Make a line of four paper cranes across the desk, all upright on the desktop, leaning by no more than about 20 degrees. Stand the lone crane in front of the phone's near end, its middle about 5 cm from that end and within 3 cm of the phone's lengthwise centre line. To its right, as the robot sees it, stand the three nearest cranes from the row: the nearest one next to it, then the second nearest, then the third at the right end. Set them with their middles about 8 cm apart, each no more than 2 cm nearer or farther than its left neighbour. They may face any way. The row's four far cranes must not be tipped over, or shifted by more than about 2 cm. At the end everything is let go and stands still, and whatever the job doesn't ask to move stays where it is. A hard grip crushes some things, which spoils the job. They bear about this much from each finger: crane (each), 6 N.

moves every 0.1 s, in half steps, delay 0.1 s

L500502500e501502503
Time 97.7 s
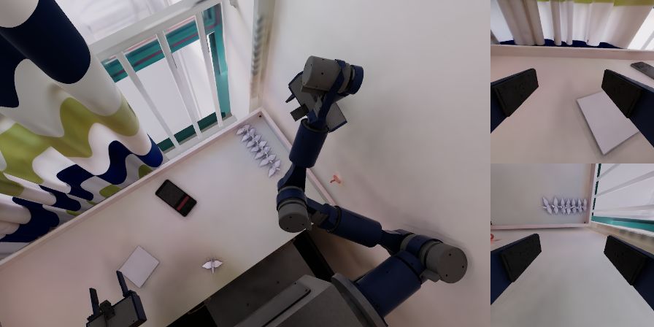C572 R535690351487596526448471580087e523666287 L383753234450537578584498555086e460738113

R504502501 L498504503497498498500e501506510
R504502501 L500508507494496494500e500512522
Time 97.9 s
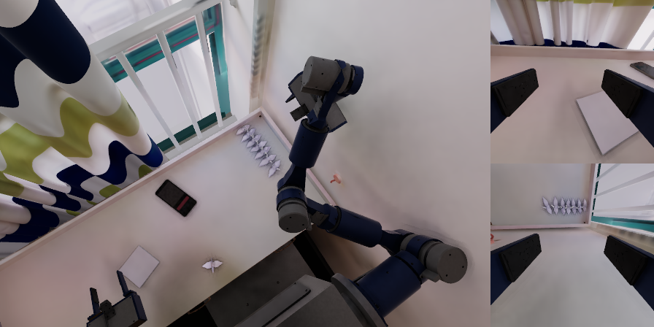C572 R535690351487596526448471580087e523666287 L383754234450538578584498555086e460739114

L504512512494496491500e503516533
L509514515493494488500e503520540
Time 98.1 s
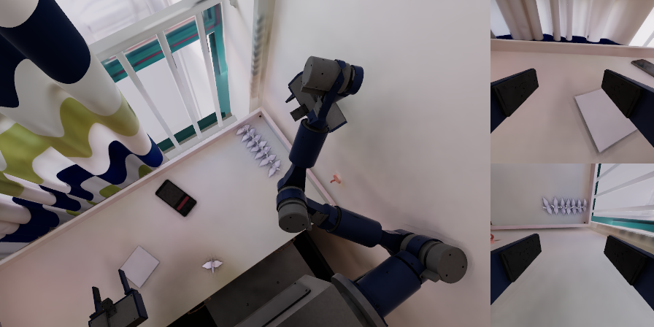C572 R535690351487596526448471580087e523666287 L384756236450542576583497556086e460740117

L513514520492494487500e503522550
L517514521491496485500e502524559
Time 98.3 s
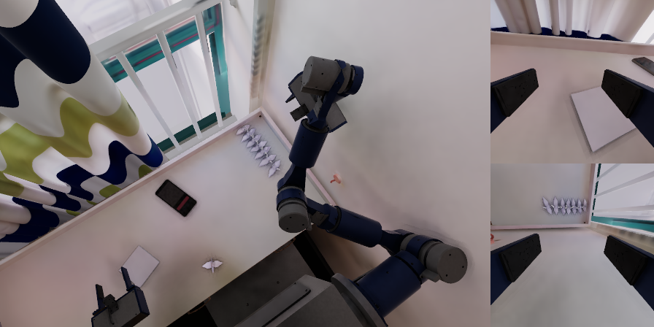C572 R535690351487596526448471580087e523666287 L386758238451547573581494558086e460743122

L525512524489496483500e501524565
L533508526488498482500e501524572
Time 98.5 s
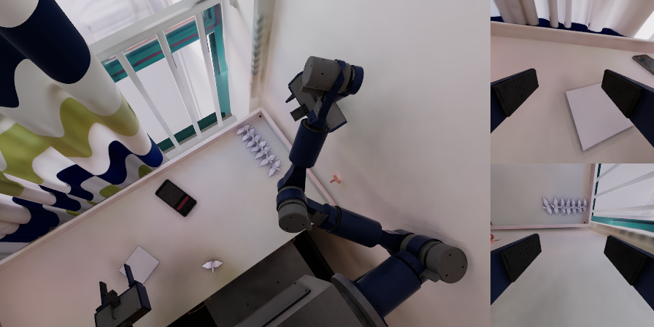C572 R535690351487596526448471580087e523666287 L389760240454553571580492559086e461745129

L540504526489500481500e500520577
L546498525489502481500e499516578
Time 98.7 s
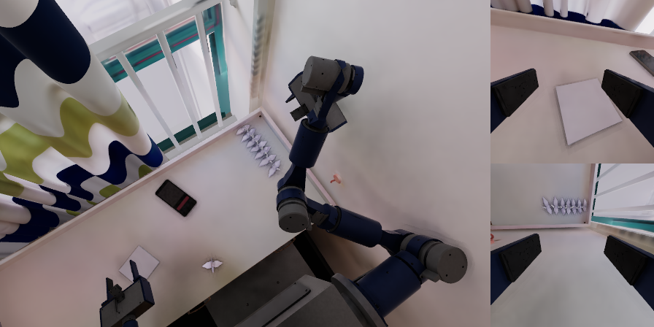C572 R535690351487596526448471580087e523666287 L394761243458560568580488559086e461747137

L551494524488504482500e498514580
L553490520488506482500e498510580
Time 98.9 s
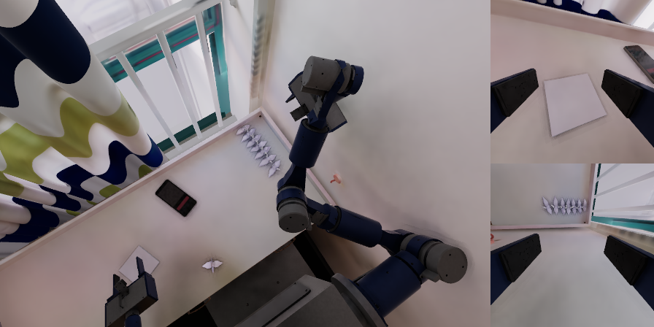C572 R535690351487596526448471580087e523666287 L400760245464566566580486559086e461749145

L556484517489506483500e498504577
L555480514490508486500e498500573
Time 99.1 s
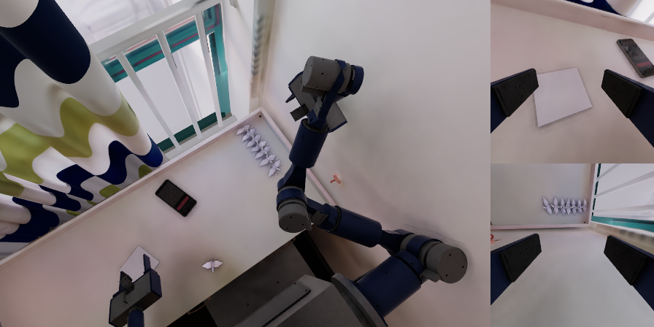C572 R535690351487596526448471580087e523666287 L406759247470571563580483557086e461749152

L551480509489510488500e497498570
L546480506490508489500e497496563
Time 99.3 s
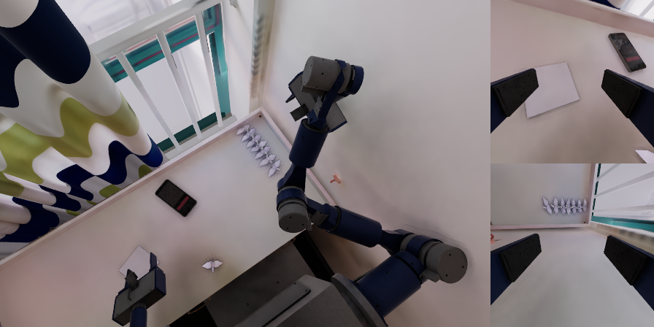C572 R535690351487596526448471580087e523666287 L412757248476575561582482555086e460749159

L540480505494508491500e499494552
L532482502494508494500e499494542
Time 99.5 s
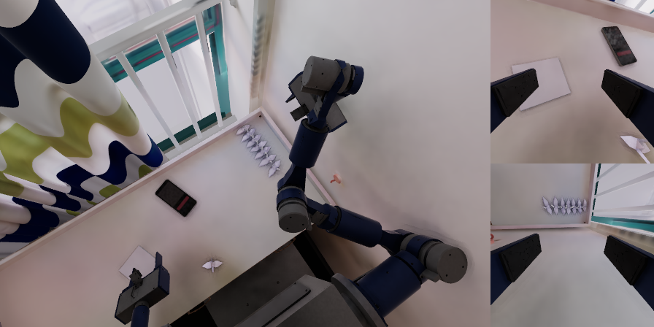C572 R535690351487596526448471580087e523666287 L417755248480578560583481553086e460749165

L522486500495504497500e498494532
L512492500497502498500e500496519
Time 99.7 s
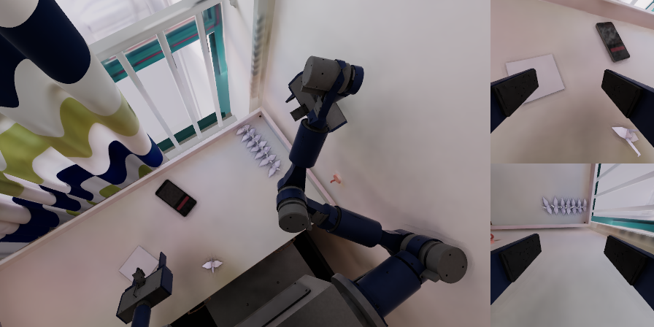C572 R535690351487596526448471580087e523666287 L419754248482579558583481552086e460748168

Le500498507
hold
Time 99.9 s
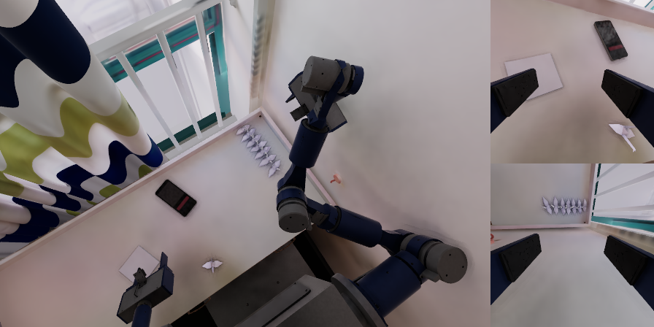C572 R535690351487596526448471580087e523666287 L420754248483580558583480551086e460748169

hold
hold
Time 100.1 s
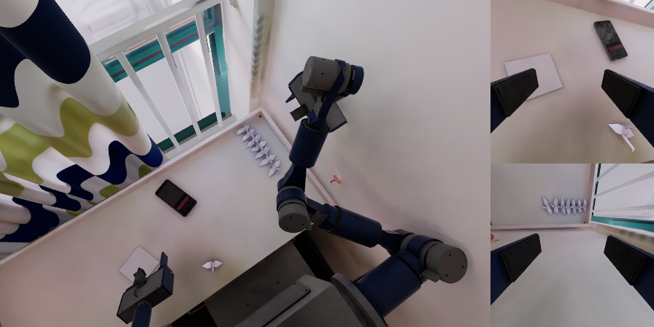C572 R535690351487596526448471580087e523666287 L420754248483580558583480552086e460748170

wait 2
L518506502497504498500e502498504
L566522509485518493500e509494520
L620536509470534488500e515486543
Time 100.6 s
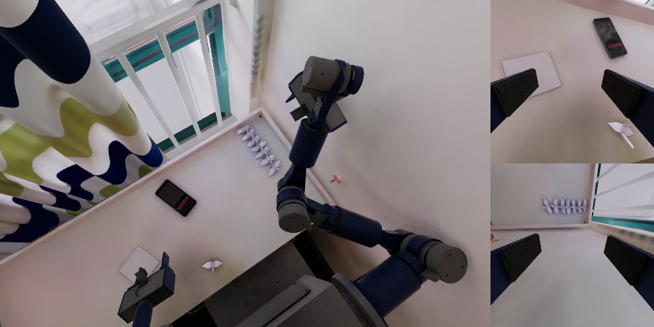C572 R535690351487596526448471580087e523666287 L426756249488583555586481548086e461747172

L654536498459546485500e520478561
L659524479454552489500e526472567
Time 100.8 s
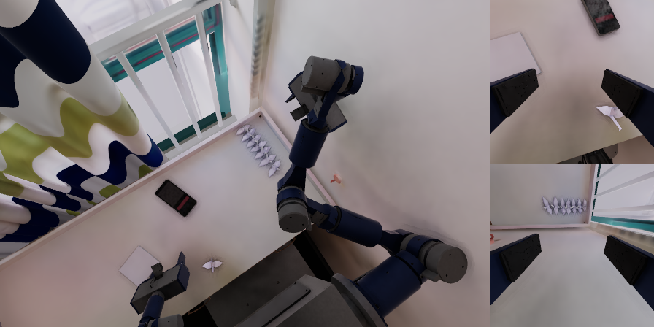C572 R535690351487596526448471580087e523666287 L442760248501591542592482536086e463745178

L641508463452552497500e526468567
L607494453456548505500e523466560
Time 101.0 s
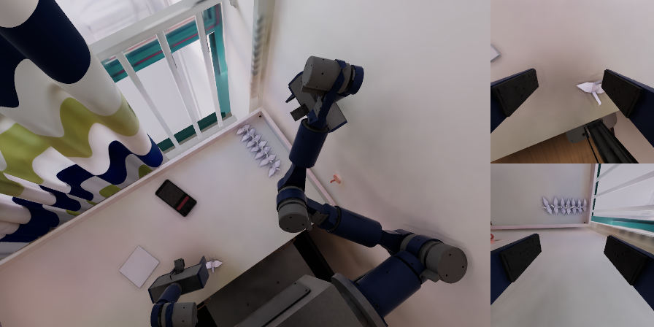C572 R535690351487596526448471580087e523666287 L458762244509597524597486519086e466742184

L570486455465538506500e518472545
L536486471478524505500e510482528
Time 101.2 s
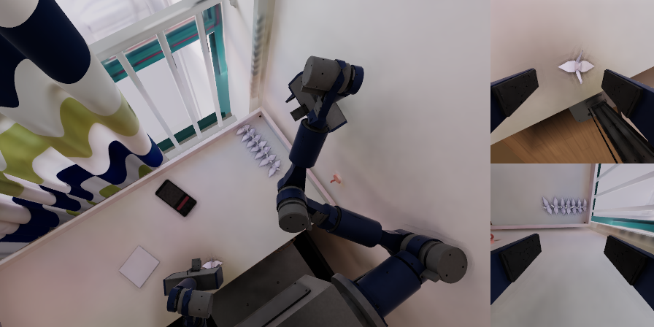C572 R535690351487596526448471580087e523666287 L466761239509599509599490507086e468739189

L513492492493510503500e504492512
hold
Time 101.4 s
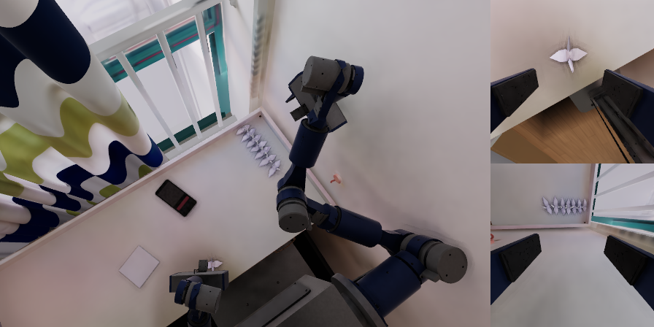C572 R535690351487596526448471580087e523666287 L467759238508600505600492502086e468738191

hold
hold
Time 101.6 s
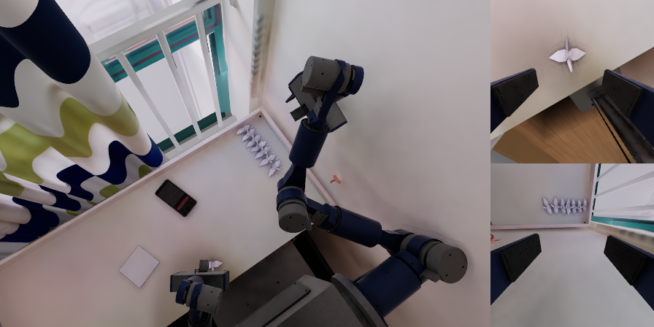C572 R535690351487596526448471580087e523666287 L467759238508600505600492502086e468738191

hold
L499512504500498500460
L500522512499498497460
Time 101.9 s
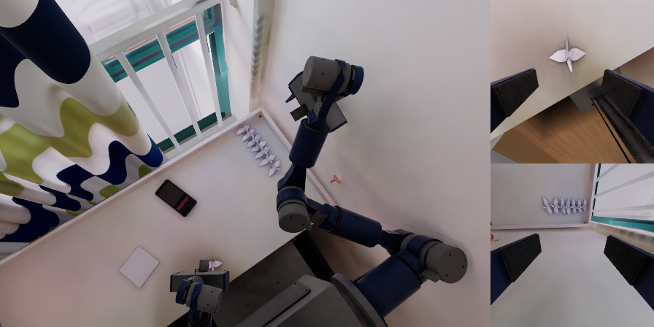C572 R535690351487596526448471580087e523666287 L468760239509599506600491502065e468738191

L501516510499498497460
L502518504500498500471
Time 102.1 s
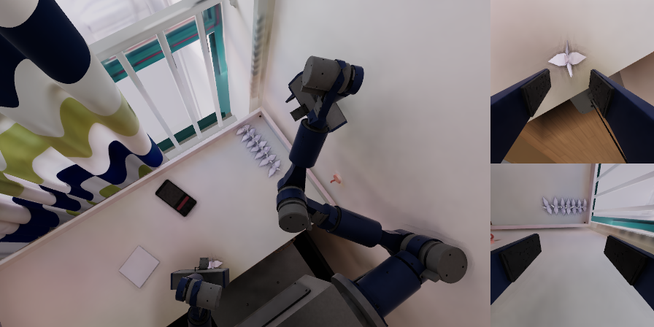C572 R535690351487596526448471580087e523666287 L467762240509599506599490504035e468739190

L502526501500500500486
L502528501500500500495e514506478
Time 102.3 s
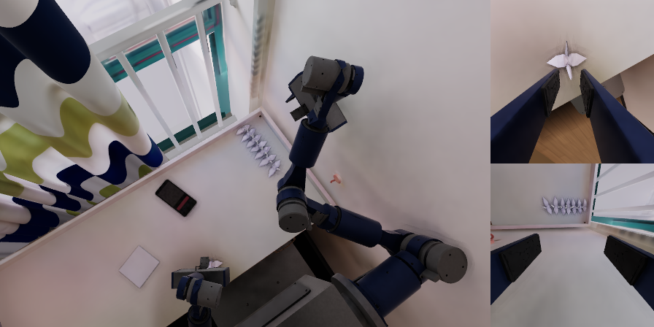C572 R535690351487596526448471580087e523666287 L468764240509599506599490504024e468739189

L502518501e520500484
L503516499
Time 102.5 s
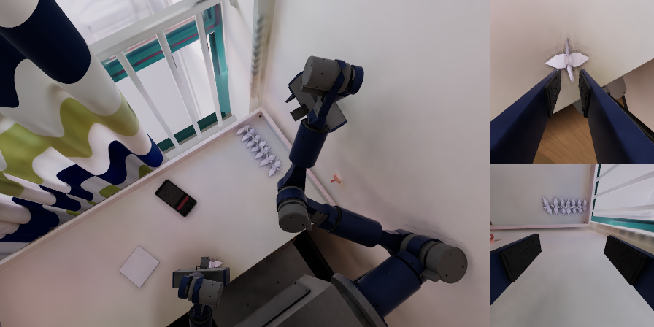C572 R535690351487596526448471580087e523666287 L468767240509599506600491503022e469740187

L503520499
L500514500
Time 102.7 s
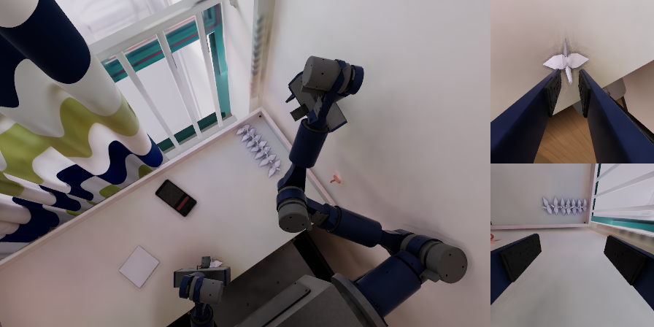C572 R535690351487596526448471580087e523666287 L468768241509599506599490504022e470740186

L500508500
L502508501
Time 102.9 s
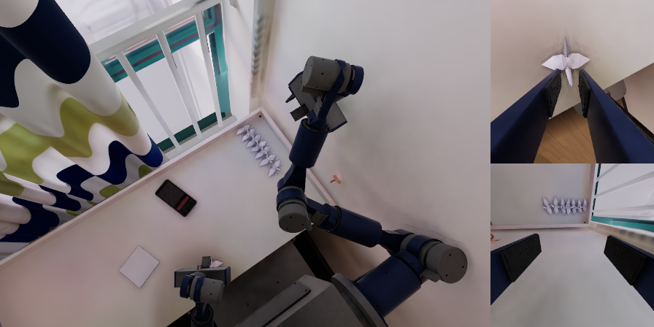C572 R535690351487596526448471580087e523666287 L468769241509599506599491504022e470740185

L500506500500500500484e513496494
L500502500500500500484e514496497
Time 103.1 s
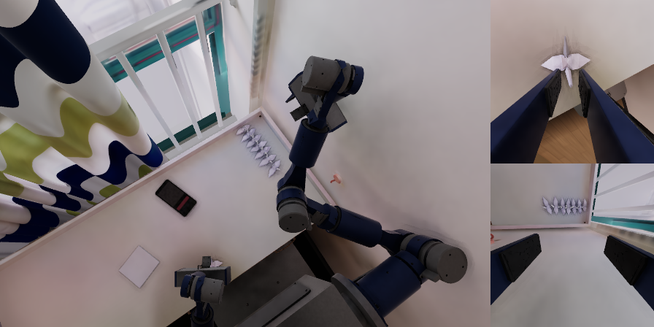C572 R535690351487596526448471580087e523666287 L468770240509599506600491503010e471740185

L502500501500500500495
hold
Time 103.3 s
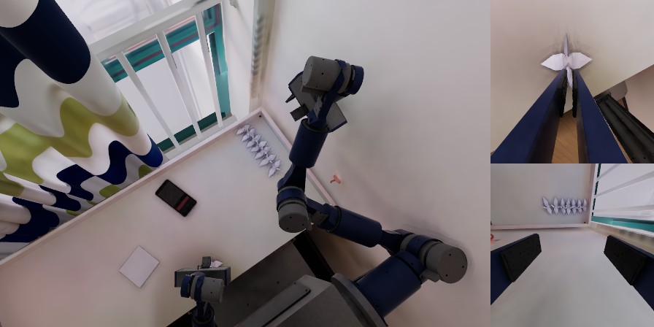C572 R535690351487596526448471580087e523666287 L468770240509599506600491503005e471740184

hold
hold
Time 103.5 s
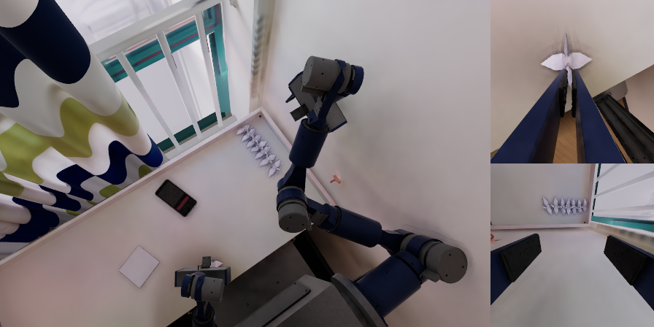C572 R535690351487596526448471580087e523666287 L468770240509599506600491503005e471740184

L500488500500500500508
L499476502
L498460511
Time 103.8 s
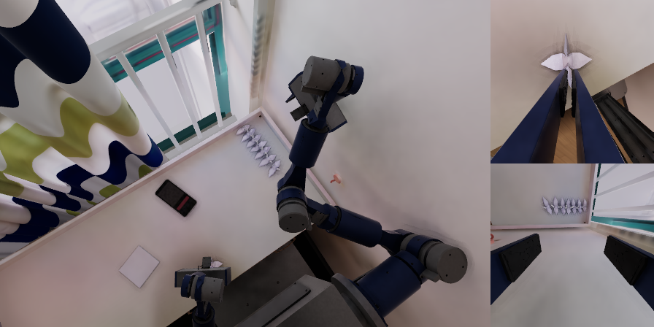C572 R535690351487596526448471580087e523666287 L468768240509599505600491503005e472739186

L494448520
L496466514
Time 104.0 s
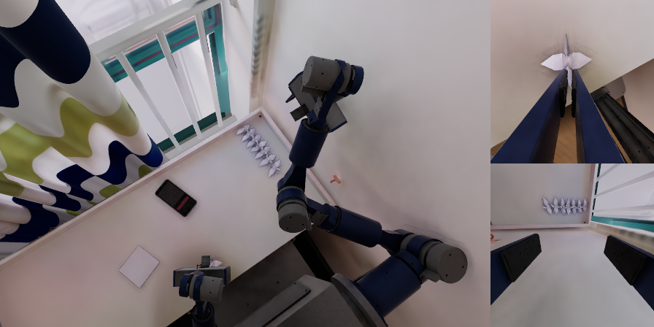C572 R535690351487596526448471580087e523666287 L468763242509599506600491503005e472737190

L499490504e512490508
Le512496500
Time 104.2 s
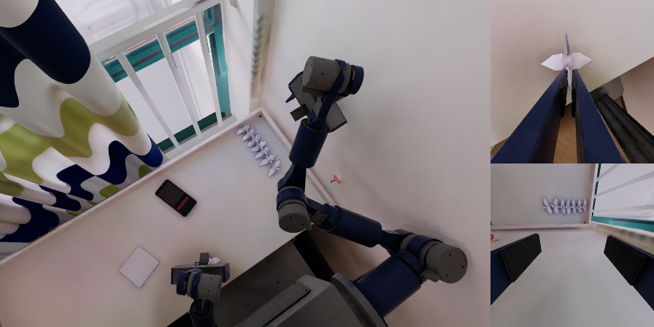C572 R535690351487596526448471580087e523666287 L467761243509599506600491503005e473736192

hold
hold
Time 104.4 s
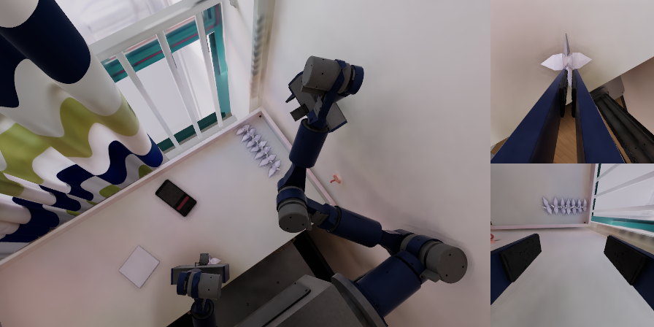C572 R535690351487596526448471580087e523666287 L467761243509599506600491503005e474736192

hold
L497500508501504503500e497498505
L494502527501518506500e487496516
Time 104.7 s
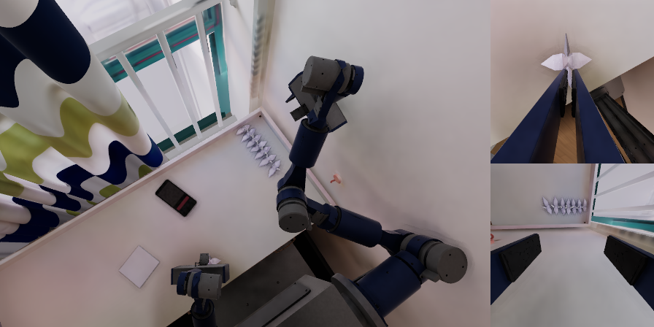C572 R535690351487596526448471580087e523666287 L467762243508599506600492502005e473735192

L488506552503536509500e471492529
L482508572503550514500e458490542
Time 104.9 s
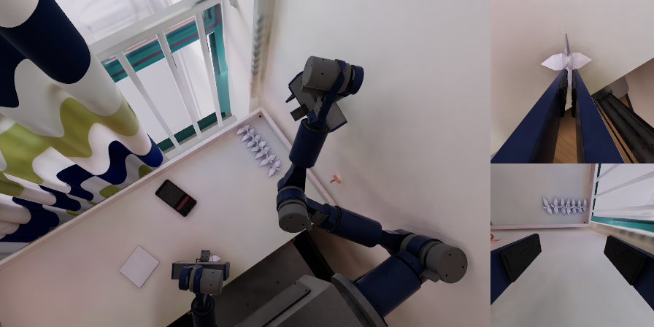C572 R535690351487596526448471580087e523666287 L467762248506600506599494489005e470735195

L476512585502558516500e450482551
L472512591500562514500e444476557
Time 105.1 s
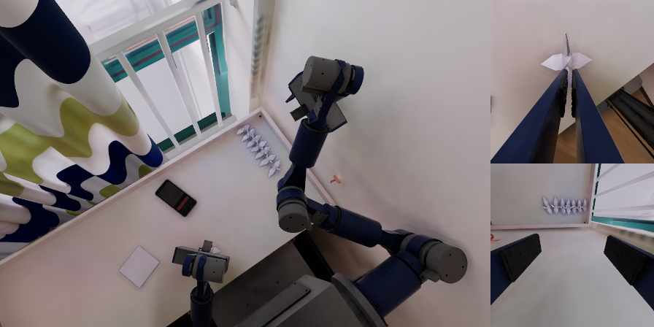C572 R535690351487596526448471580087e523666287 L464764257502600506594500467005e466733200

L468514589498564511500e440468559
L466512585496562507500e440462559
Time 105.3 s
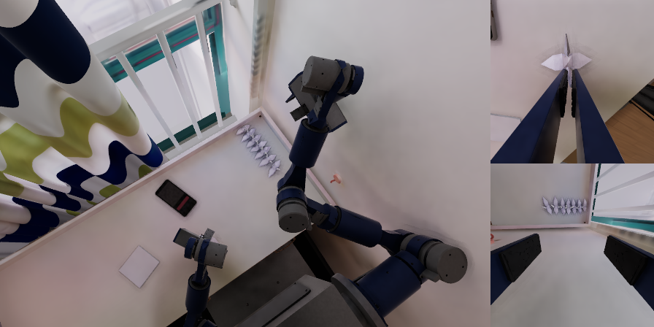C572 R535690351487596526448471580087e523666287 L461766267499600505583503445005e459730206

L465510575495554504500e442456556
L466504564494546501500e449456548
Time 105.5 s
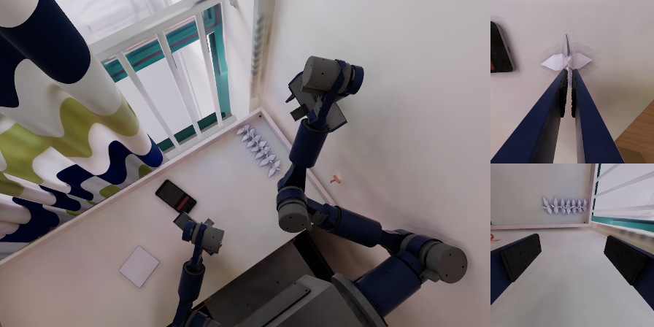C572 R535690351487596526448471580087e523666287 L458767275498600503570503428005e454725212

L471502552496538499500e459458540
L478500538497526498500e470466528
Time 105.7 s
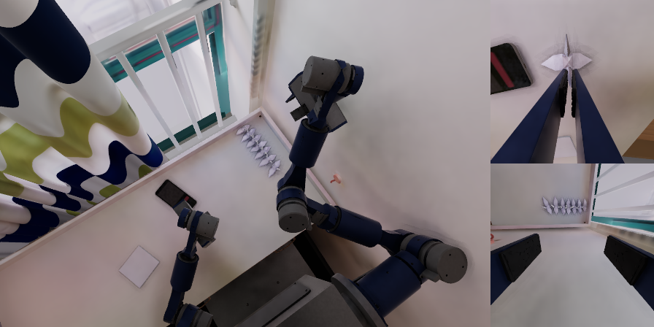C572 R535690351487596526448471580087e523666287 L455767280499600501558501419005e449721216

L486498522499514497500e482480517
L495498508501506498500e493492507
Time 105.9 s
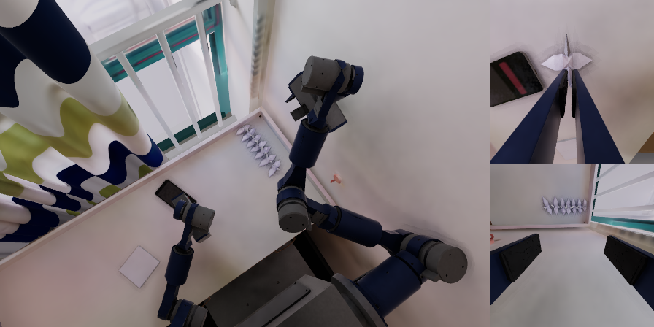C572 R535690351487596526448471580087e523666287 L453767283500600500554500416005e447719218

hold
hold
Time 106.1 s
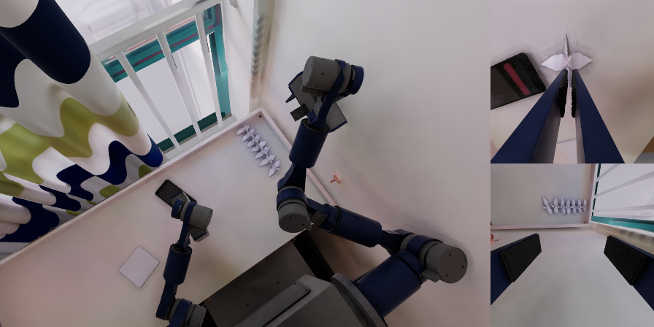C572 R535690351487596526448471580087e523666287 L453767283500600500553500415005e447719218

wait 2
L500506500497500501500
L499514502
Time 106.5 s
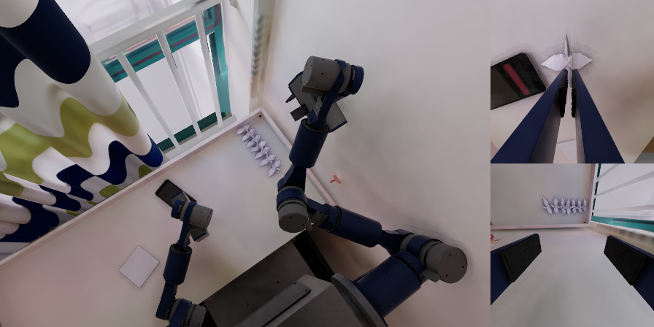C572 R535690351487596526448471580087e523666287 L453768283500600500553500415005e446719218

L501512503
L500508500
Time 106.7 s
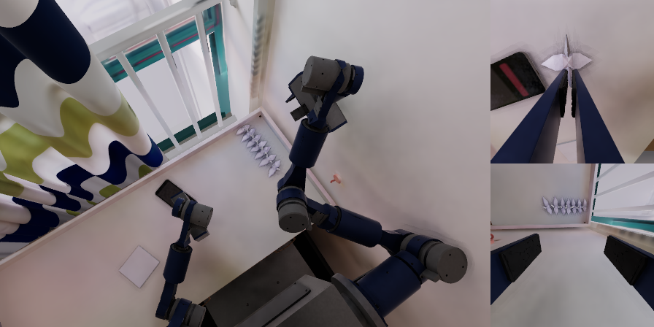C572 R535690351487596526448471580087e523666287 L453769283499600499553500415005e446719219

L501504498500500500517
L500502500500500500517
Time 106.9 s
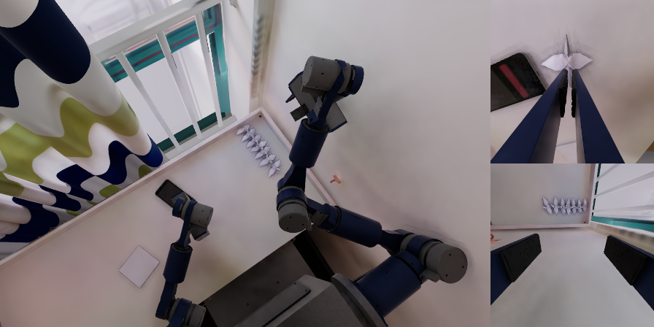C572 R535690351487596526448471580087e523666287 L453769283500600499553500415015e446719219

L500500500500500500506
hold
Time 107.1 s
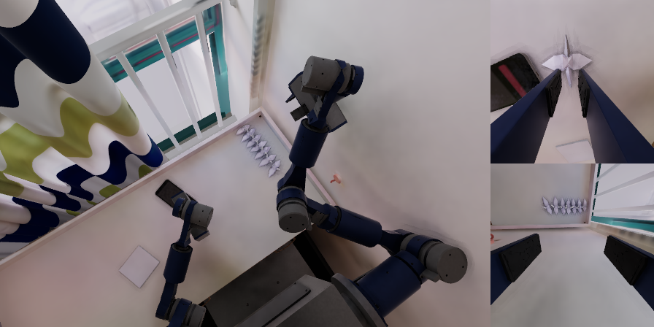C572 R535690351487596526448471580087e523666287 L453769283500600500553500415021e446719219

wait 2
L498490499
L497480498
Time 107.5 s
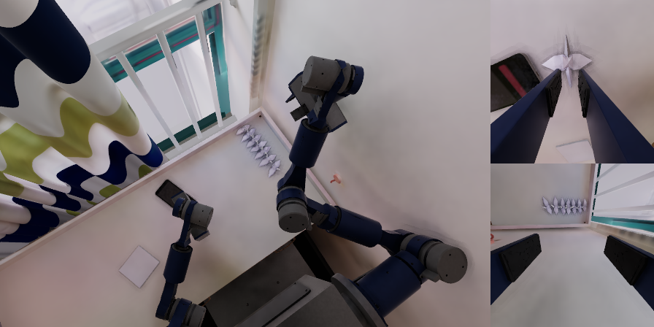C572 R535690351487596526448471580087e523666287 L453769283500600499553500415021e446719219

L494460498
L494444498
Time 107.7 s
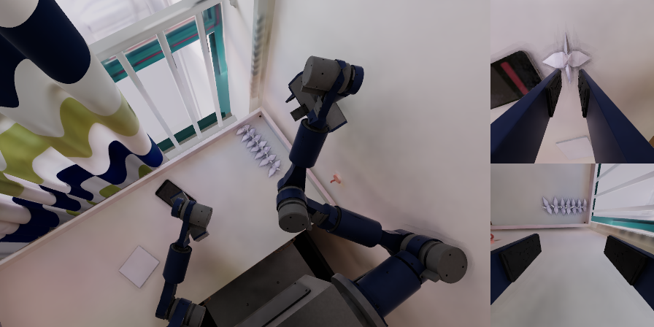C572 R535690351487596526448471580087e523666287 L452766282499600499553499415021e446718219

L469434496506500502500
L445432493511500505500
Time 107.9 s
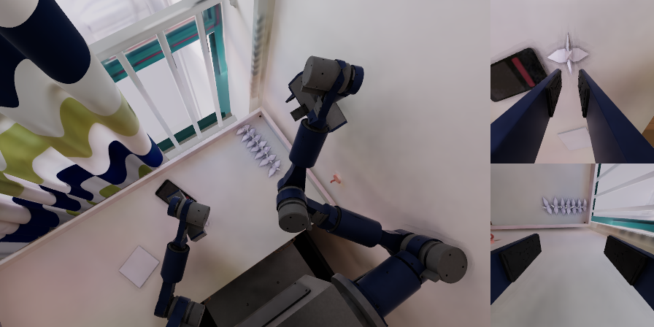C572 R535690351487596526448471580087e523666287 L450758282500600501553501415021e445716220

L423438486512500508500
L410440484512500508500
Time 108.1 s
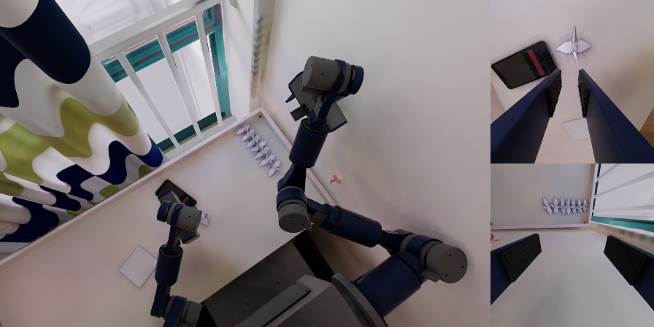C572 R535690351487596526448471580087e523666287 L442752281497600506552506415021e441716220

L404440483513500506500
L402438482513500506500
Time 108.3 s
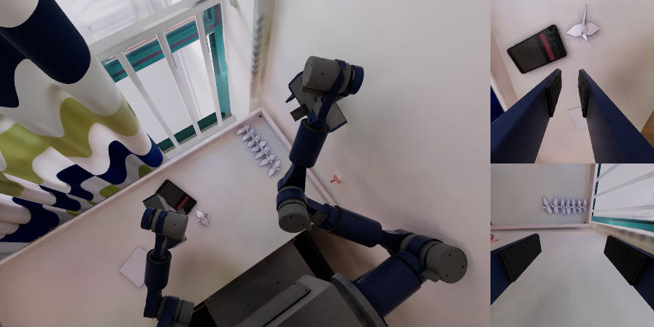C572 R535690351487596526448471580087e523666287 L432745279495599510552512415021e436716220

L402438482513498506500
L404438483513498506500
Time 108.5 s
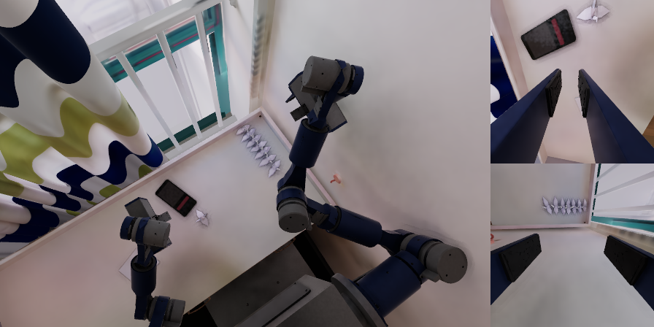C572 R535690351487596526448471580087e523666287 L422739277492599515552517416021e430715219

L444464490507500504500
L485490497
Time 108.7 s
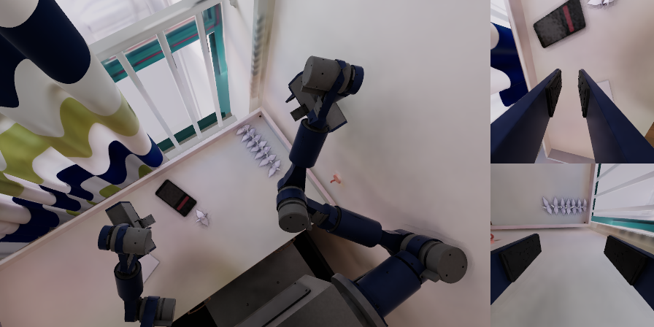C572 R535690351487596526448471580087e523666287 L414734276490598518552520417021e426714219

hold
hold
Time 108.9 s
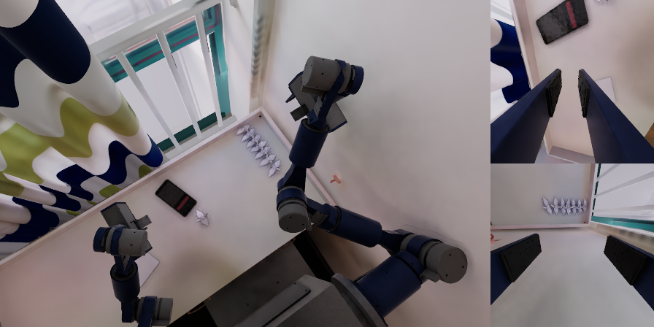C572 R535690351487596527448471580087e523666287 L414734276490598518552520417021e425714219

hold
R497500501501498498500e500500500
R493496507502490494500e502500501
R487492513503478488500e502498504
R479490517505466482500e503498507
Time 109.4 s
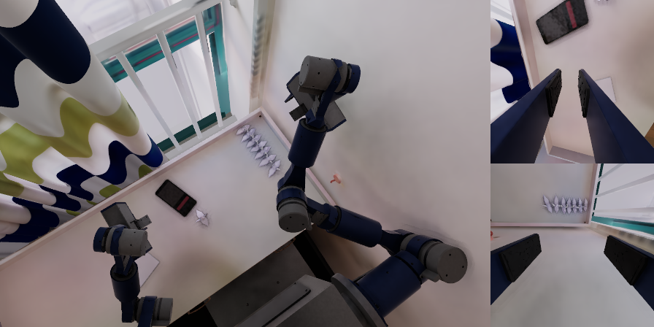C572 R534690352490596526440473575087e523666287 L414734276490598518552520417021e425714219

R471490522505458477500e503500507
R465490525506450473500e505498508
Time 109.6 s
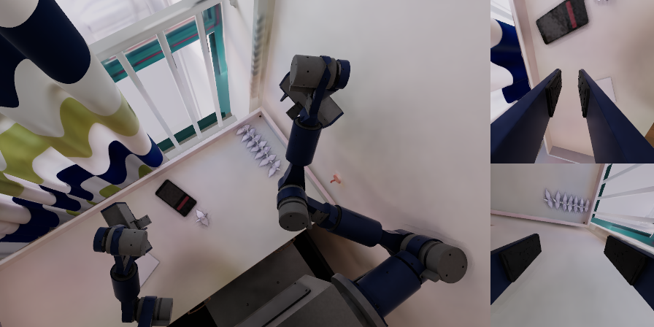C572 R531688354493596527427477564087e523666288 L414734276490598518552520417021e425714219

R459492526505442467500e505498510
R454496523502436463500e507498512
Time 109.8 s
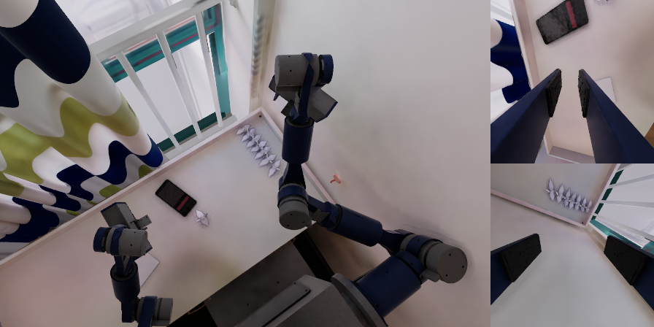C572 R526687357499596528413485546087e524666289 L414734276490598518552520417021e425714219

R449504519499432461500e507498512
R449512517496428459500e507496512
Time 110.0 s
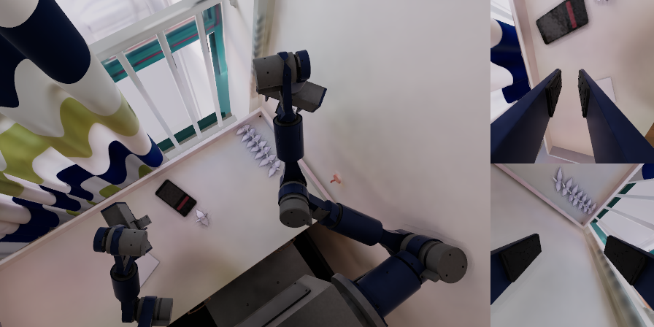C572 R521687359506596529403499522087e525665290 L414734276490598518552520417021e425714219

R449520512492426457500e508496513
R452528504488424456500e507498514
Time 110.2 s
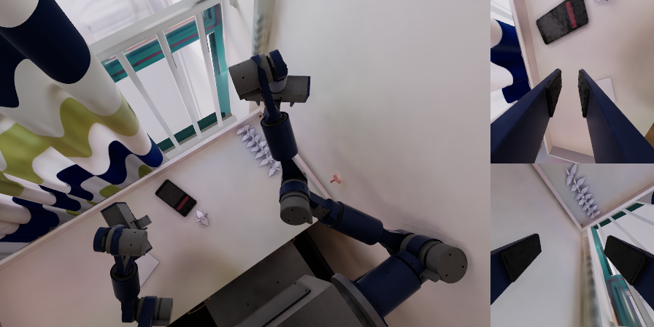C572 R516690361513595529401515494087e525665292 L414734276490598518552520417021e425714219

R455538499483424456500e508498513
R461548494481428456500e507498512
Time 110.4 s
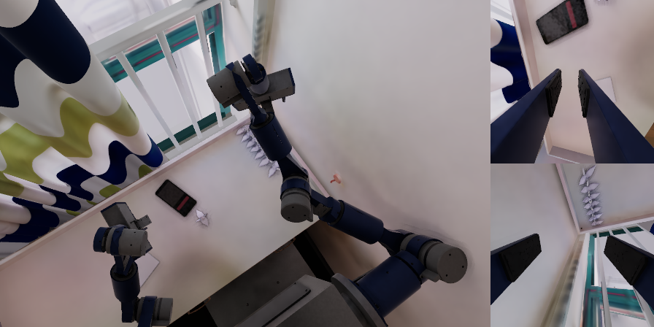C572 R511693361521594529411530465087e526664293 L414734276490598518552520417021e425714219

R470554488478430457500e507500512
R480558482475432458500e507500512
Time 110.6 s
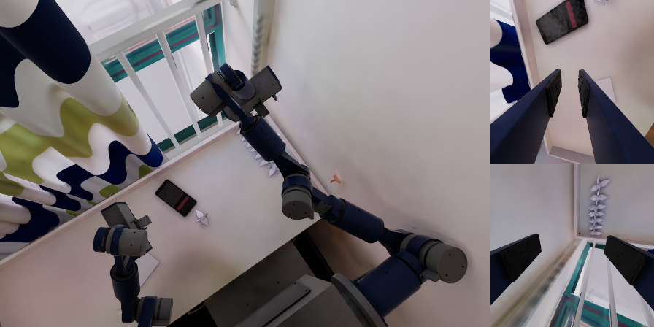C572 R507699359528592528430540441087e527664295 L414734276490598518552520417021e425714219

R489558481473438461500e507498512
R496558476472444463500e507496512
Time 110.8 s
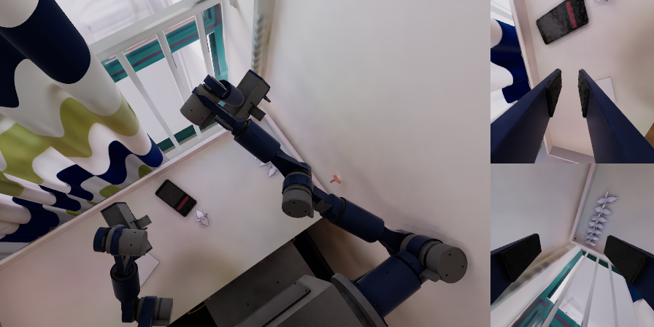C572 R506705357536590526452542423087e528664296 L414734276490598518552520417021e425714219

R504554476472450465500e506498509
R508550477474458471500e506498509
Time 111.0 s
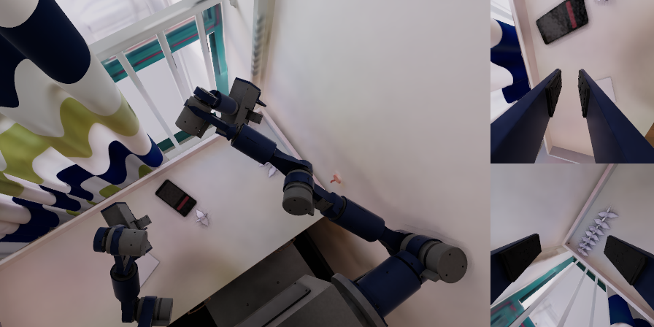C572 R507711355543587525474538411087e529664297 L414734276490598518552520417021e425714219

R511544479478466476500e504500505
R512536482481472481500e502502504
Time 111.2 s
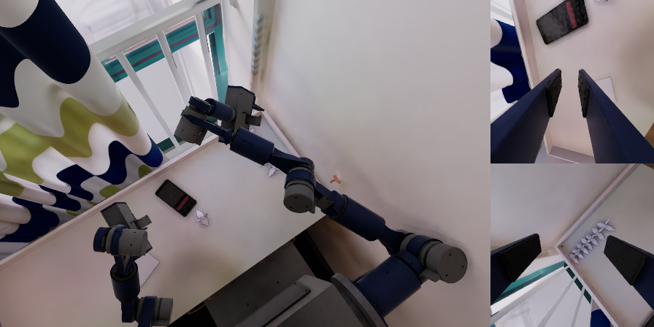C572 R508715353547585523489532406087e529665297 L414734276490598518552520417021e425714219

R510526485485480486500e504496505
R505514489492490490500e507484512
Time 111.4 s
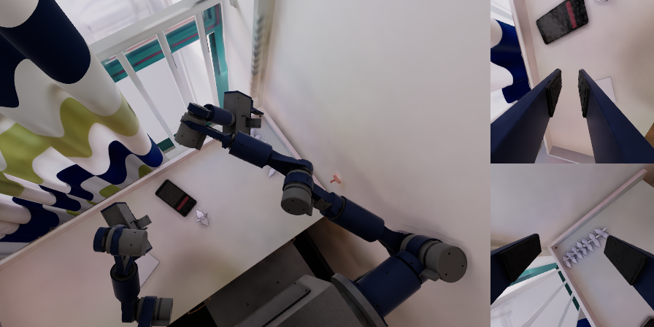C572 R509719351550584522498526404087e528665297 L414734276490598518552520417021e425714219

R502506497496496495500e509484515
Re507492514
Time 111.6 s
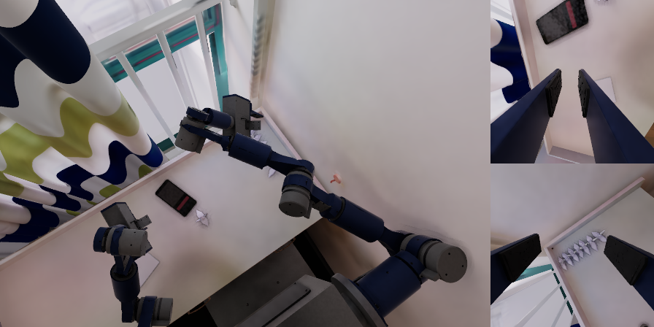C572 R509720350552583522501525403087e529664297 L414734276490598518552520417021e425714219

hold
hold
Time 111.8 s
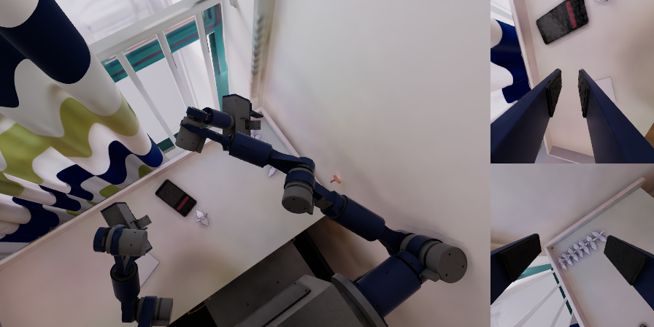C572 R509720351551583522501525403087e529664298 L414734276490598518552520417021e425714219

hold
hold
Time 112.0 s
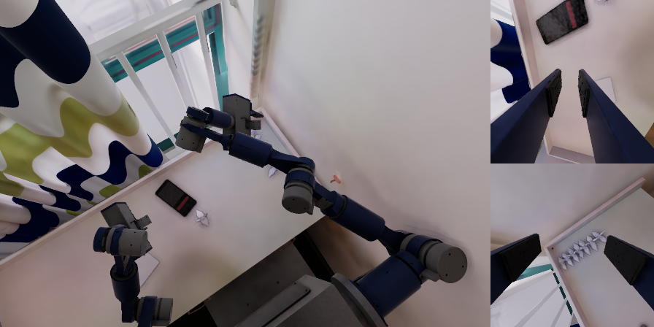C572 R509719351551583522501525403087e529664298 L414734276490598518552520417021e425714219

hold
R497500501500498500500e500498500
R492504505497492501500e502494501
R482510510496482499500e502488501
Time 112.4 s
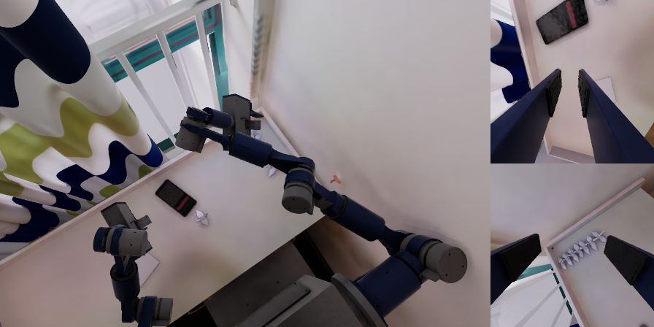C572 R509720351551583522503524403087e529663298 L414734276490598518552520417021e425714219

R475516512493472500500e503484502
R470520514491464499500e505478503
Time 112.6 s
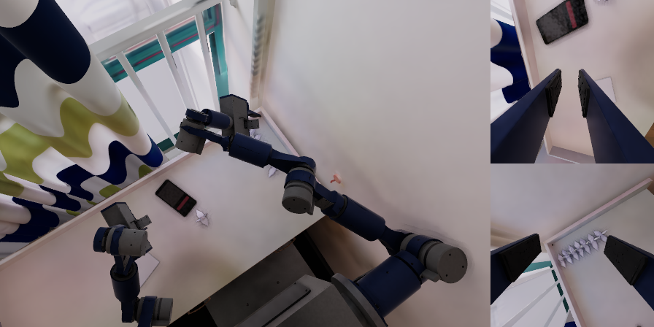C572 R506721352549583526513522403087e530662298 L414734276490598518552520417021e425714219

R465526513488458500500e505476503
R462532511487452498500e508470503
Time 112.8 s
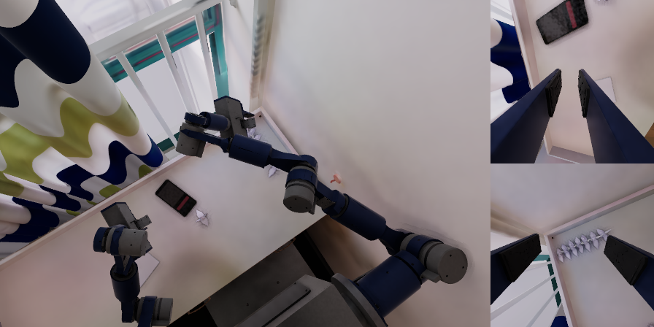C572 R502724354545585529528518406087e530659298 L414734276490598518552520417021e425714219

R463536509483446496500e506470502
R465542503481444497500e507466500
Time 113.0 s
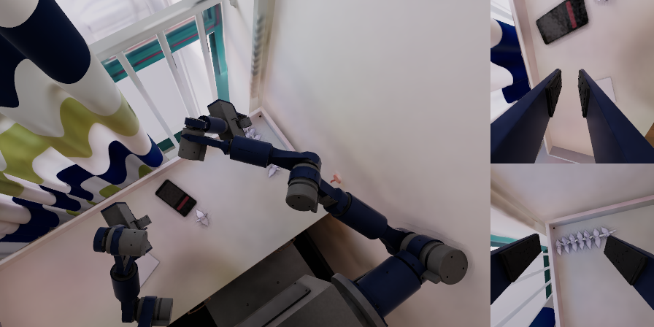C572 R498728355539586533547511413087e531656299 L414734276490598518552520417021e425714219

R469546496481442497500e512458500
R478550490479440496500e513454502
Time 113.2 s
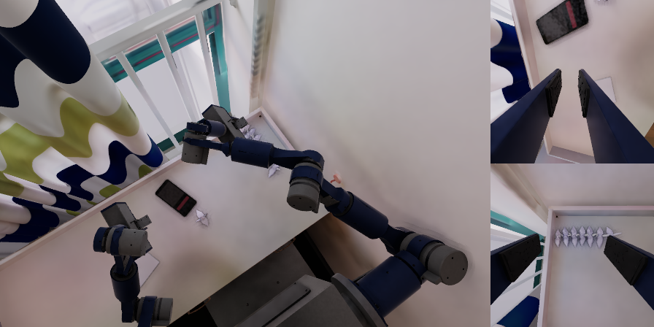C572 R494733354533588534565505425087e532652298 L414734276490598518552520417021e425714219

R488554482479440496500e514454500
R498556477478442497500e516454498
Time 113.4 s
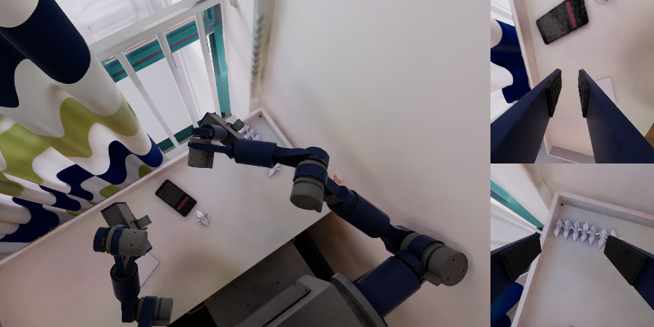C572 R493739353527590534581498441087e533647298 L414734276490598518552520417021e425714219

R509554472476444496500e515454495
R519552467478446497500e516456494
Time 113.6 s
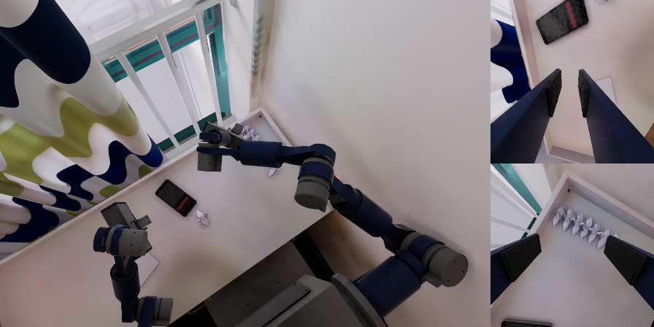C572 R494745350521593531592492461087e535642298 L414734276490598518552520417021e425714219

R528550464478448500500e517452492
R541544462480452501500e520452491
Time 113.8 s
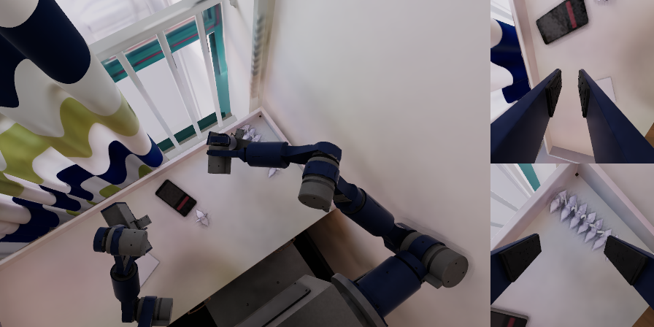C572 R496751346516595527598489481087e537637297 L414734276490598518552520417021e425714219

R548538462482456502500e521454490
R553530463483460504500e519456489
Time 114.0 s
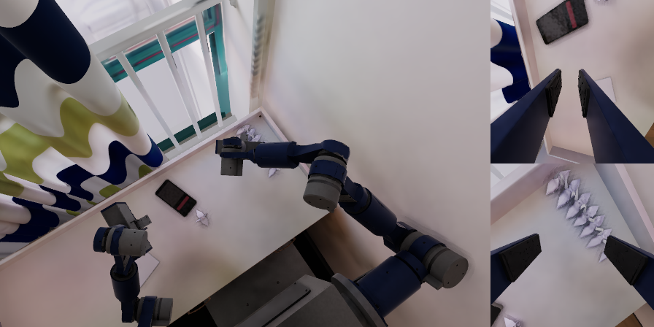C572 R501756342511597522599489499087e539633296 L414734276490598518552520417021e425714219

R558524466487464506500e520458487
R560518470490468508500e520460487
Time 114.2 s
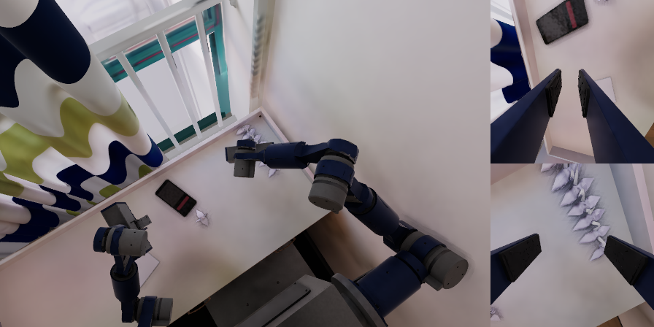C572 R508758338506598518599491514087e541628295 L414734276490598518552520417021e425714219

R561510473493472507500e520462487
R559504476496474507500e520466487
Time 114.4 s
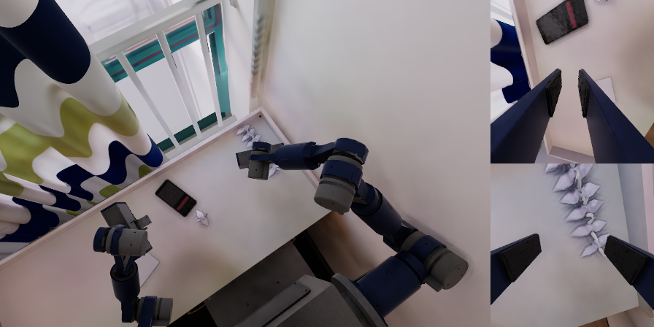C572 R514760335502599516597494525087e543624294 L414734276490598518552520417021e425714219

R555500481497478508500e519470489
R551498483500482507500e517474489
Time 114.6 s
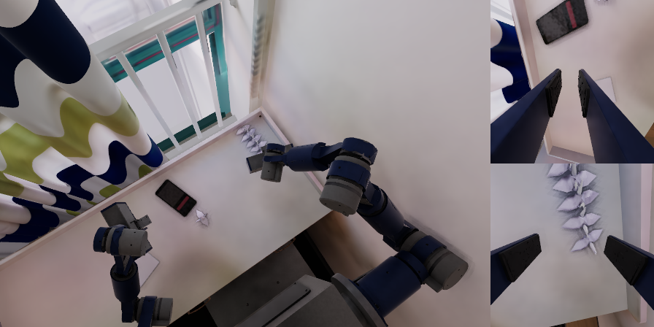C572 R520760333498599515594497534087e545621292 L414734276490598518552520417021e425714219

R548496486501486506500e515476488
R540494490502488504500e513480492
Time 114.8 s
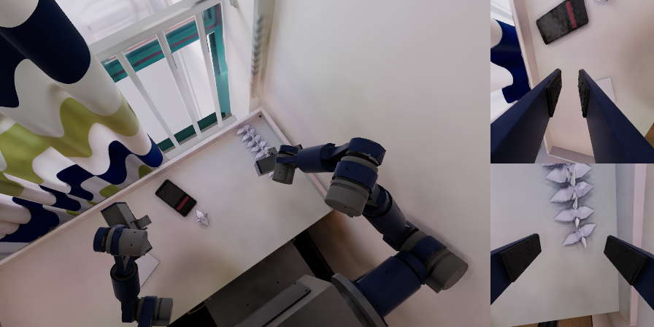C572 R525760331495599515592499539087e547619291 L414734276490598518552520417021e425714219

R533492493502490504500e510484492
R522494495502492504500e507488493
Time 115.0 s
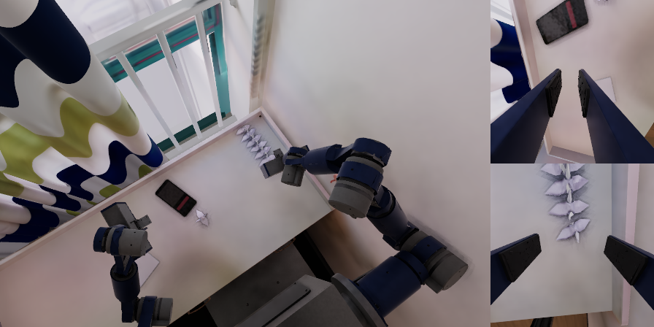C572 R529759330493599516590499543087e548617290 L414734276490598518552520417021e425714219

R513496499e504494498
R506500499e503498499
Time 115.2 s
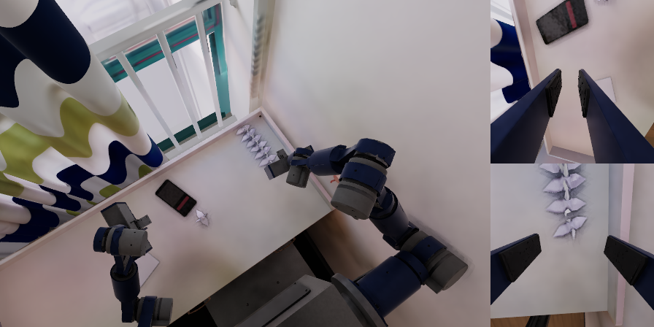C572 R530759330492598516590500543087e548616290 L414734276490598518552520417021e425714219

hold
hold
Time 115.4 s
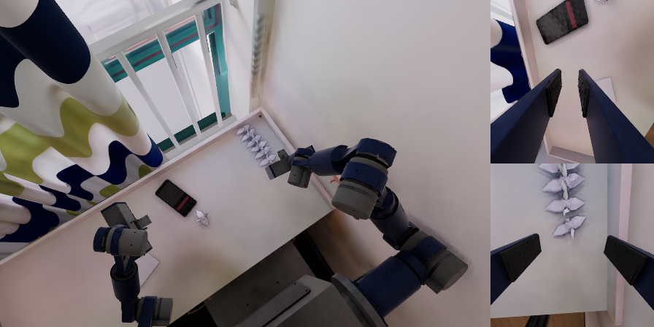C572 R531759330492598516590500543087e548616290 L414734276490598518552520417021e425714219

hold
hold
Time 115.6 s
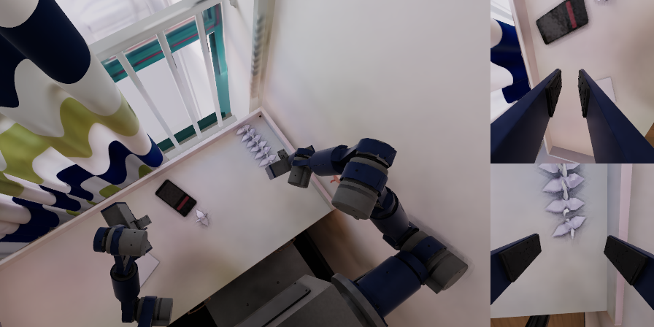C572 R531759330492598516590500543087e548616290 L414734276490598518552520417021e425714219

R498510503500498500460
R495522504498498499460
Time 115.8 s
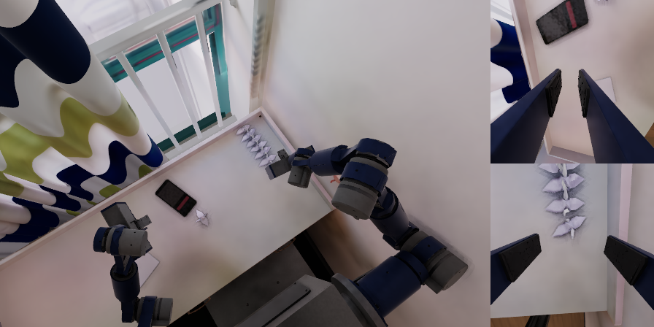C572 R531759330492598516590500543065e548617291 L414734276490598518552520417021e425714219

R496518502498498499460
R499518502500500500471
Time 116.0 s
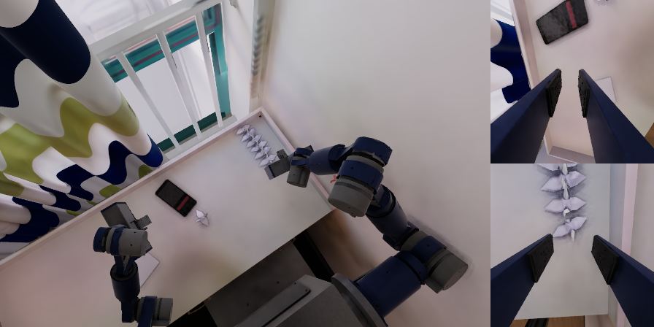C572 R530762330492599515590500544036e547618292 L414734276490598518552520417021e425714219

R499524504500500500487
R499528504500500500495
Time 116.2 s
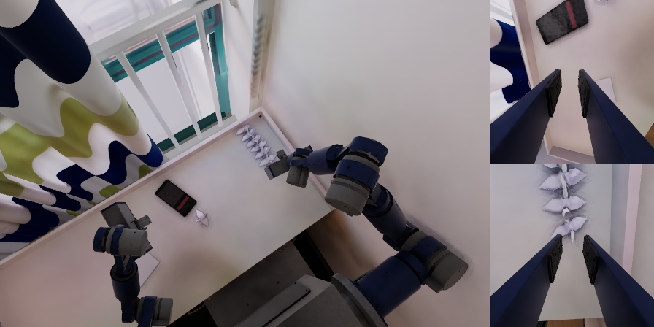C572 R530764331492598516590500544025e546620292 L414734276490598518552520417021e425714219

R498528503
R499520502
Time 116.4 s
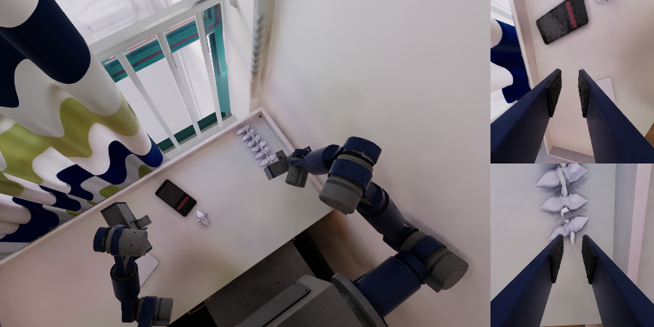C572 R530767332492598516590500544023e544623293 L414734276490598518552520417021e425714219

R499518502
R499522504
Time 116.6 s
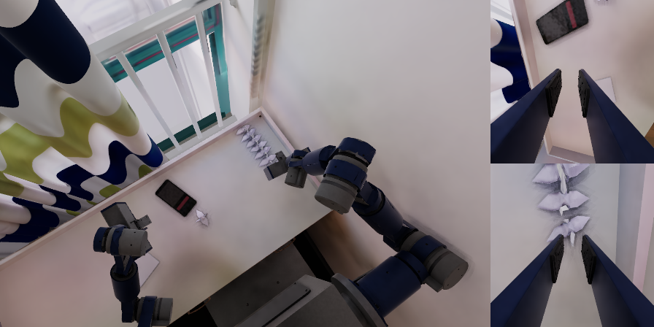C572 R530768332492598516590500544023e543625294 L414734276490598518552520417021e425714219

R499518502
R499512502
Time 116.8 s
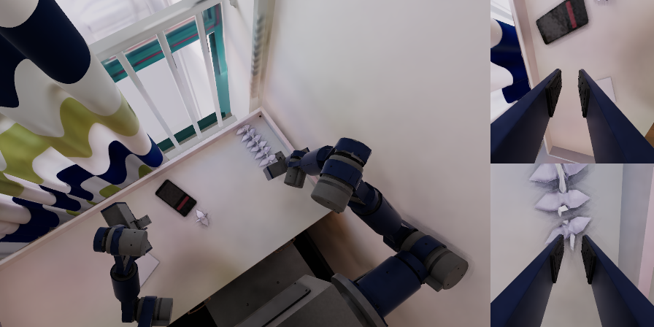C572 R530771332492598516590500544023e542626294 L414734276490598518552520417021e425714219

R500506500500500500483
R500502500500500500483
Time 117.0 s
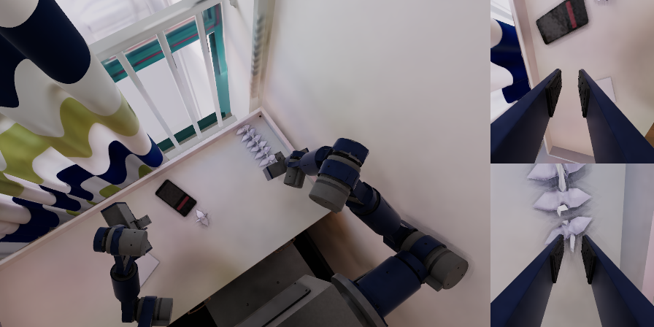C572 R529771332492598516590500544010e542627295 L414734276490598518552520417021e425714219

hold
hold
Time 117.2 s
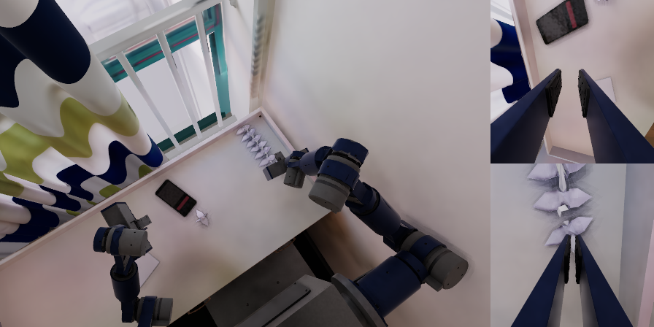C572 R529771332492598516590500544005e542627295 L414734276490598518552520417021e425714219

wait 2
R507494493
R511486486
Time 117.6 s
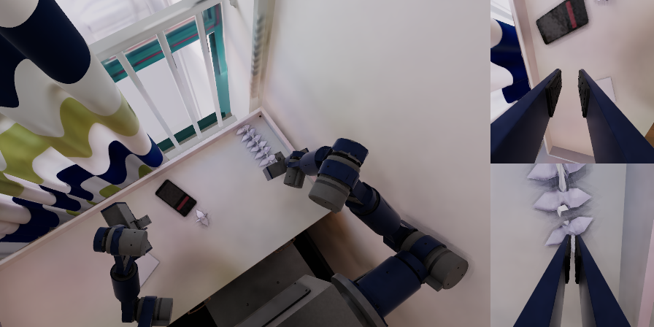C572 R530771332492598516590500544004e542626294 L414734276490598518552520417021e425714219

R517474478
R520466473
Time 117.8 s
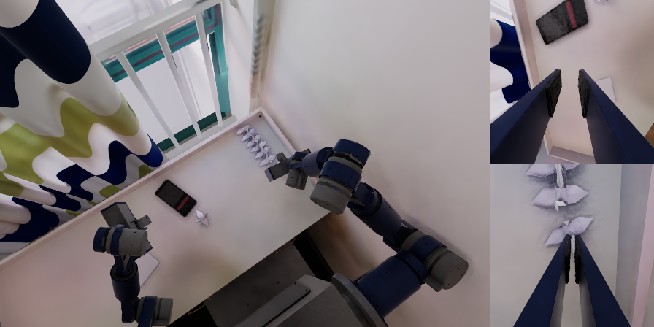C572 R532768330492598516590500544004e543624292 L414734276490598518552520417021e425714219

R519450479
R514438483
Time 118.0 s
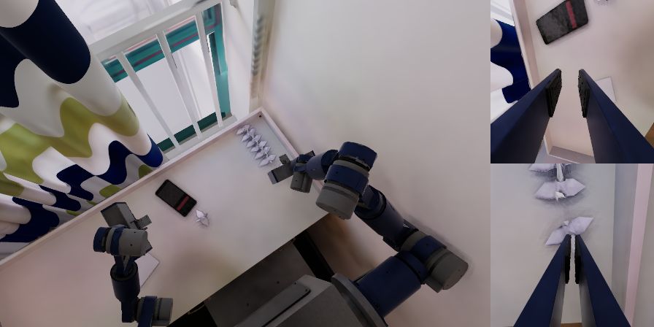C572 R534764327492598516590500544004e545619289 L414734276490598518552520417021e425714219

R505462492
R501490498
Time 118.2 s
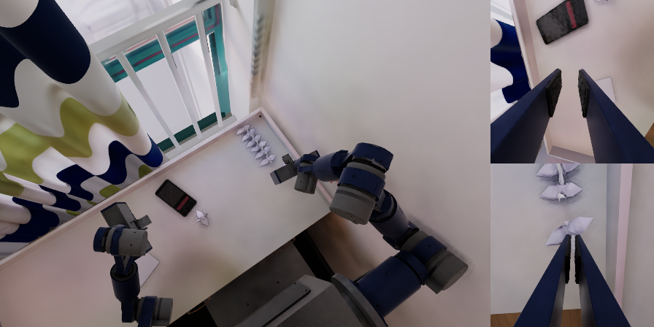C572 R535759326492598516590500544004e547615288 L414734276490598518552520417021e425714219

hold
hold
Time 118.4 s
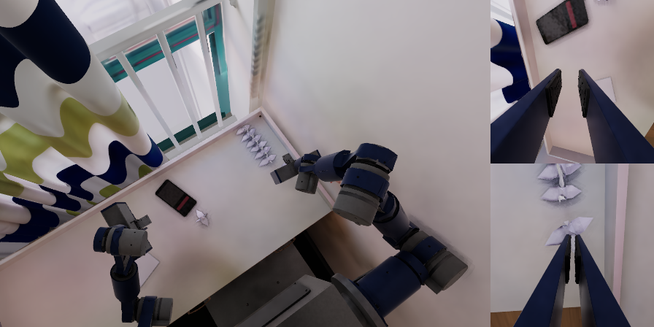C572 R535759326492598516590500544004e548615287 L414734276490598518552520417021e425714219

R486502500500496500500e496502499
R449508493501486498500e482512495
R400516481501472498500e464526489
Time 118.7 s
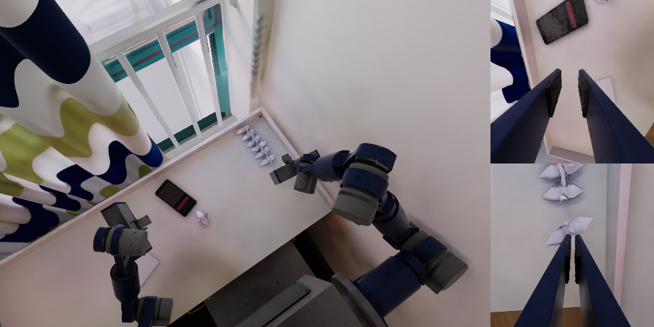C572 R530759325492598516588500547004e546616287 L414734276490598518552520417021e425714219

R364524464501462498500e453538484
R343530441499460497500e447546480
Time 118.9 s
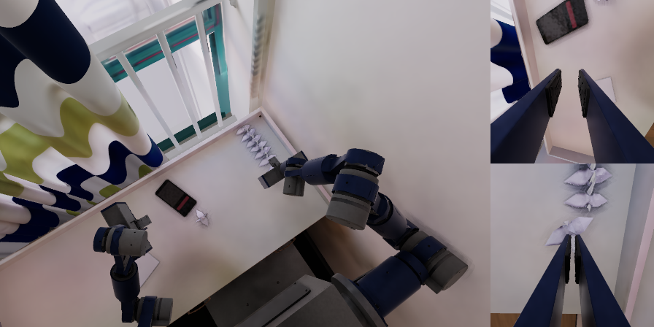C572 R516762322490598515581499559004e541620285 L414734276490598518552520417021e425714219

R340530420499458497500e446552477
R349526406500460500500e450550474
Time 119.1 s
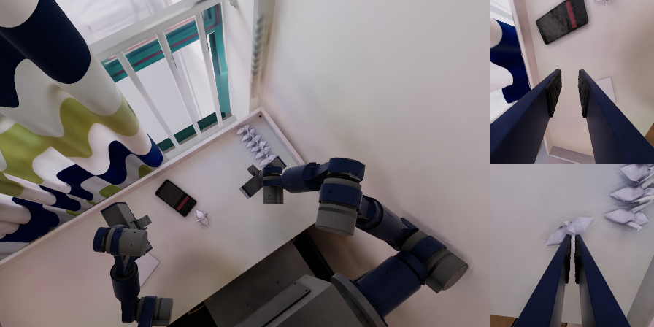C572 R498765314489599513571499571004e536625283 L414734276490598518552520417021e425714219

R369522405499466502500e457546474
R403516418499476502500e466538478
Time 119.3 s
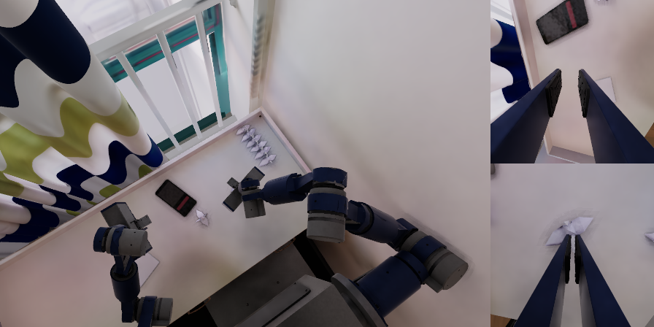C572 R484767303487598511561499579004e532630280 L414734276490598518552520417021e425714219

R444510447499486502500e481522485
R480504480500494500500e492508495
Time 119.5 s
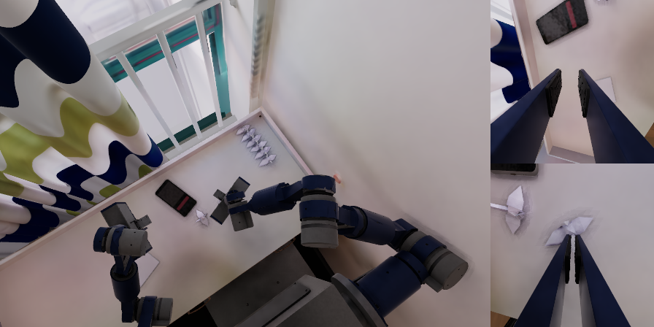C572 R477768297485598510556500583004e529632279 L414734276490598518552520417021e425714219

R497502498
hold
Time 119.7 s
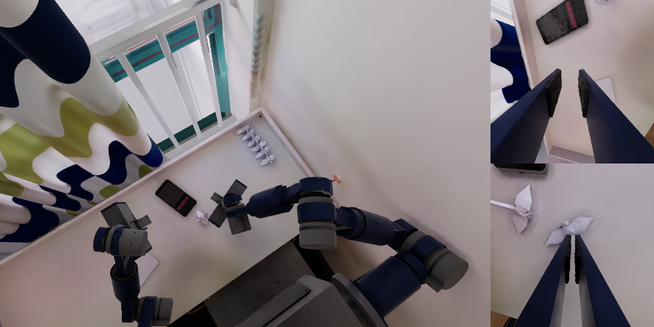C572 R477768297486598510556500583004e529633279 L414734276490598518552520417021e425714219

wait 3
R501506498
R501514498499498502500
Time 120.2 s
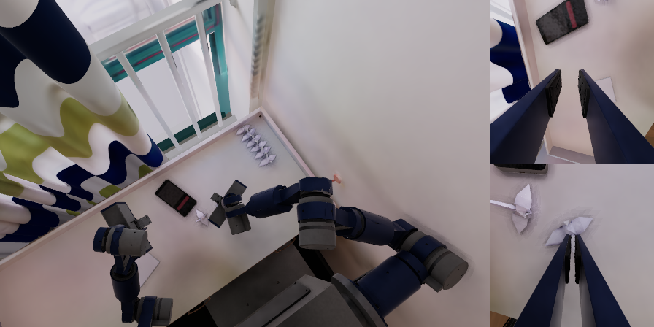C572 R477769296486598510556500583004e529634279 L414734276490598518552520417021e425714219

R500512500
R500508500
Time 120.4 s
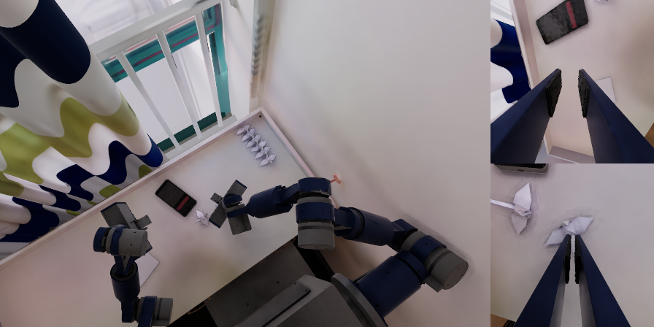C572 R476770296485598509555501583004e528634279 L414734276490598518552520417021e425714219

R500504500500500500518
R500502500500500500518
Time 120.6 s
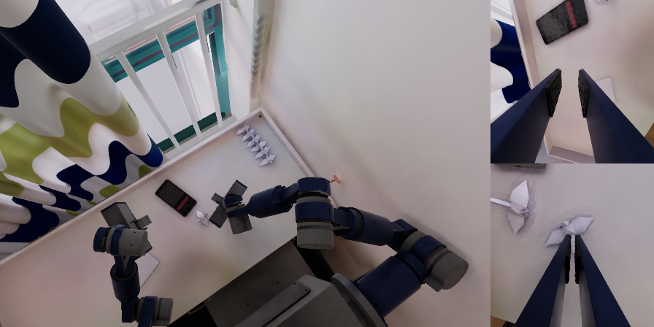C572 R477771296485598509555501583015e528635279 L414734276490598518552520417021e425714219

R500500500500500500507
hold
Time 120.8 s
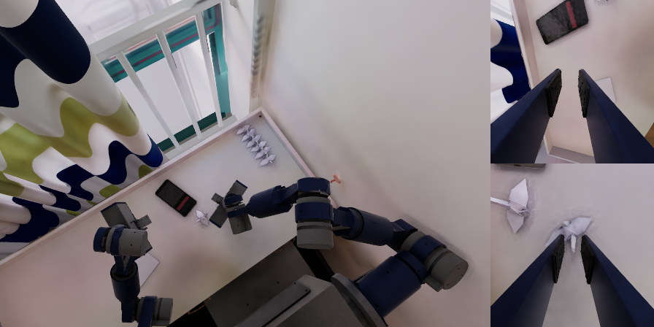C572 R477771296485598509555501583022e528635279 L414734276490598518552520417021e425714219

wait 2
R501490498
R504480498
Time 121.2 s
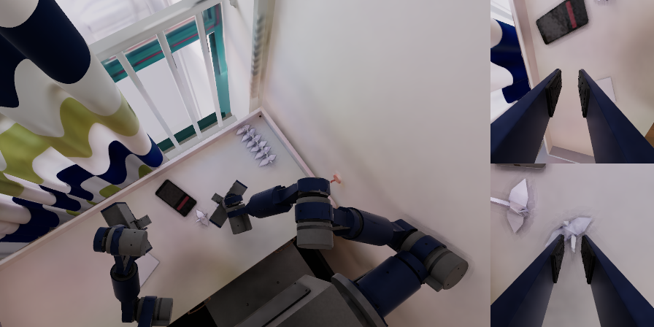C572 R477770297485598509555500583022e528634279 L414734276490598518552520417021e425714219

R507452497
R510428495
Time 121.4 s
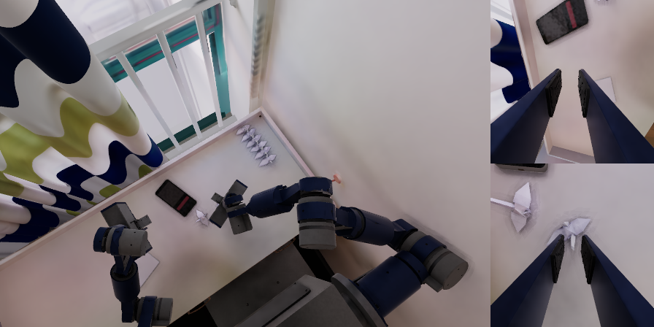C572 R478766296485598510555500583022e530630279 L414734276490598518552520417021e425714219

R505452496
R501486498
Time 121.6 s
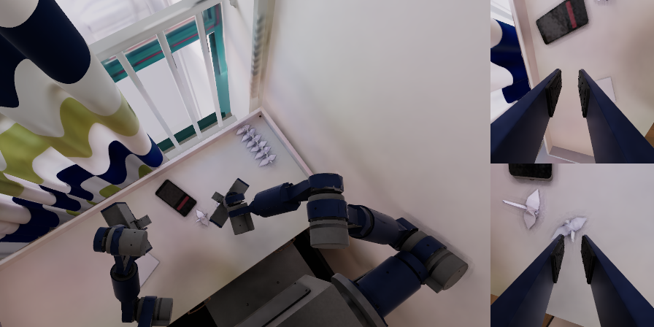C572 R478759296484598510555500583022e533627279 L414734276490598518552520417021e425714219

hold
hold
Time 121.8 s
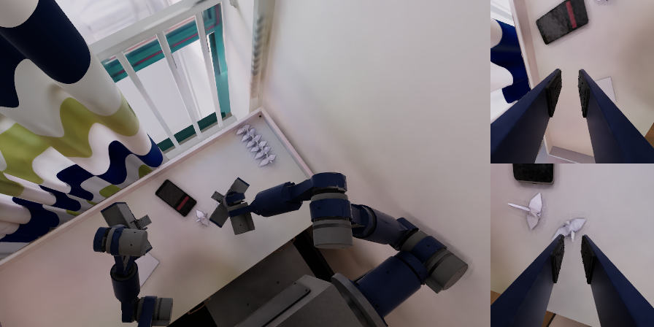C572 R478760296485598510555500583022e533626279 L414734276490598518552520417021e425714219

hold
R514500523500508500500e505496503
R554500583500526500500e518490524
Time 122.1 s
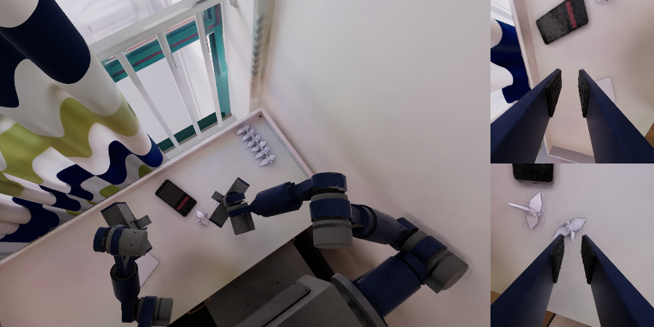C572 R479760297485598510557501582022e534625280 L414734276490598518552520417021e425714219

R607500644502548501500e537482546
R656504668500564500500e547482559
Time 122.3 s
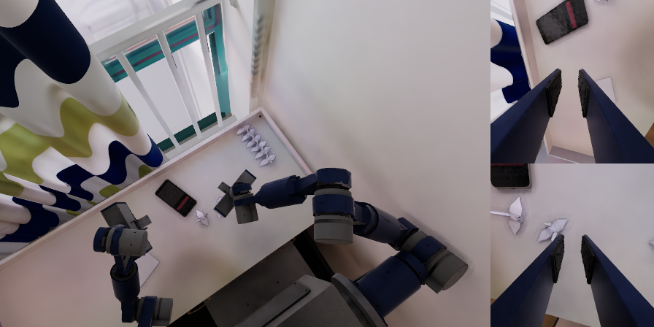C572 R490760312486598513570500572022e537624284 L414734276490598518552520417021e425714219

R680506656498568499500e552484560
R670508616500562500500e547490552
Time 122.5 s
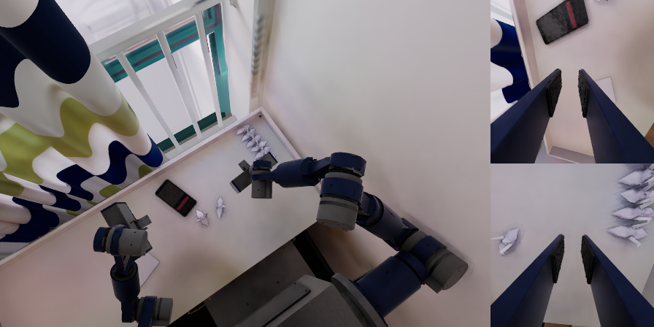C572 R509760330491598516586500552022e542622289 L414734276490598518552520417021e425714219

R616506564500540500500e531494532
R548504522498516499500e511498512
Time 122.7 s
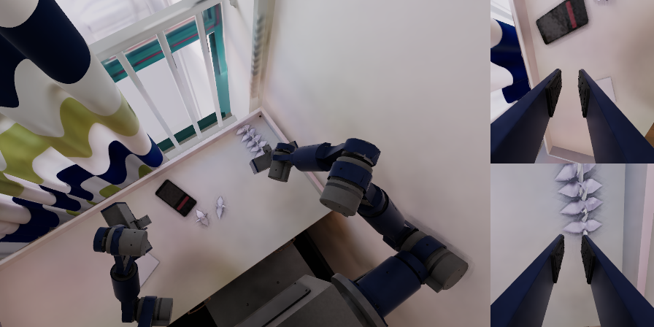C572 R523761337494598517593500537022e545621293 L414734276490598518552520417021e425714219

R507500504
hold
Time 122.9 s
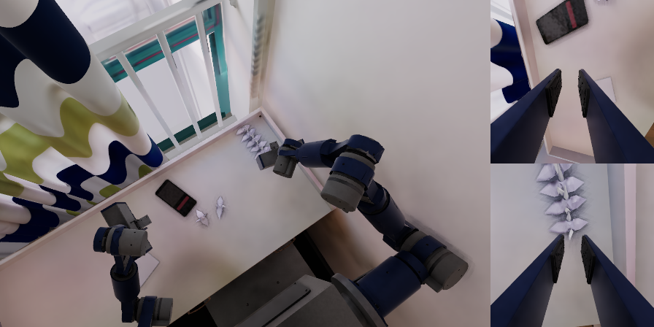C572 R524761338494598517594500535022e546621294 L414734276490598518552520417021e425714219

hold
hold
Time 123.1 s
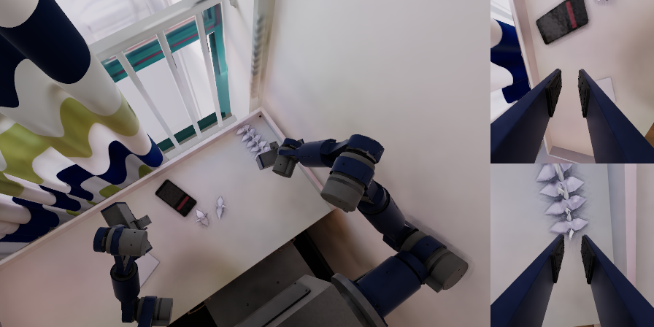C572 R524761338494598517594500535022e546622294 L414734276490598518552520417021e425714219

R496512499502498501500
R493522500
R494526501
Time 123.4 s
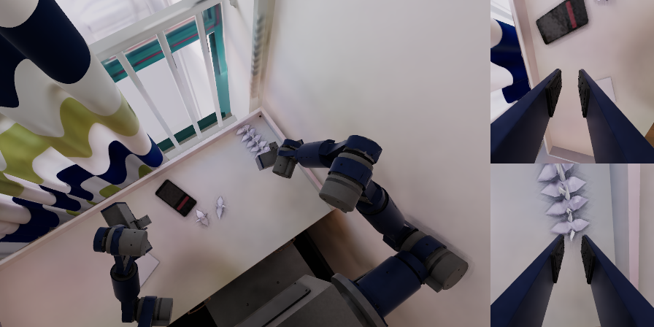C572 R523763337493598517593500536022e545623294 L414734276490598518552520417021e425714219

R497528505
R498524506
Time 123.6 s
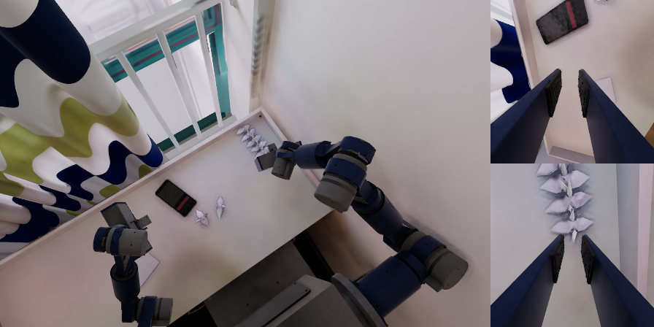C572 R522766338493598517593501536022e543625295 L414734276490598518552520417021e425714219

R498522503
R498524503
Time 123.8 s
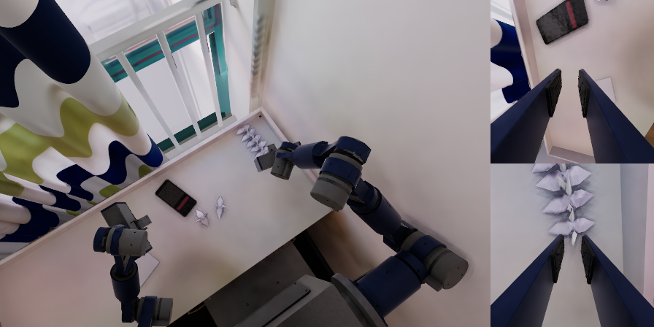C572 R522768338493598517593501536022e542628296 L414734276490598518552520417021e425714219

R501518503
R501512503
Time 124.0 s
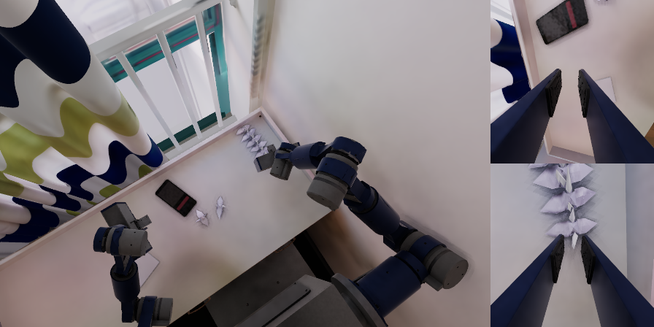C572 R522771338493598517593501536022e542629296 L414734276490598518552520417021e425714219

R499506502500498500484
R498502499500498500484
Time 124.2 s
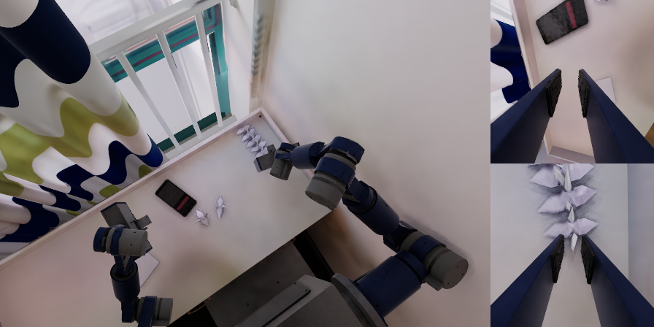C572 R522771339493598517593501536010e541630296 L414734276490598518552520417021e425714219

hold
hold
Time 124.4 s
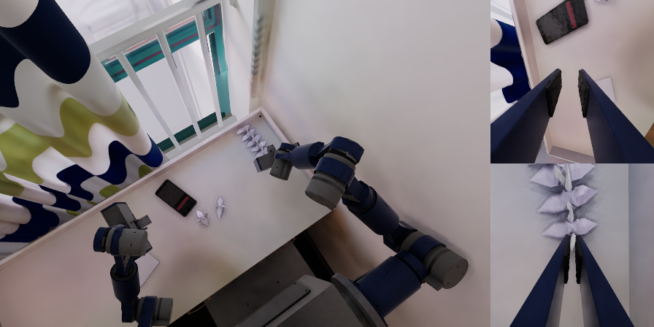C572 R522771339493598517593501536005e541630296 L414734276490598518552520417021e425714219

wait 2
R505494492
R508488484
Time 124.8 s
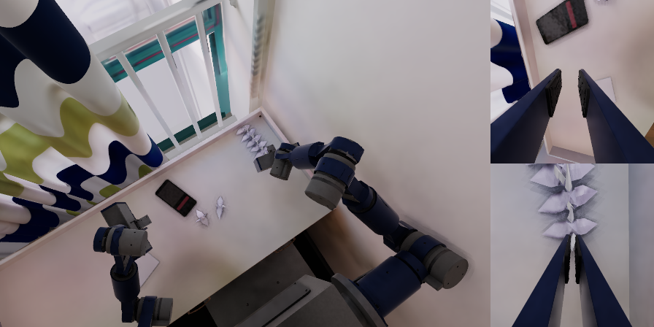C572 R522771339493598517593500537005e541629296 L414734276490598518552520417021e425714219

R511474476
R514466468
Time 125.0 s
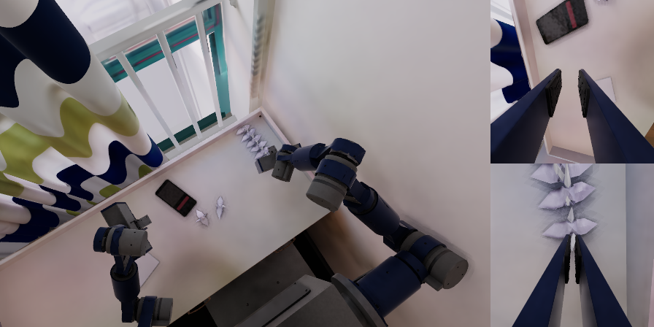C572 R524769336493598517593500537005e542627294 L414734276490598518552520417021e425714219

R511450472
R509438479
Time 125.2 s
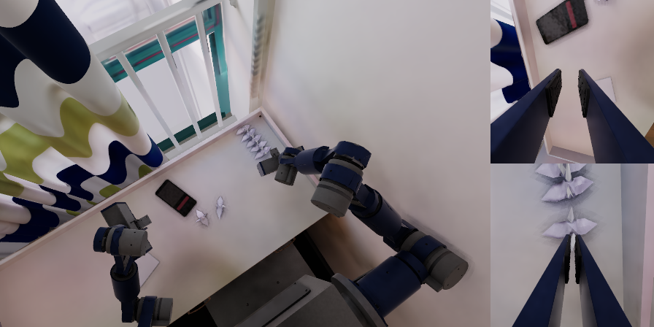C572 R525764333493598517593500537005e543622291 L414734276490598518552520417021e425714219

R503460492
R501488498
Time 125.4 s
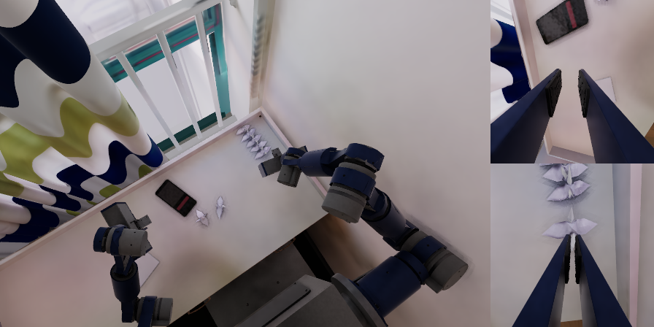C572 R525759332493598518593500537005e545618289 L414734276490598518552520417021e425714219

hold
hold
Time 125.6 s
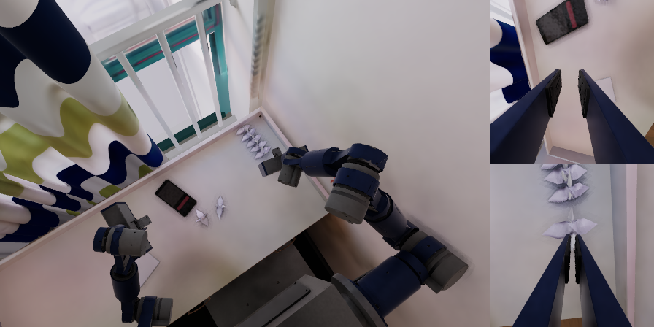C572 R525759332493598517593500537005e546618288 L414734276490598518552520417021e425714219

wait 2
R455506478501486498500e477510480
R365528410503450499500e435532439
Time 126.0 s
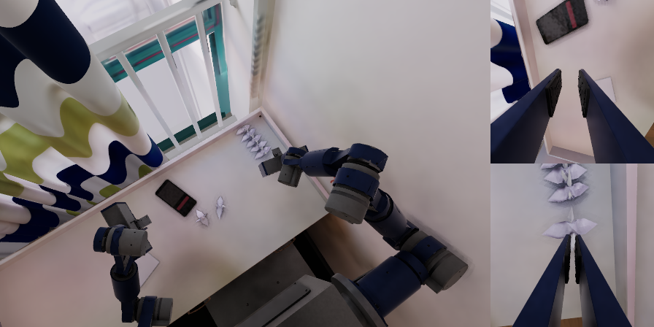C572 R522759330493598517591500541005e542619286 L414734276490598518552520417021e425714219

R320556340500426500500e411554409
R372558345497440498500e430550421
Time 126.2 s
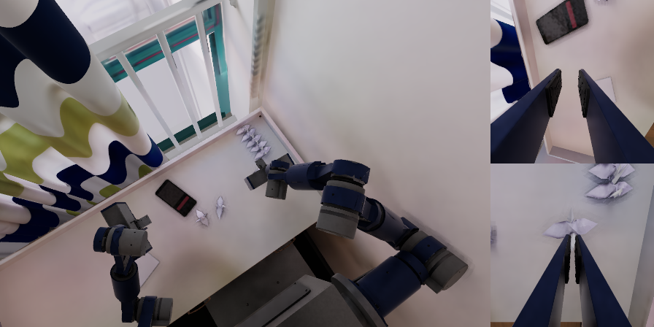C572 R502764313488598515577500563005e535624278 L414734276490598518552520417021e425714219

R452530423498474499500e469524463
R494506484
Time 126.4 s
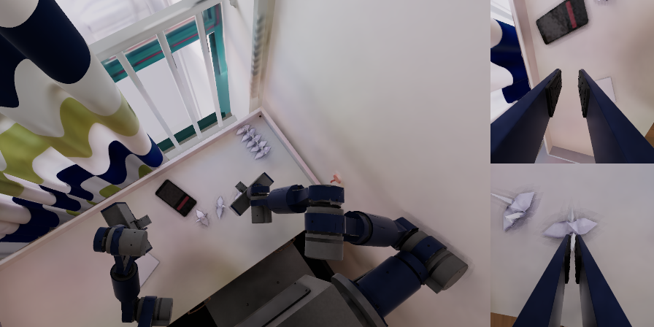C572 R496769303487598512570501572005e531627274 L414734276490598518552520417021e425714219

hold
hold
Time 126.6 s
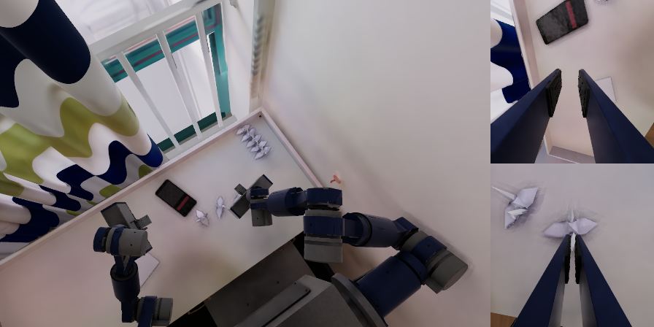C572 R496769303487598512570500572005e531627273 L414734276490598518552520417021e425714219

hold
R501506503
R501514503
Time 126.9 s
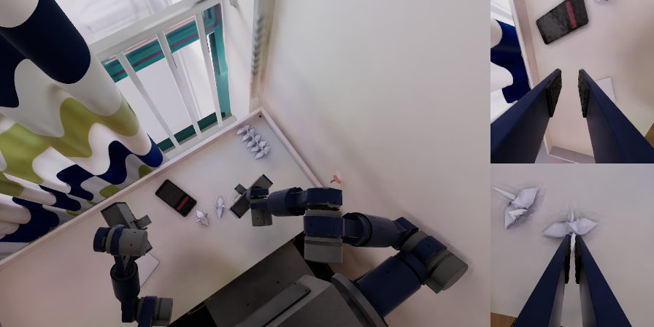C572 R496769303487598512570500572005e530628273 L414734276490598518552520417021e425714219

R500514500
R500510500
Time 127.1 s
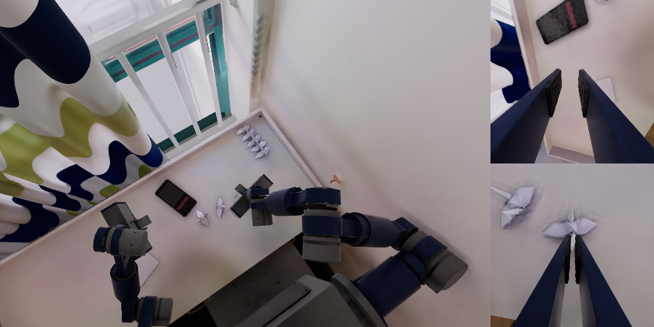C572 R496770303487598512570500572005e530628273 L414734276490598518552520417021e425714219

R500504500501498498518
R500500500501498498518
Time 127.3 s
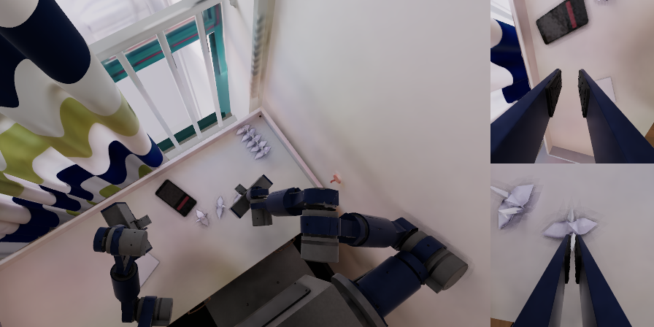C572 R496771304487598512569500572016e529629273 L414734276490598518552520417021e425714219

R500500500500500500506
hold
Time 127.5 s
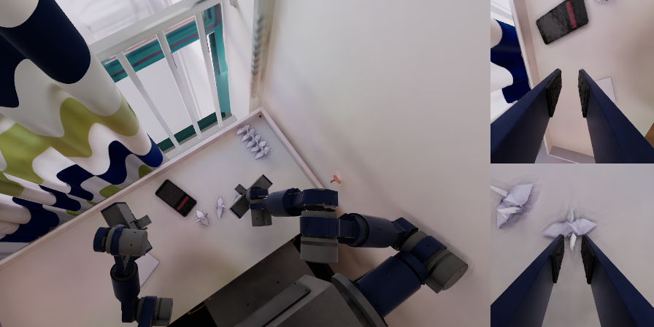C572 R496771304488598513569500572022e529629273 L414734276490598518552520417021e425714219

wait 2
R501490498
R504480498
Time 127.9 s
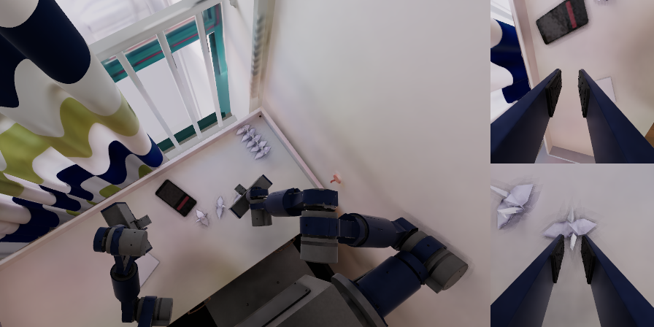C572 R496770304487598513569500572022e530628273 L414734276490598518552520417021e425714219

R506452494
R508428491
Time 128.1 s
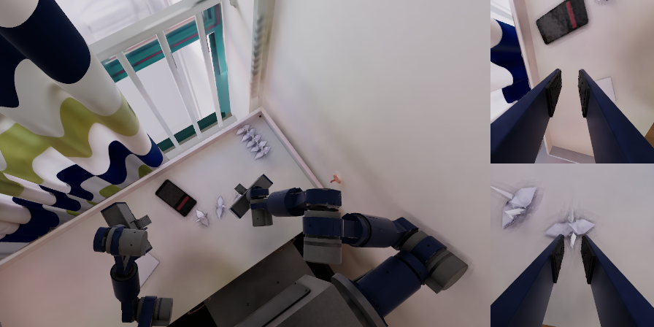C572 R497766303488598513569499573022e532624273 L414734276490598518552520417021e425714219

R503452495
R500486500
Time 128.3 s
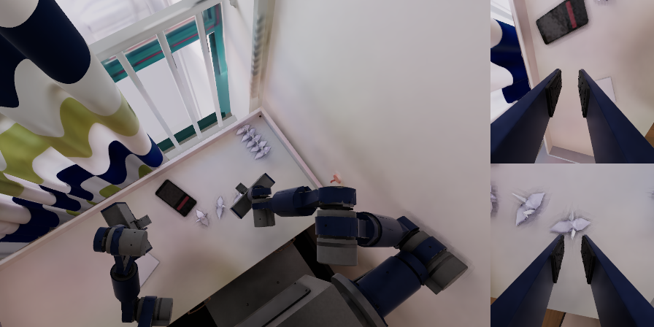C572 R497759303487598513569500572022e535620272 L414734276490598518552520417021e425714219

hold
hold
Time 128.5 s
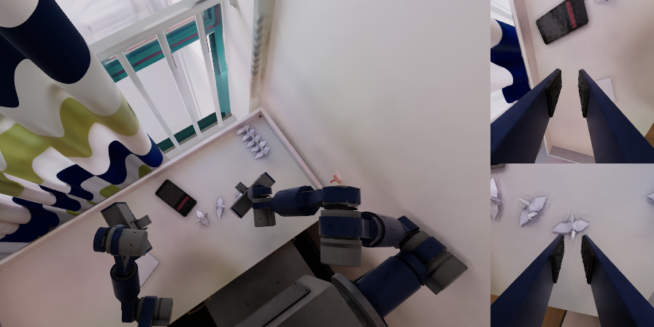C572 R497760303487598513569500572022e536620273 L414734276490598518552520417021e425714219

hold
R500498519499506502500e504500512
R505492570499520504500e513502542
R522490627499538504500e526508574
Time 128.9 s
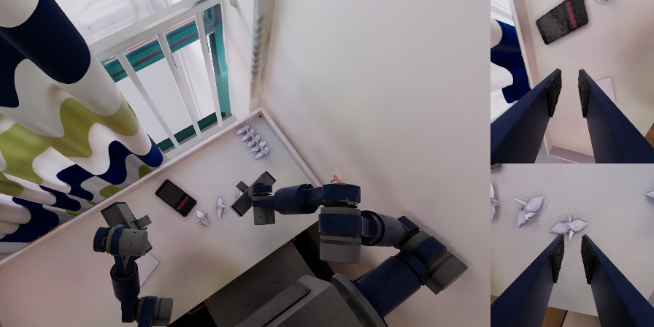C572 R498759309487598513574501568022e537620277 L414734276490598518552520417021e425714219

R556498663499548502500e536516595
R593510668498552499500e539524597
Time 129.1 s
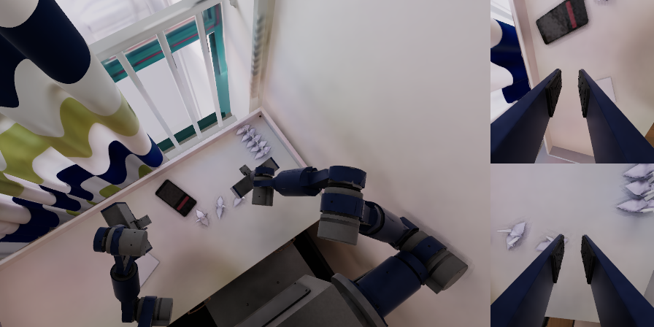C572 R503758326488598516584502554022e540622286 L414734276490598518552520417021e425714219

R609520640498546496500e538526582
R582518587498530496500e526520552
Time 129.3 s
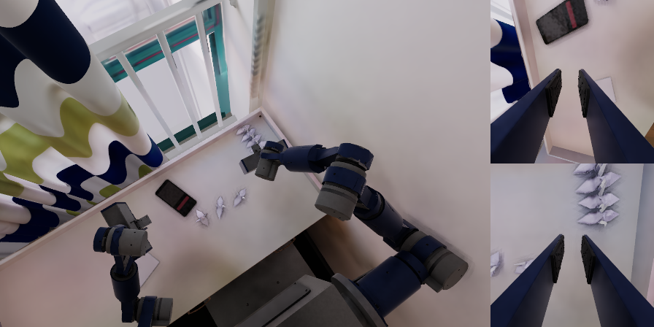C572 R515760343492598517592500538022e544624294 L414734276490598518552520417021e425714219

R534510532499512497500e510510521
R506502506
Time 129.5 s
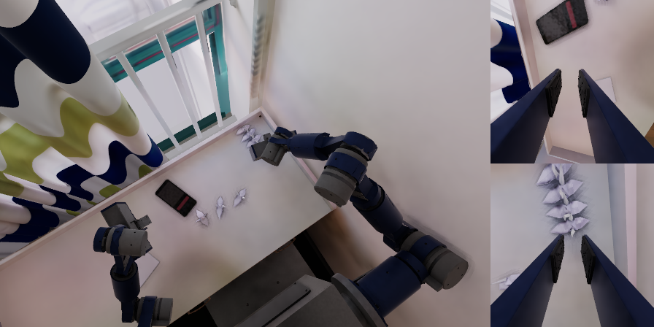C572 R519761346494598517594500533022e545625297 L414734276490598518552520417021e425714219

hold
hold
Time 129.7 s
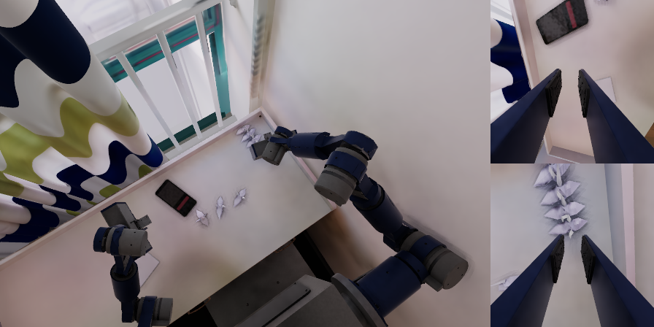C572 R519761346494598517594500533022e545626297 L414734276490598518552520417021e425714219

hold
R496510499501498503500
R493520500
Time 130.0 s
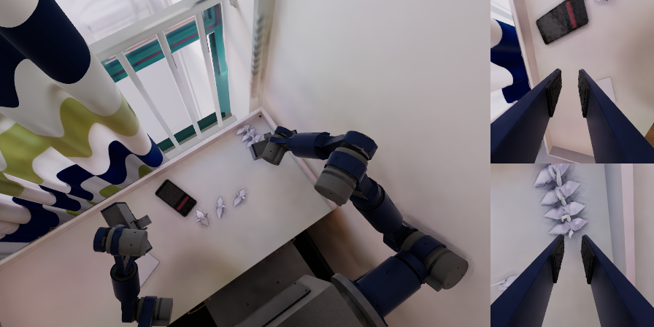C572 R518762347493598517594500534022e545626298 L414734276490598518552520417021e425714219

R495524504
R497528505
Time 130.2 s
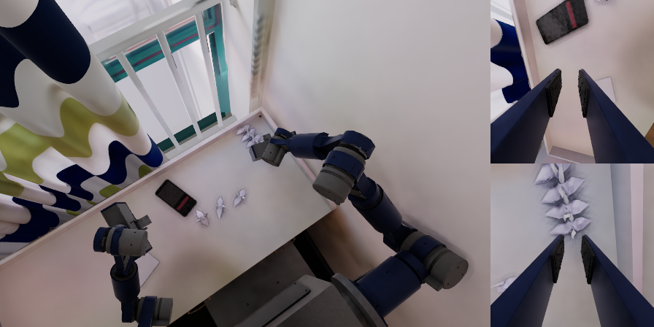C572 R518764346493598517594501534022e544628299 L414734276490598518552520417021e425714219

R498524503
R499524502
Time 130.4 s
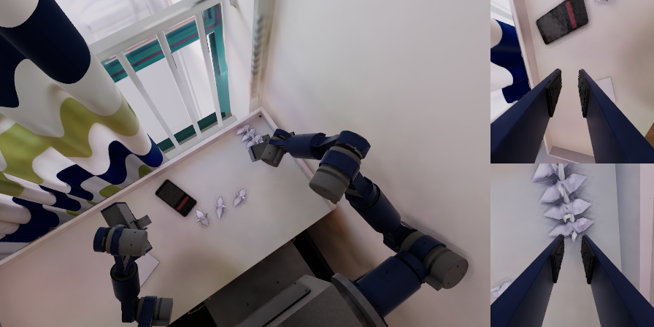C572 R517767346493598517594501534022e543630299 L414734276490598518552520417021e425714219

R499524504
R499518504
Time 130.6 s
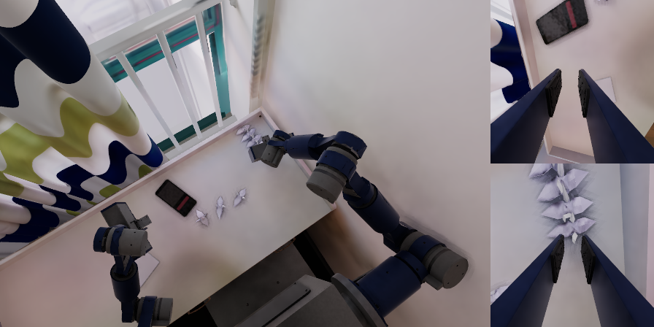C572 R517770347493598517594501534022e543632300 L414734276490598518552520417021e425714219

R499512502
R499506502500498500484
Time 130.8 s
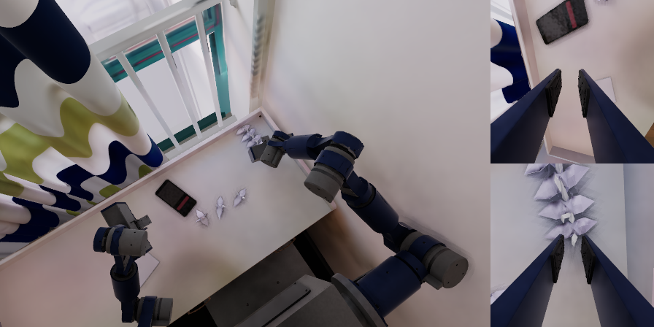C572 R517771347493598517594501534022e542633301 L414734276490598518552520417021e425714219

R500502500500498500484
hold
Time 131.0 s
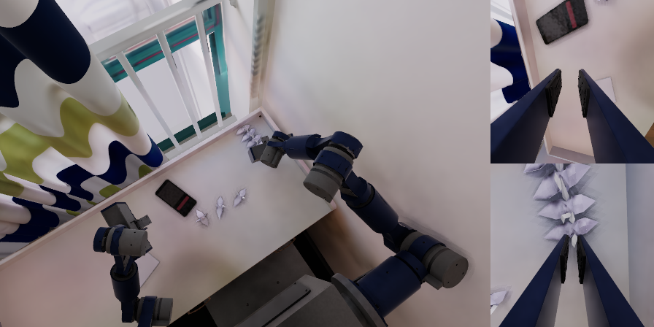C572 R517771347493598517594501535006e542634301 L414734276490598518552520417021e425714219

hold
hold
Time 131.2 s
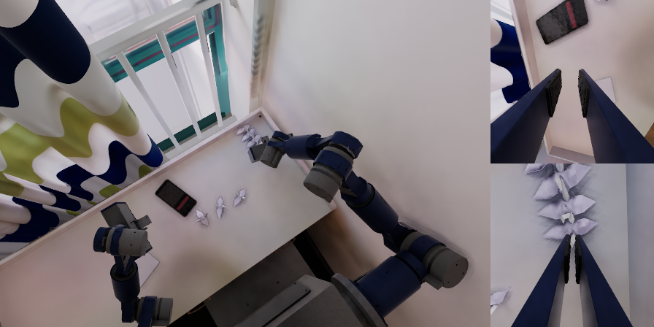C572 R517771347493598517594501535005e542633301 L414734276490598518552520417021e425714219

hold
R504492493
R508486484
R514476475
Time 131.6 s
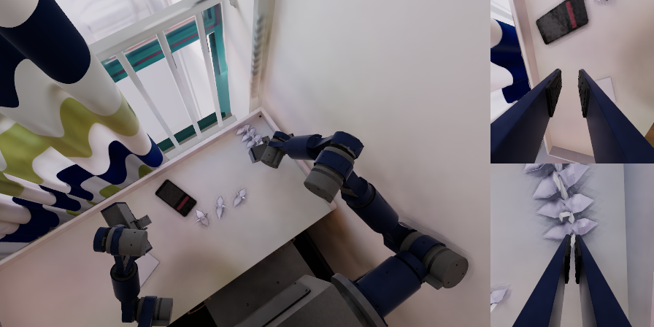C572 R518770346493598517594501535005e543632299 L414734276490598518552520417021e425714219

R517466470
R514450475
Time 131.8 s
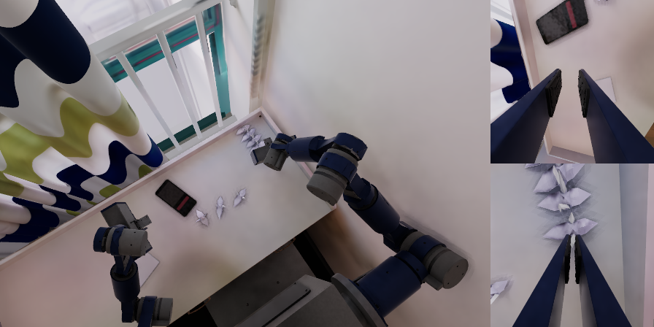C572 R520766343493598517594501535005e543628297 L414734276490598518552520417021e425714219

R510438480
R505462489
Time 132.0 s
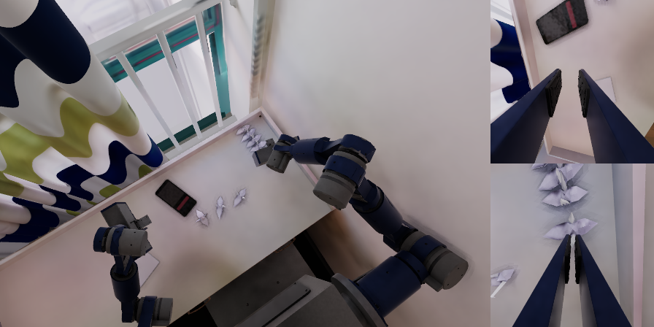C572 R521760341493598517594500535005e545623294 L414734276490598518552520417021e425714219

R501488498
hold
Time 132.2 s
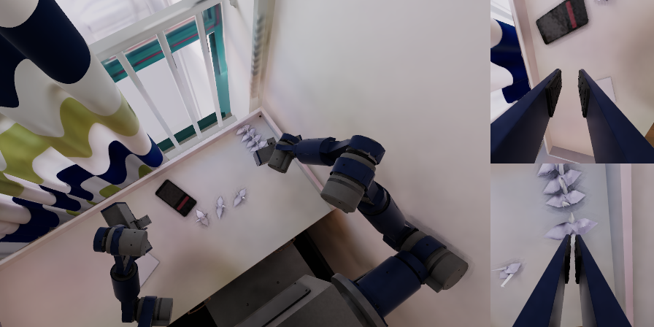C572 R521758341493598517594501535005e546621293 L414734276490598518552520417021e425714219

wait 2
R480510465500490500500e483502479
R446534389502468501500e445508433
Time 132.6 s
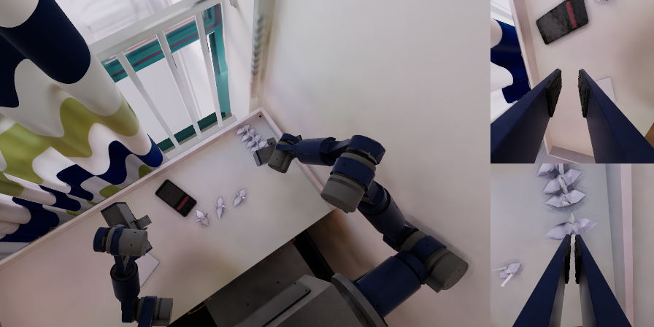C572 R519759338492598517593501538005e544621290 L414734276490598518552520417021e425714219

R446556334501454498500e423520398
R481550361501460496500e440522413
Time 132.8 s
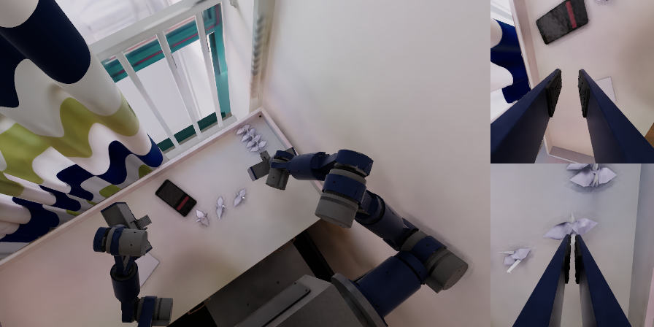C572 R513765320489598515585501552005e538623282 L414734276490598518552520417021e425714219

R500524441499482497500e476512460
R502504489
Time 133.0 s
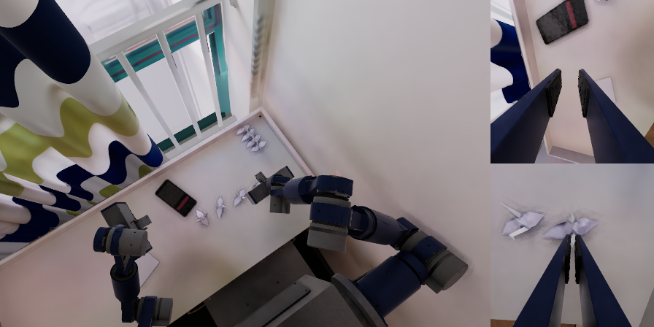C572 R513769312490598514580500560005e534624277 L414734276490598518552520417021e425714219

hold
hold
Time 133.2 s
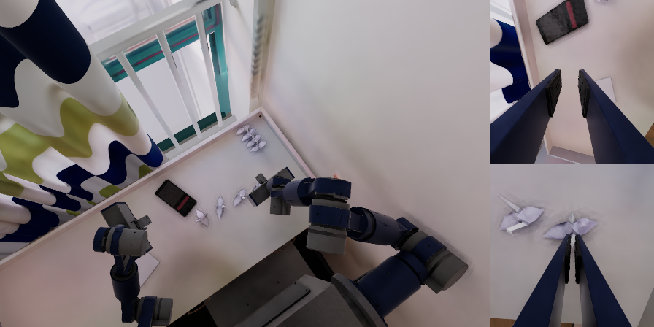C572 R513768312490598514580500559005e533625277 L414734276490598518552520417021e425714219

hold
R502506501
R501514503
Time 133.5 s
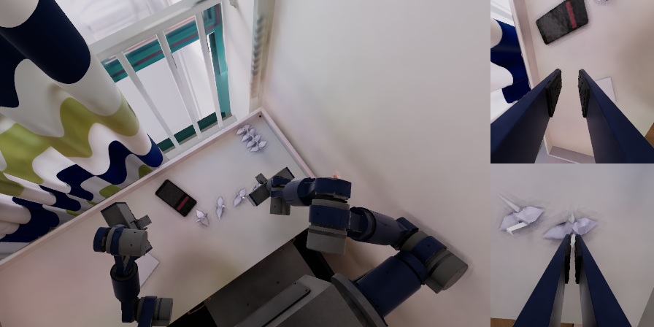C572 R513769312489598514581500559005e533625277 L414734276490598518552520417021e425714219

R500514500
R500510500
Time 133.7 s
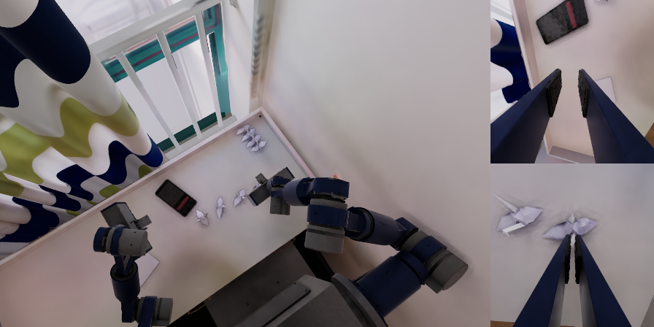C572 R513770312490598514581500559005e533626277 L414734276490598518552520417021e425714219

R500504500500500500518
R500500500500500500518
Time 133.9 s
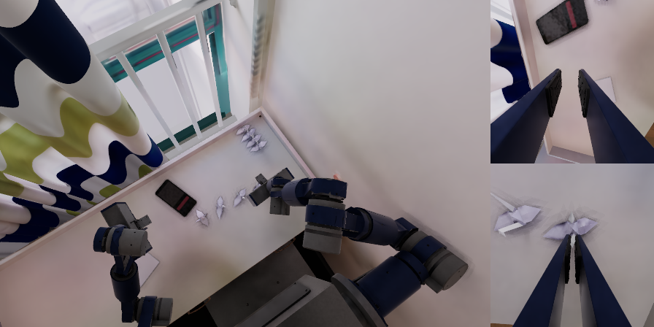C572 R513771312490598514581500559016e532627277 L414734276490598518552520417021e425714219

R500500500500500500506
hold
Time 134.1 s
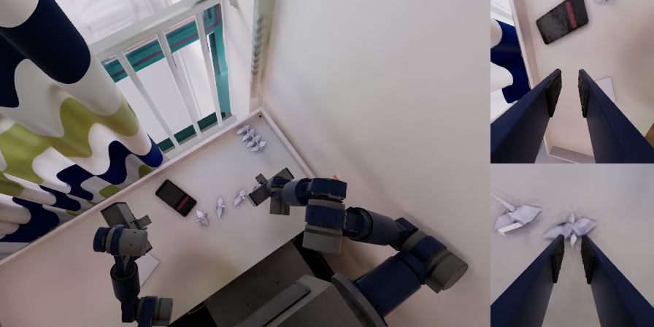C572 R513771312490598514581500559022e532627277 L414734276490598518552520417021e425714219

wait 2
R501490498
R502480497
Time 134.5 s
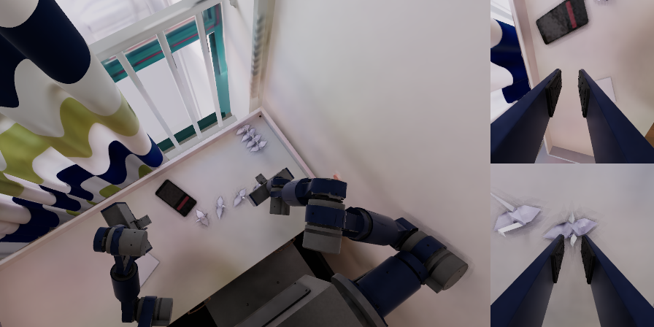C572 R513770312489598514581500559022e533626277 L414734276490598518552520417021e425714219

R504452493
R507428490
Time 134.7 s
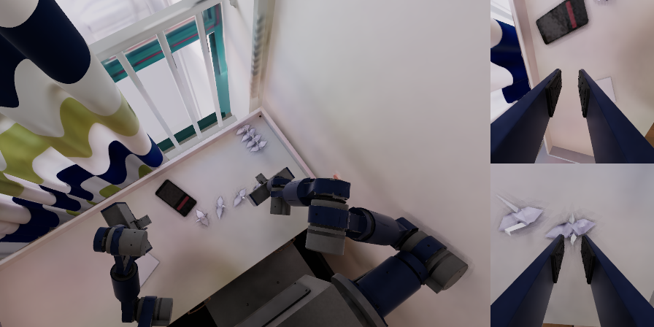C572 R514766311490598514581500559022e535622276 L414734276490598518552520417021e425714219

R514412483
R520408473
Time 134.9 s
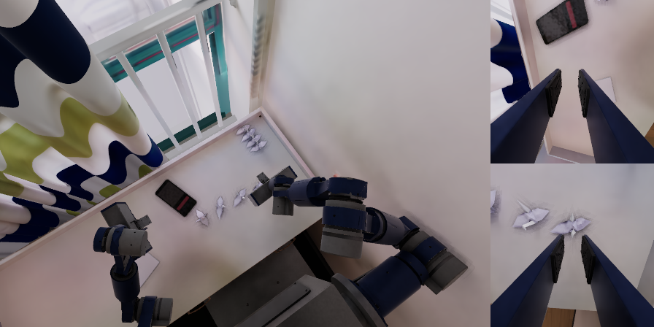C572 R515757309490598514581500559022e541614274 L414734276490598518552520417021e425714219

R511446483
R502484497
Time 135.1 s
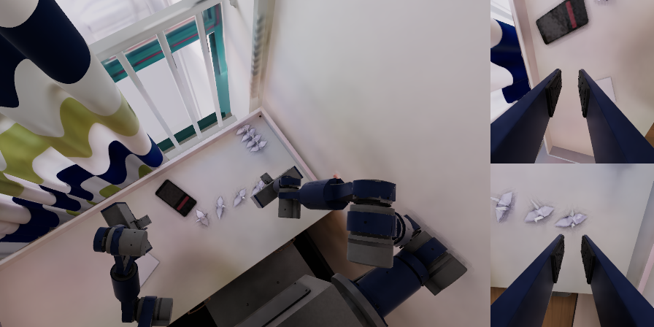C572 R517750307489598514581500559022e545609272 L414734276490598518552520417021e425714219

hold
hold
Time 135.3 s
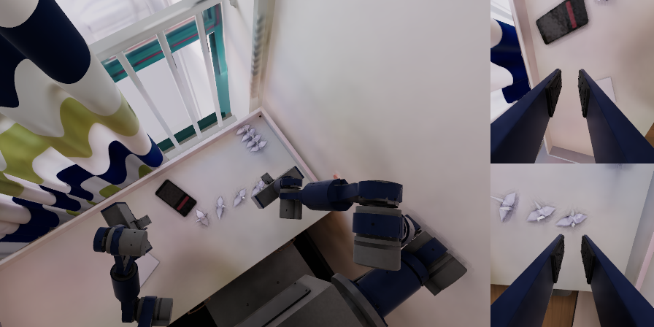C572 R517750307489598514581500559022e546609272 L414734276490598518552520417021e425714219

hold
hold
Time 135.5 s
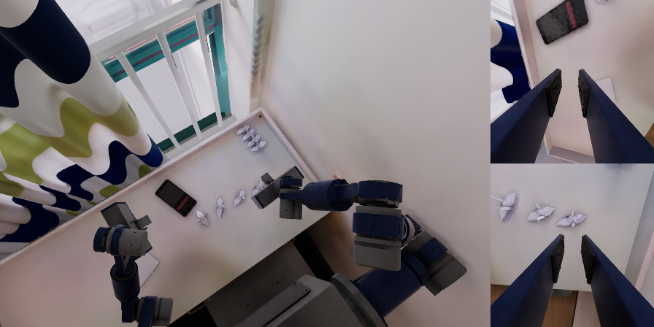C572 R517750307489598514581500559022e546609272 L414734276490598518552520417021e425714219

hold
hold
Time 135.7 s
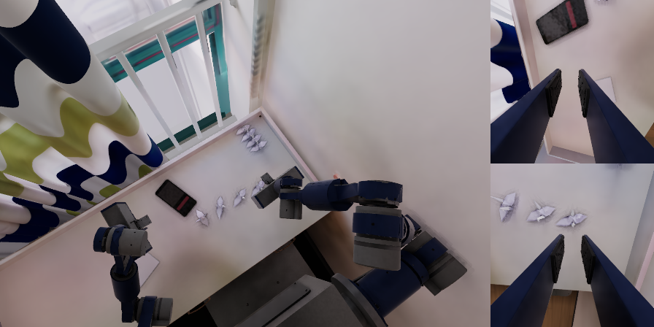C572 R517750307489598514581500559022e546609272 L414734276490598518552520417021e425714219

hold
hold
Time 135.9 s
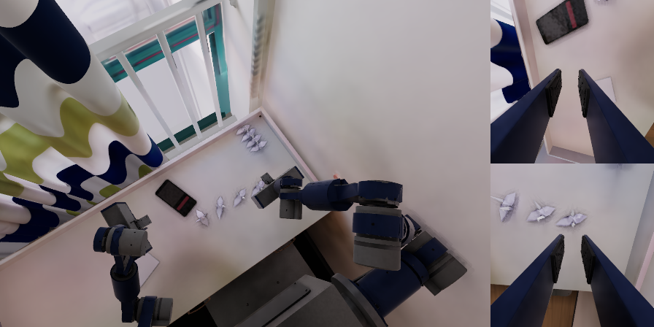C572 R517750307489598514581500559022e546609272 L414734276490598518552520417021e425714219

hold
hold
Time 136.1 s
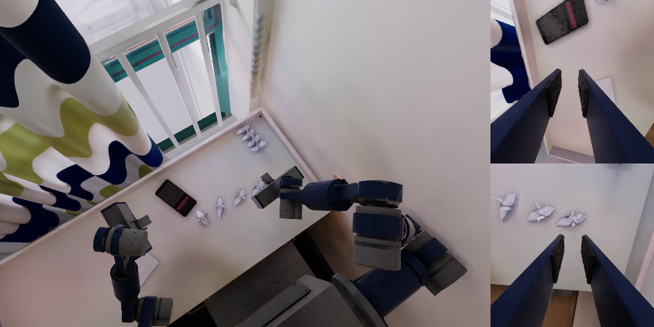C572 R517750307489598514581500559022e546609272 L414734276490598518552520417021e425714219

hold
hold
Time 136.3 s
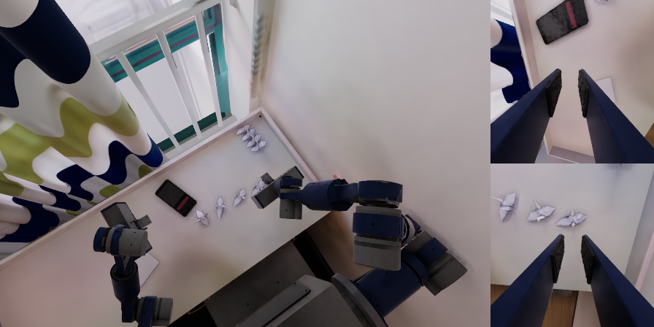C572 R517750307489598514581500559022e546609272 L414734276490598518552520417021e425714219

done
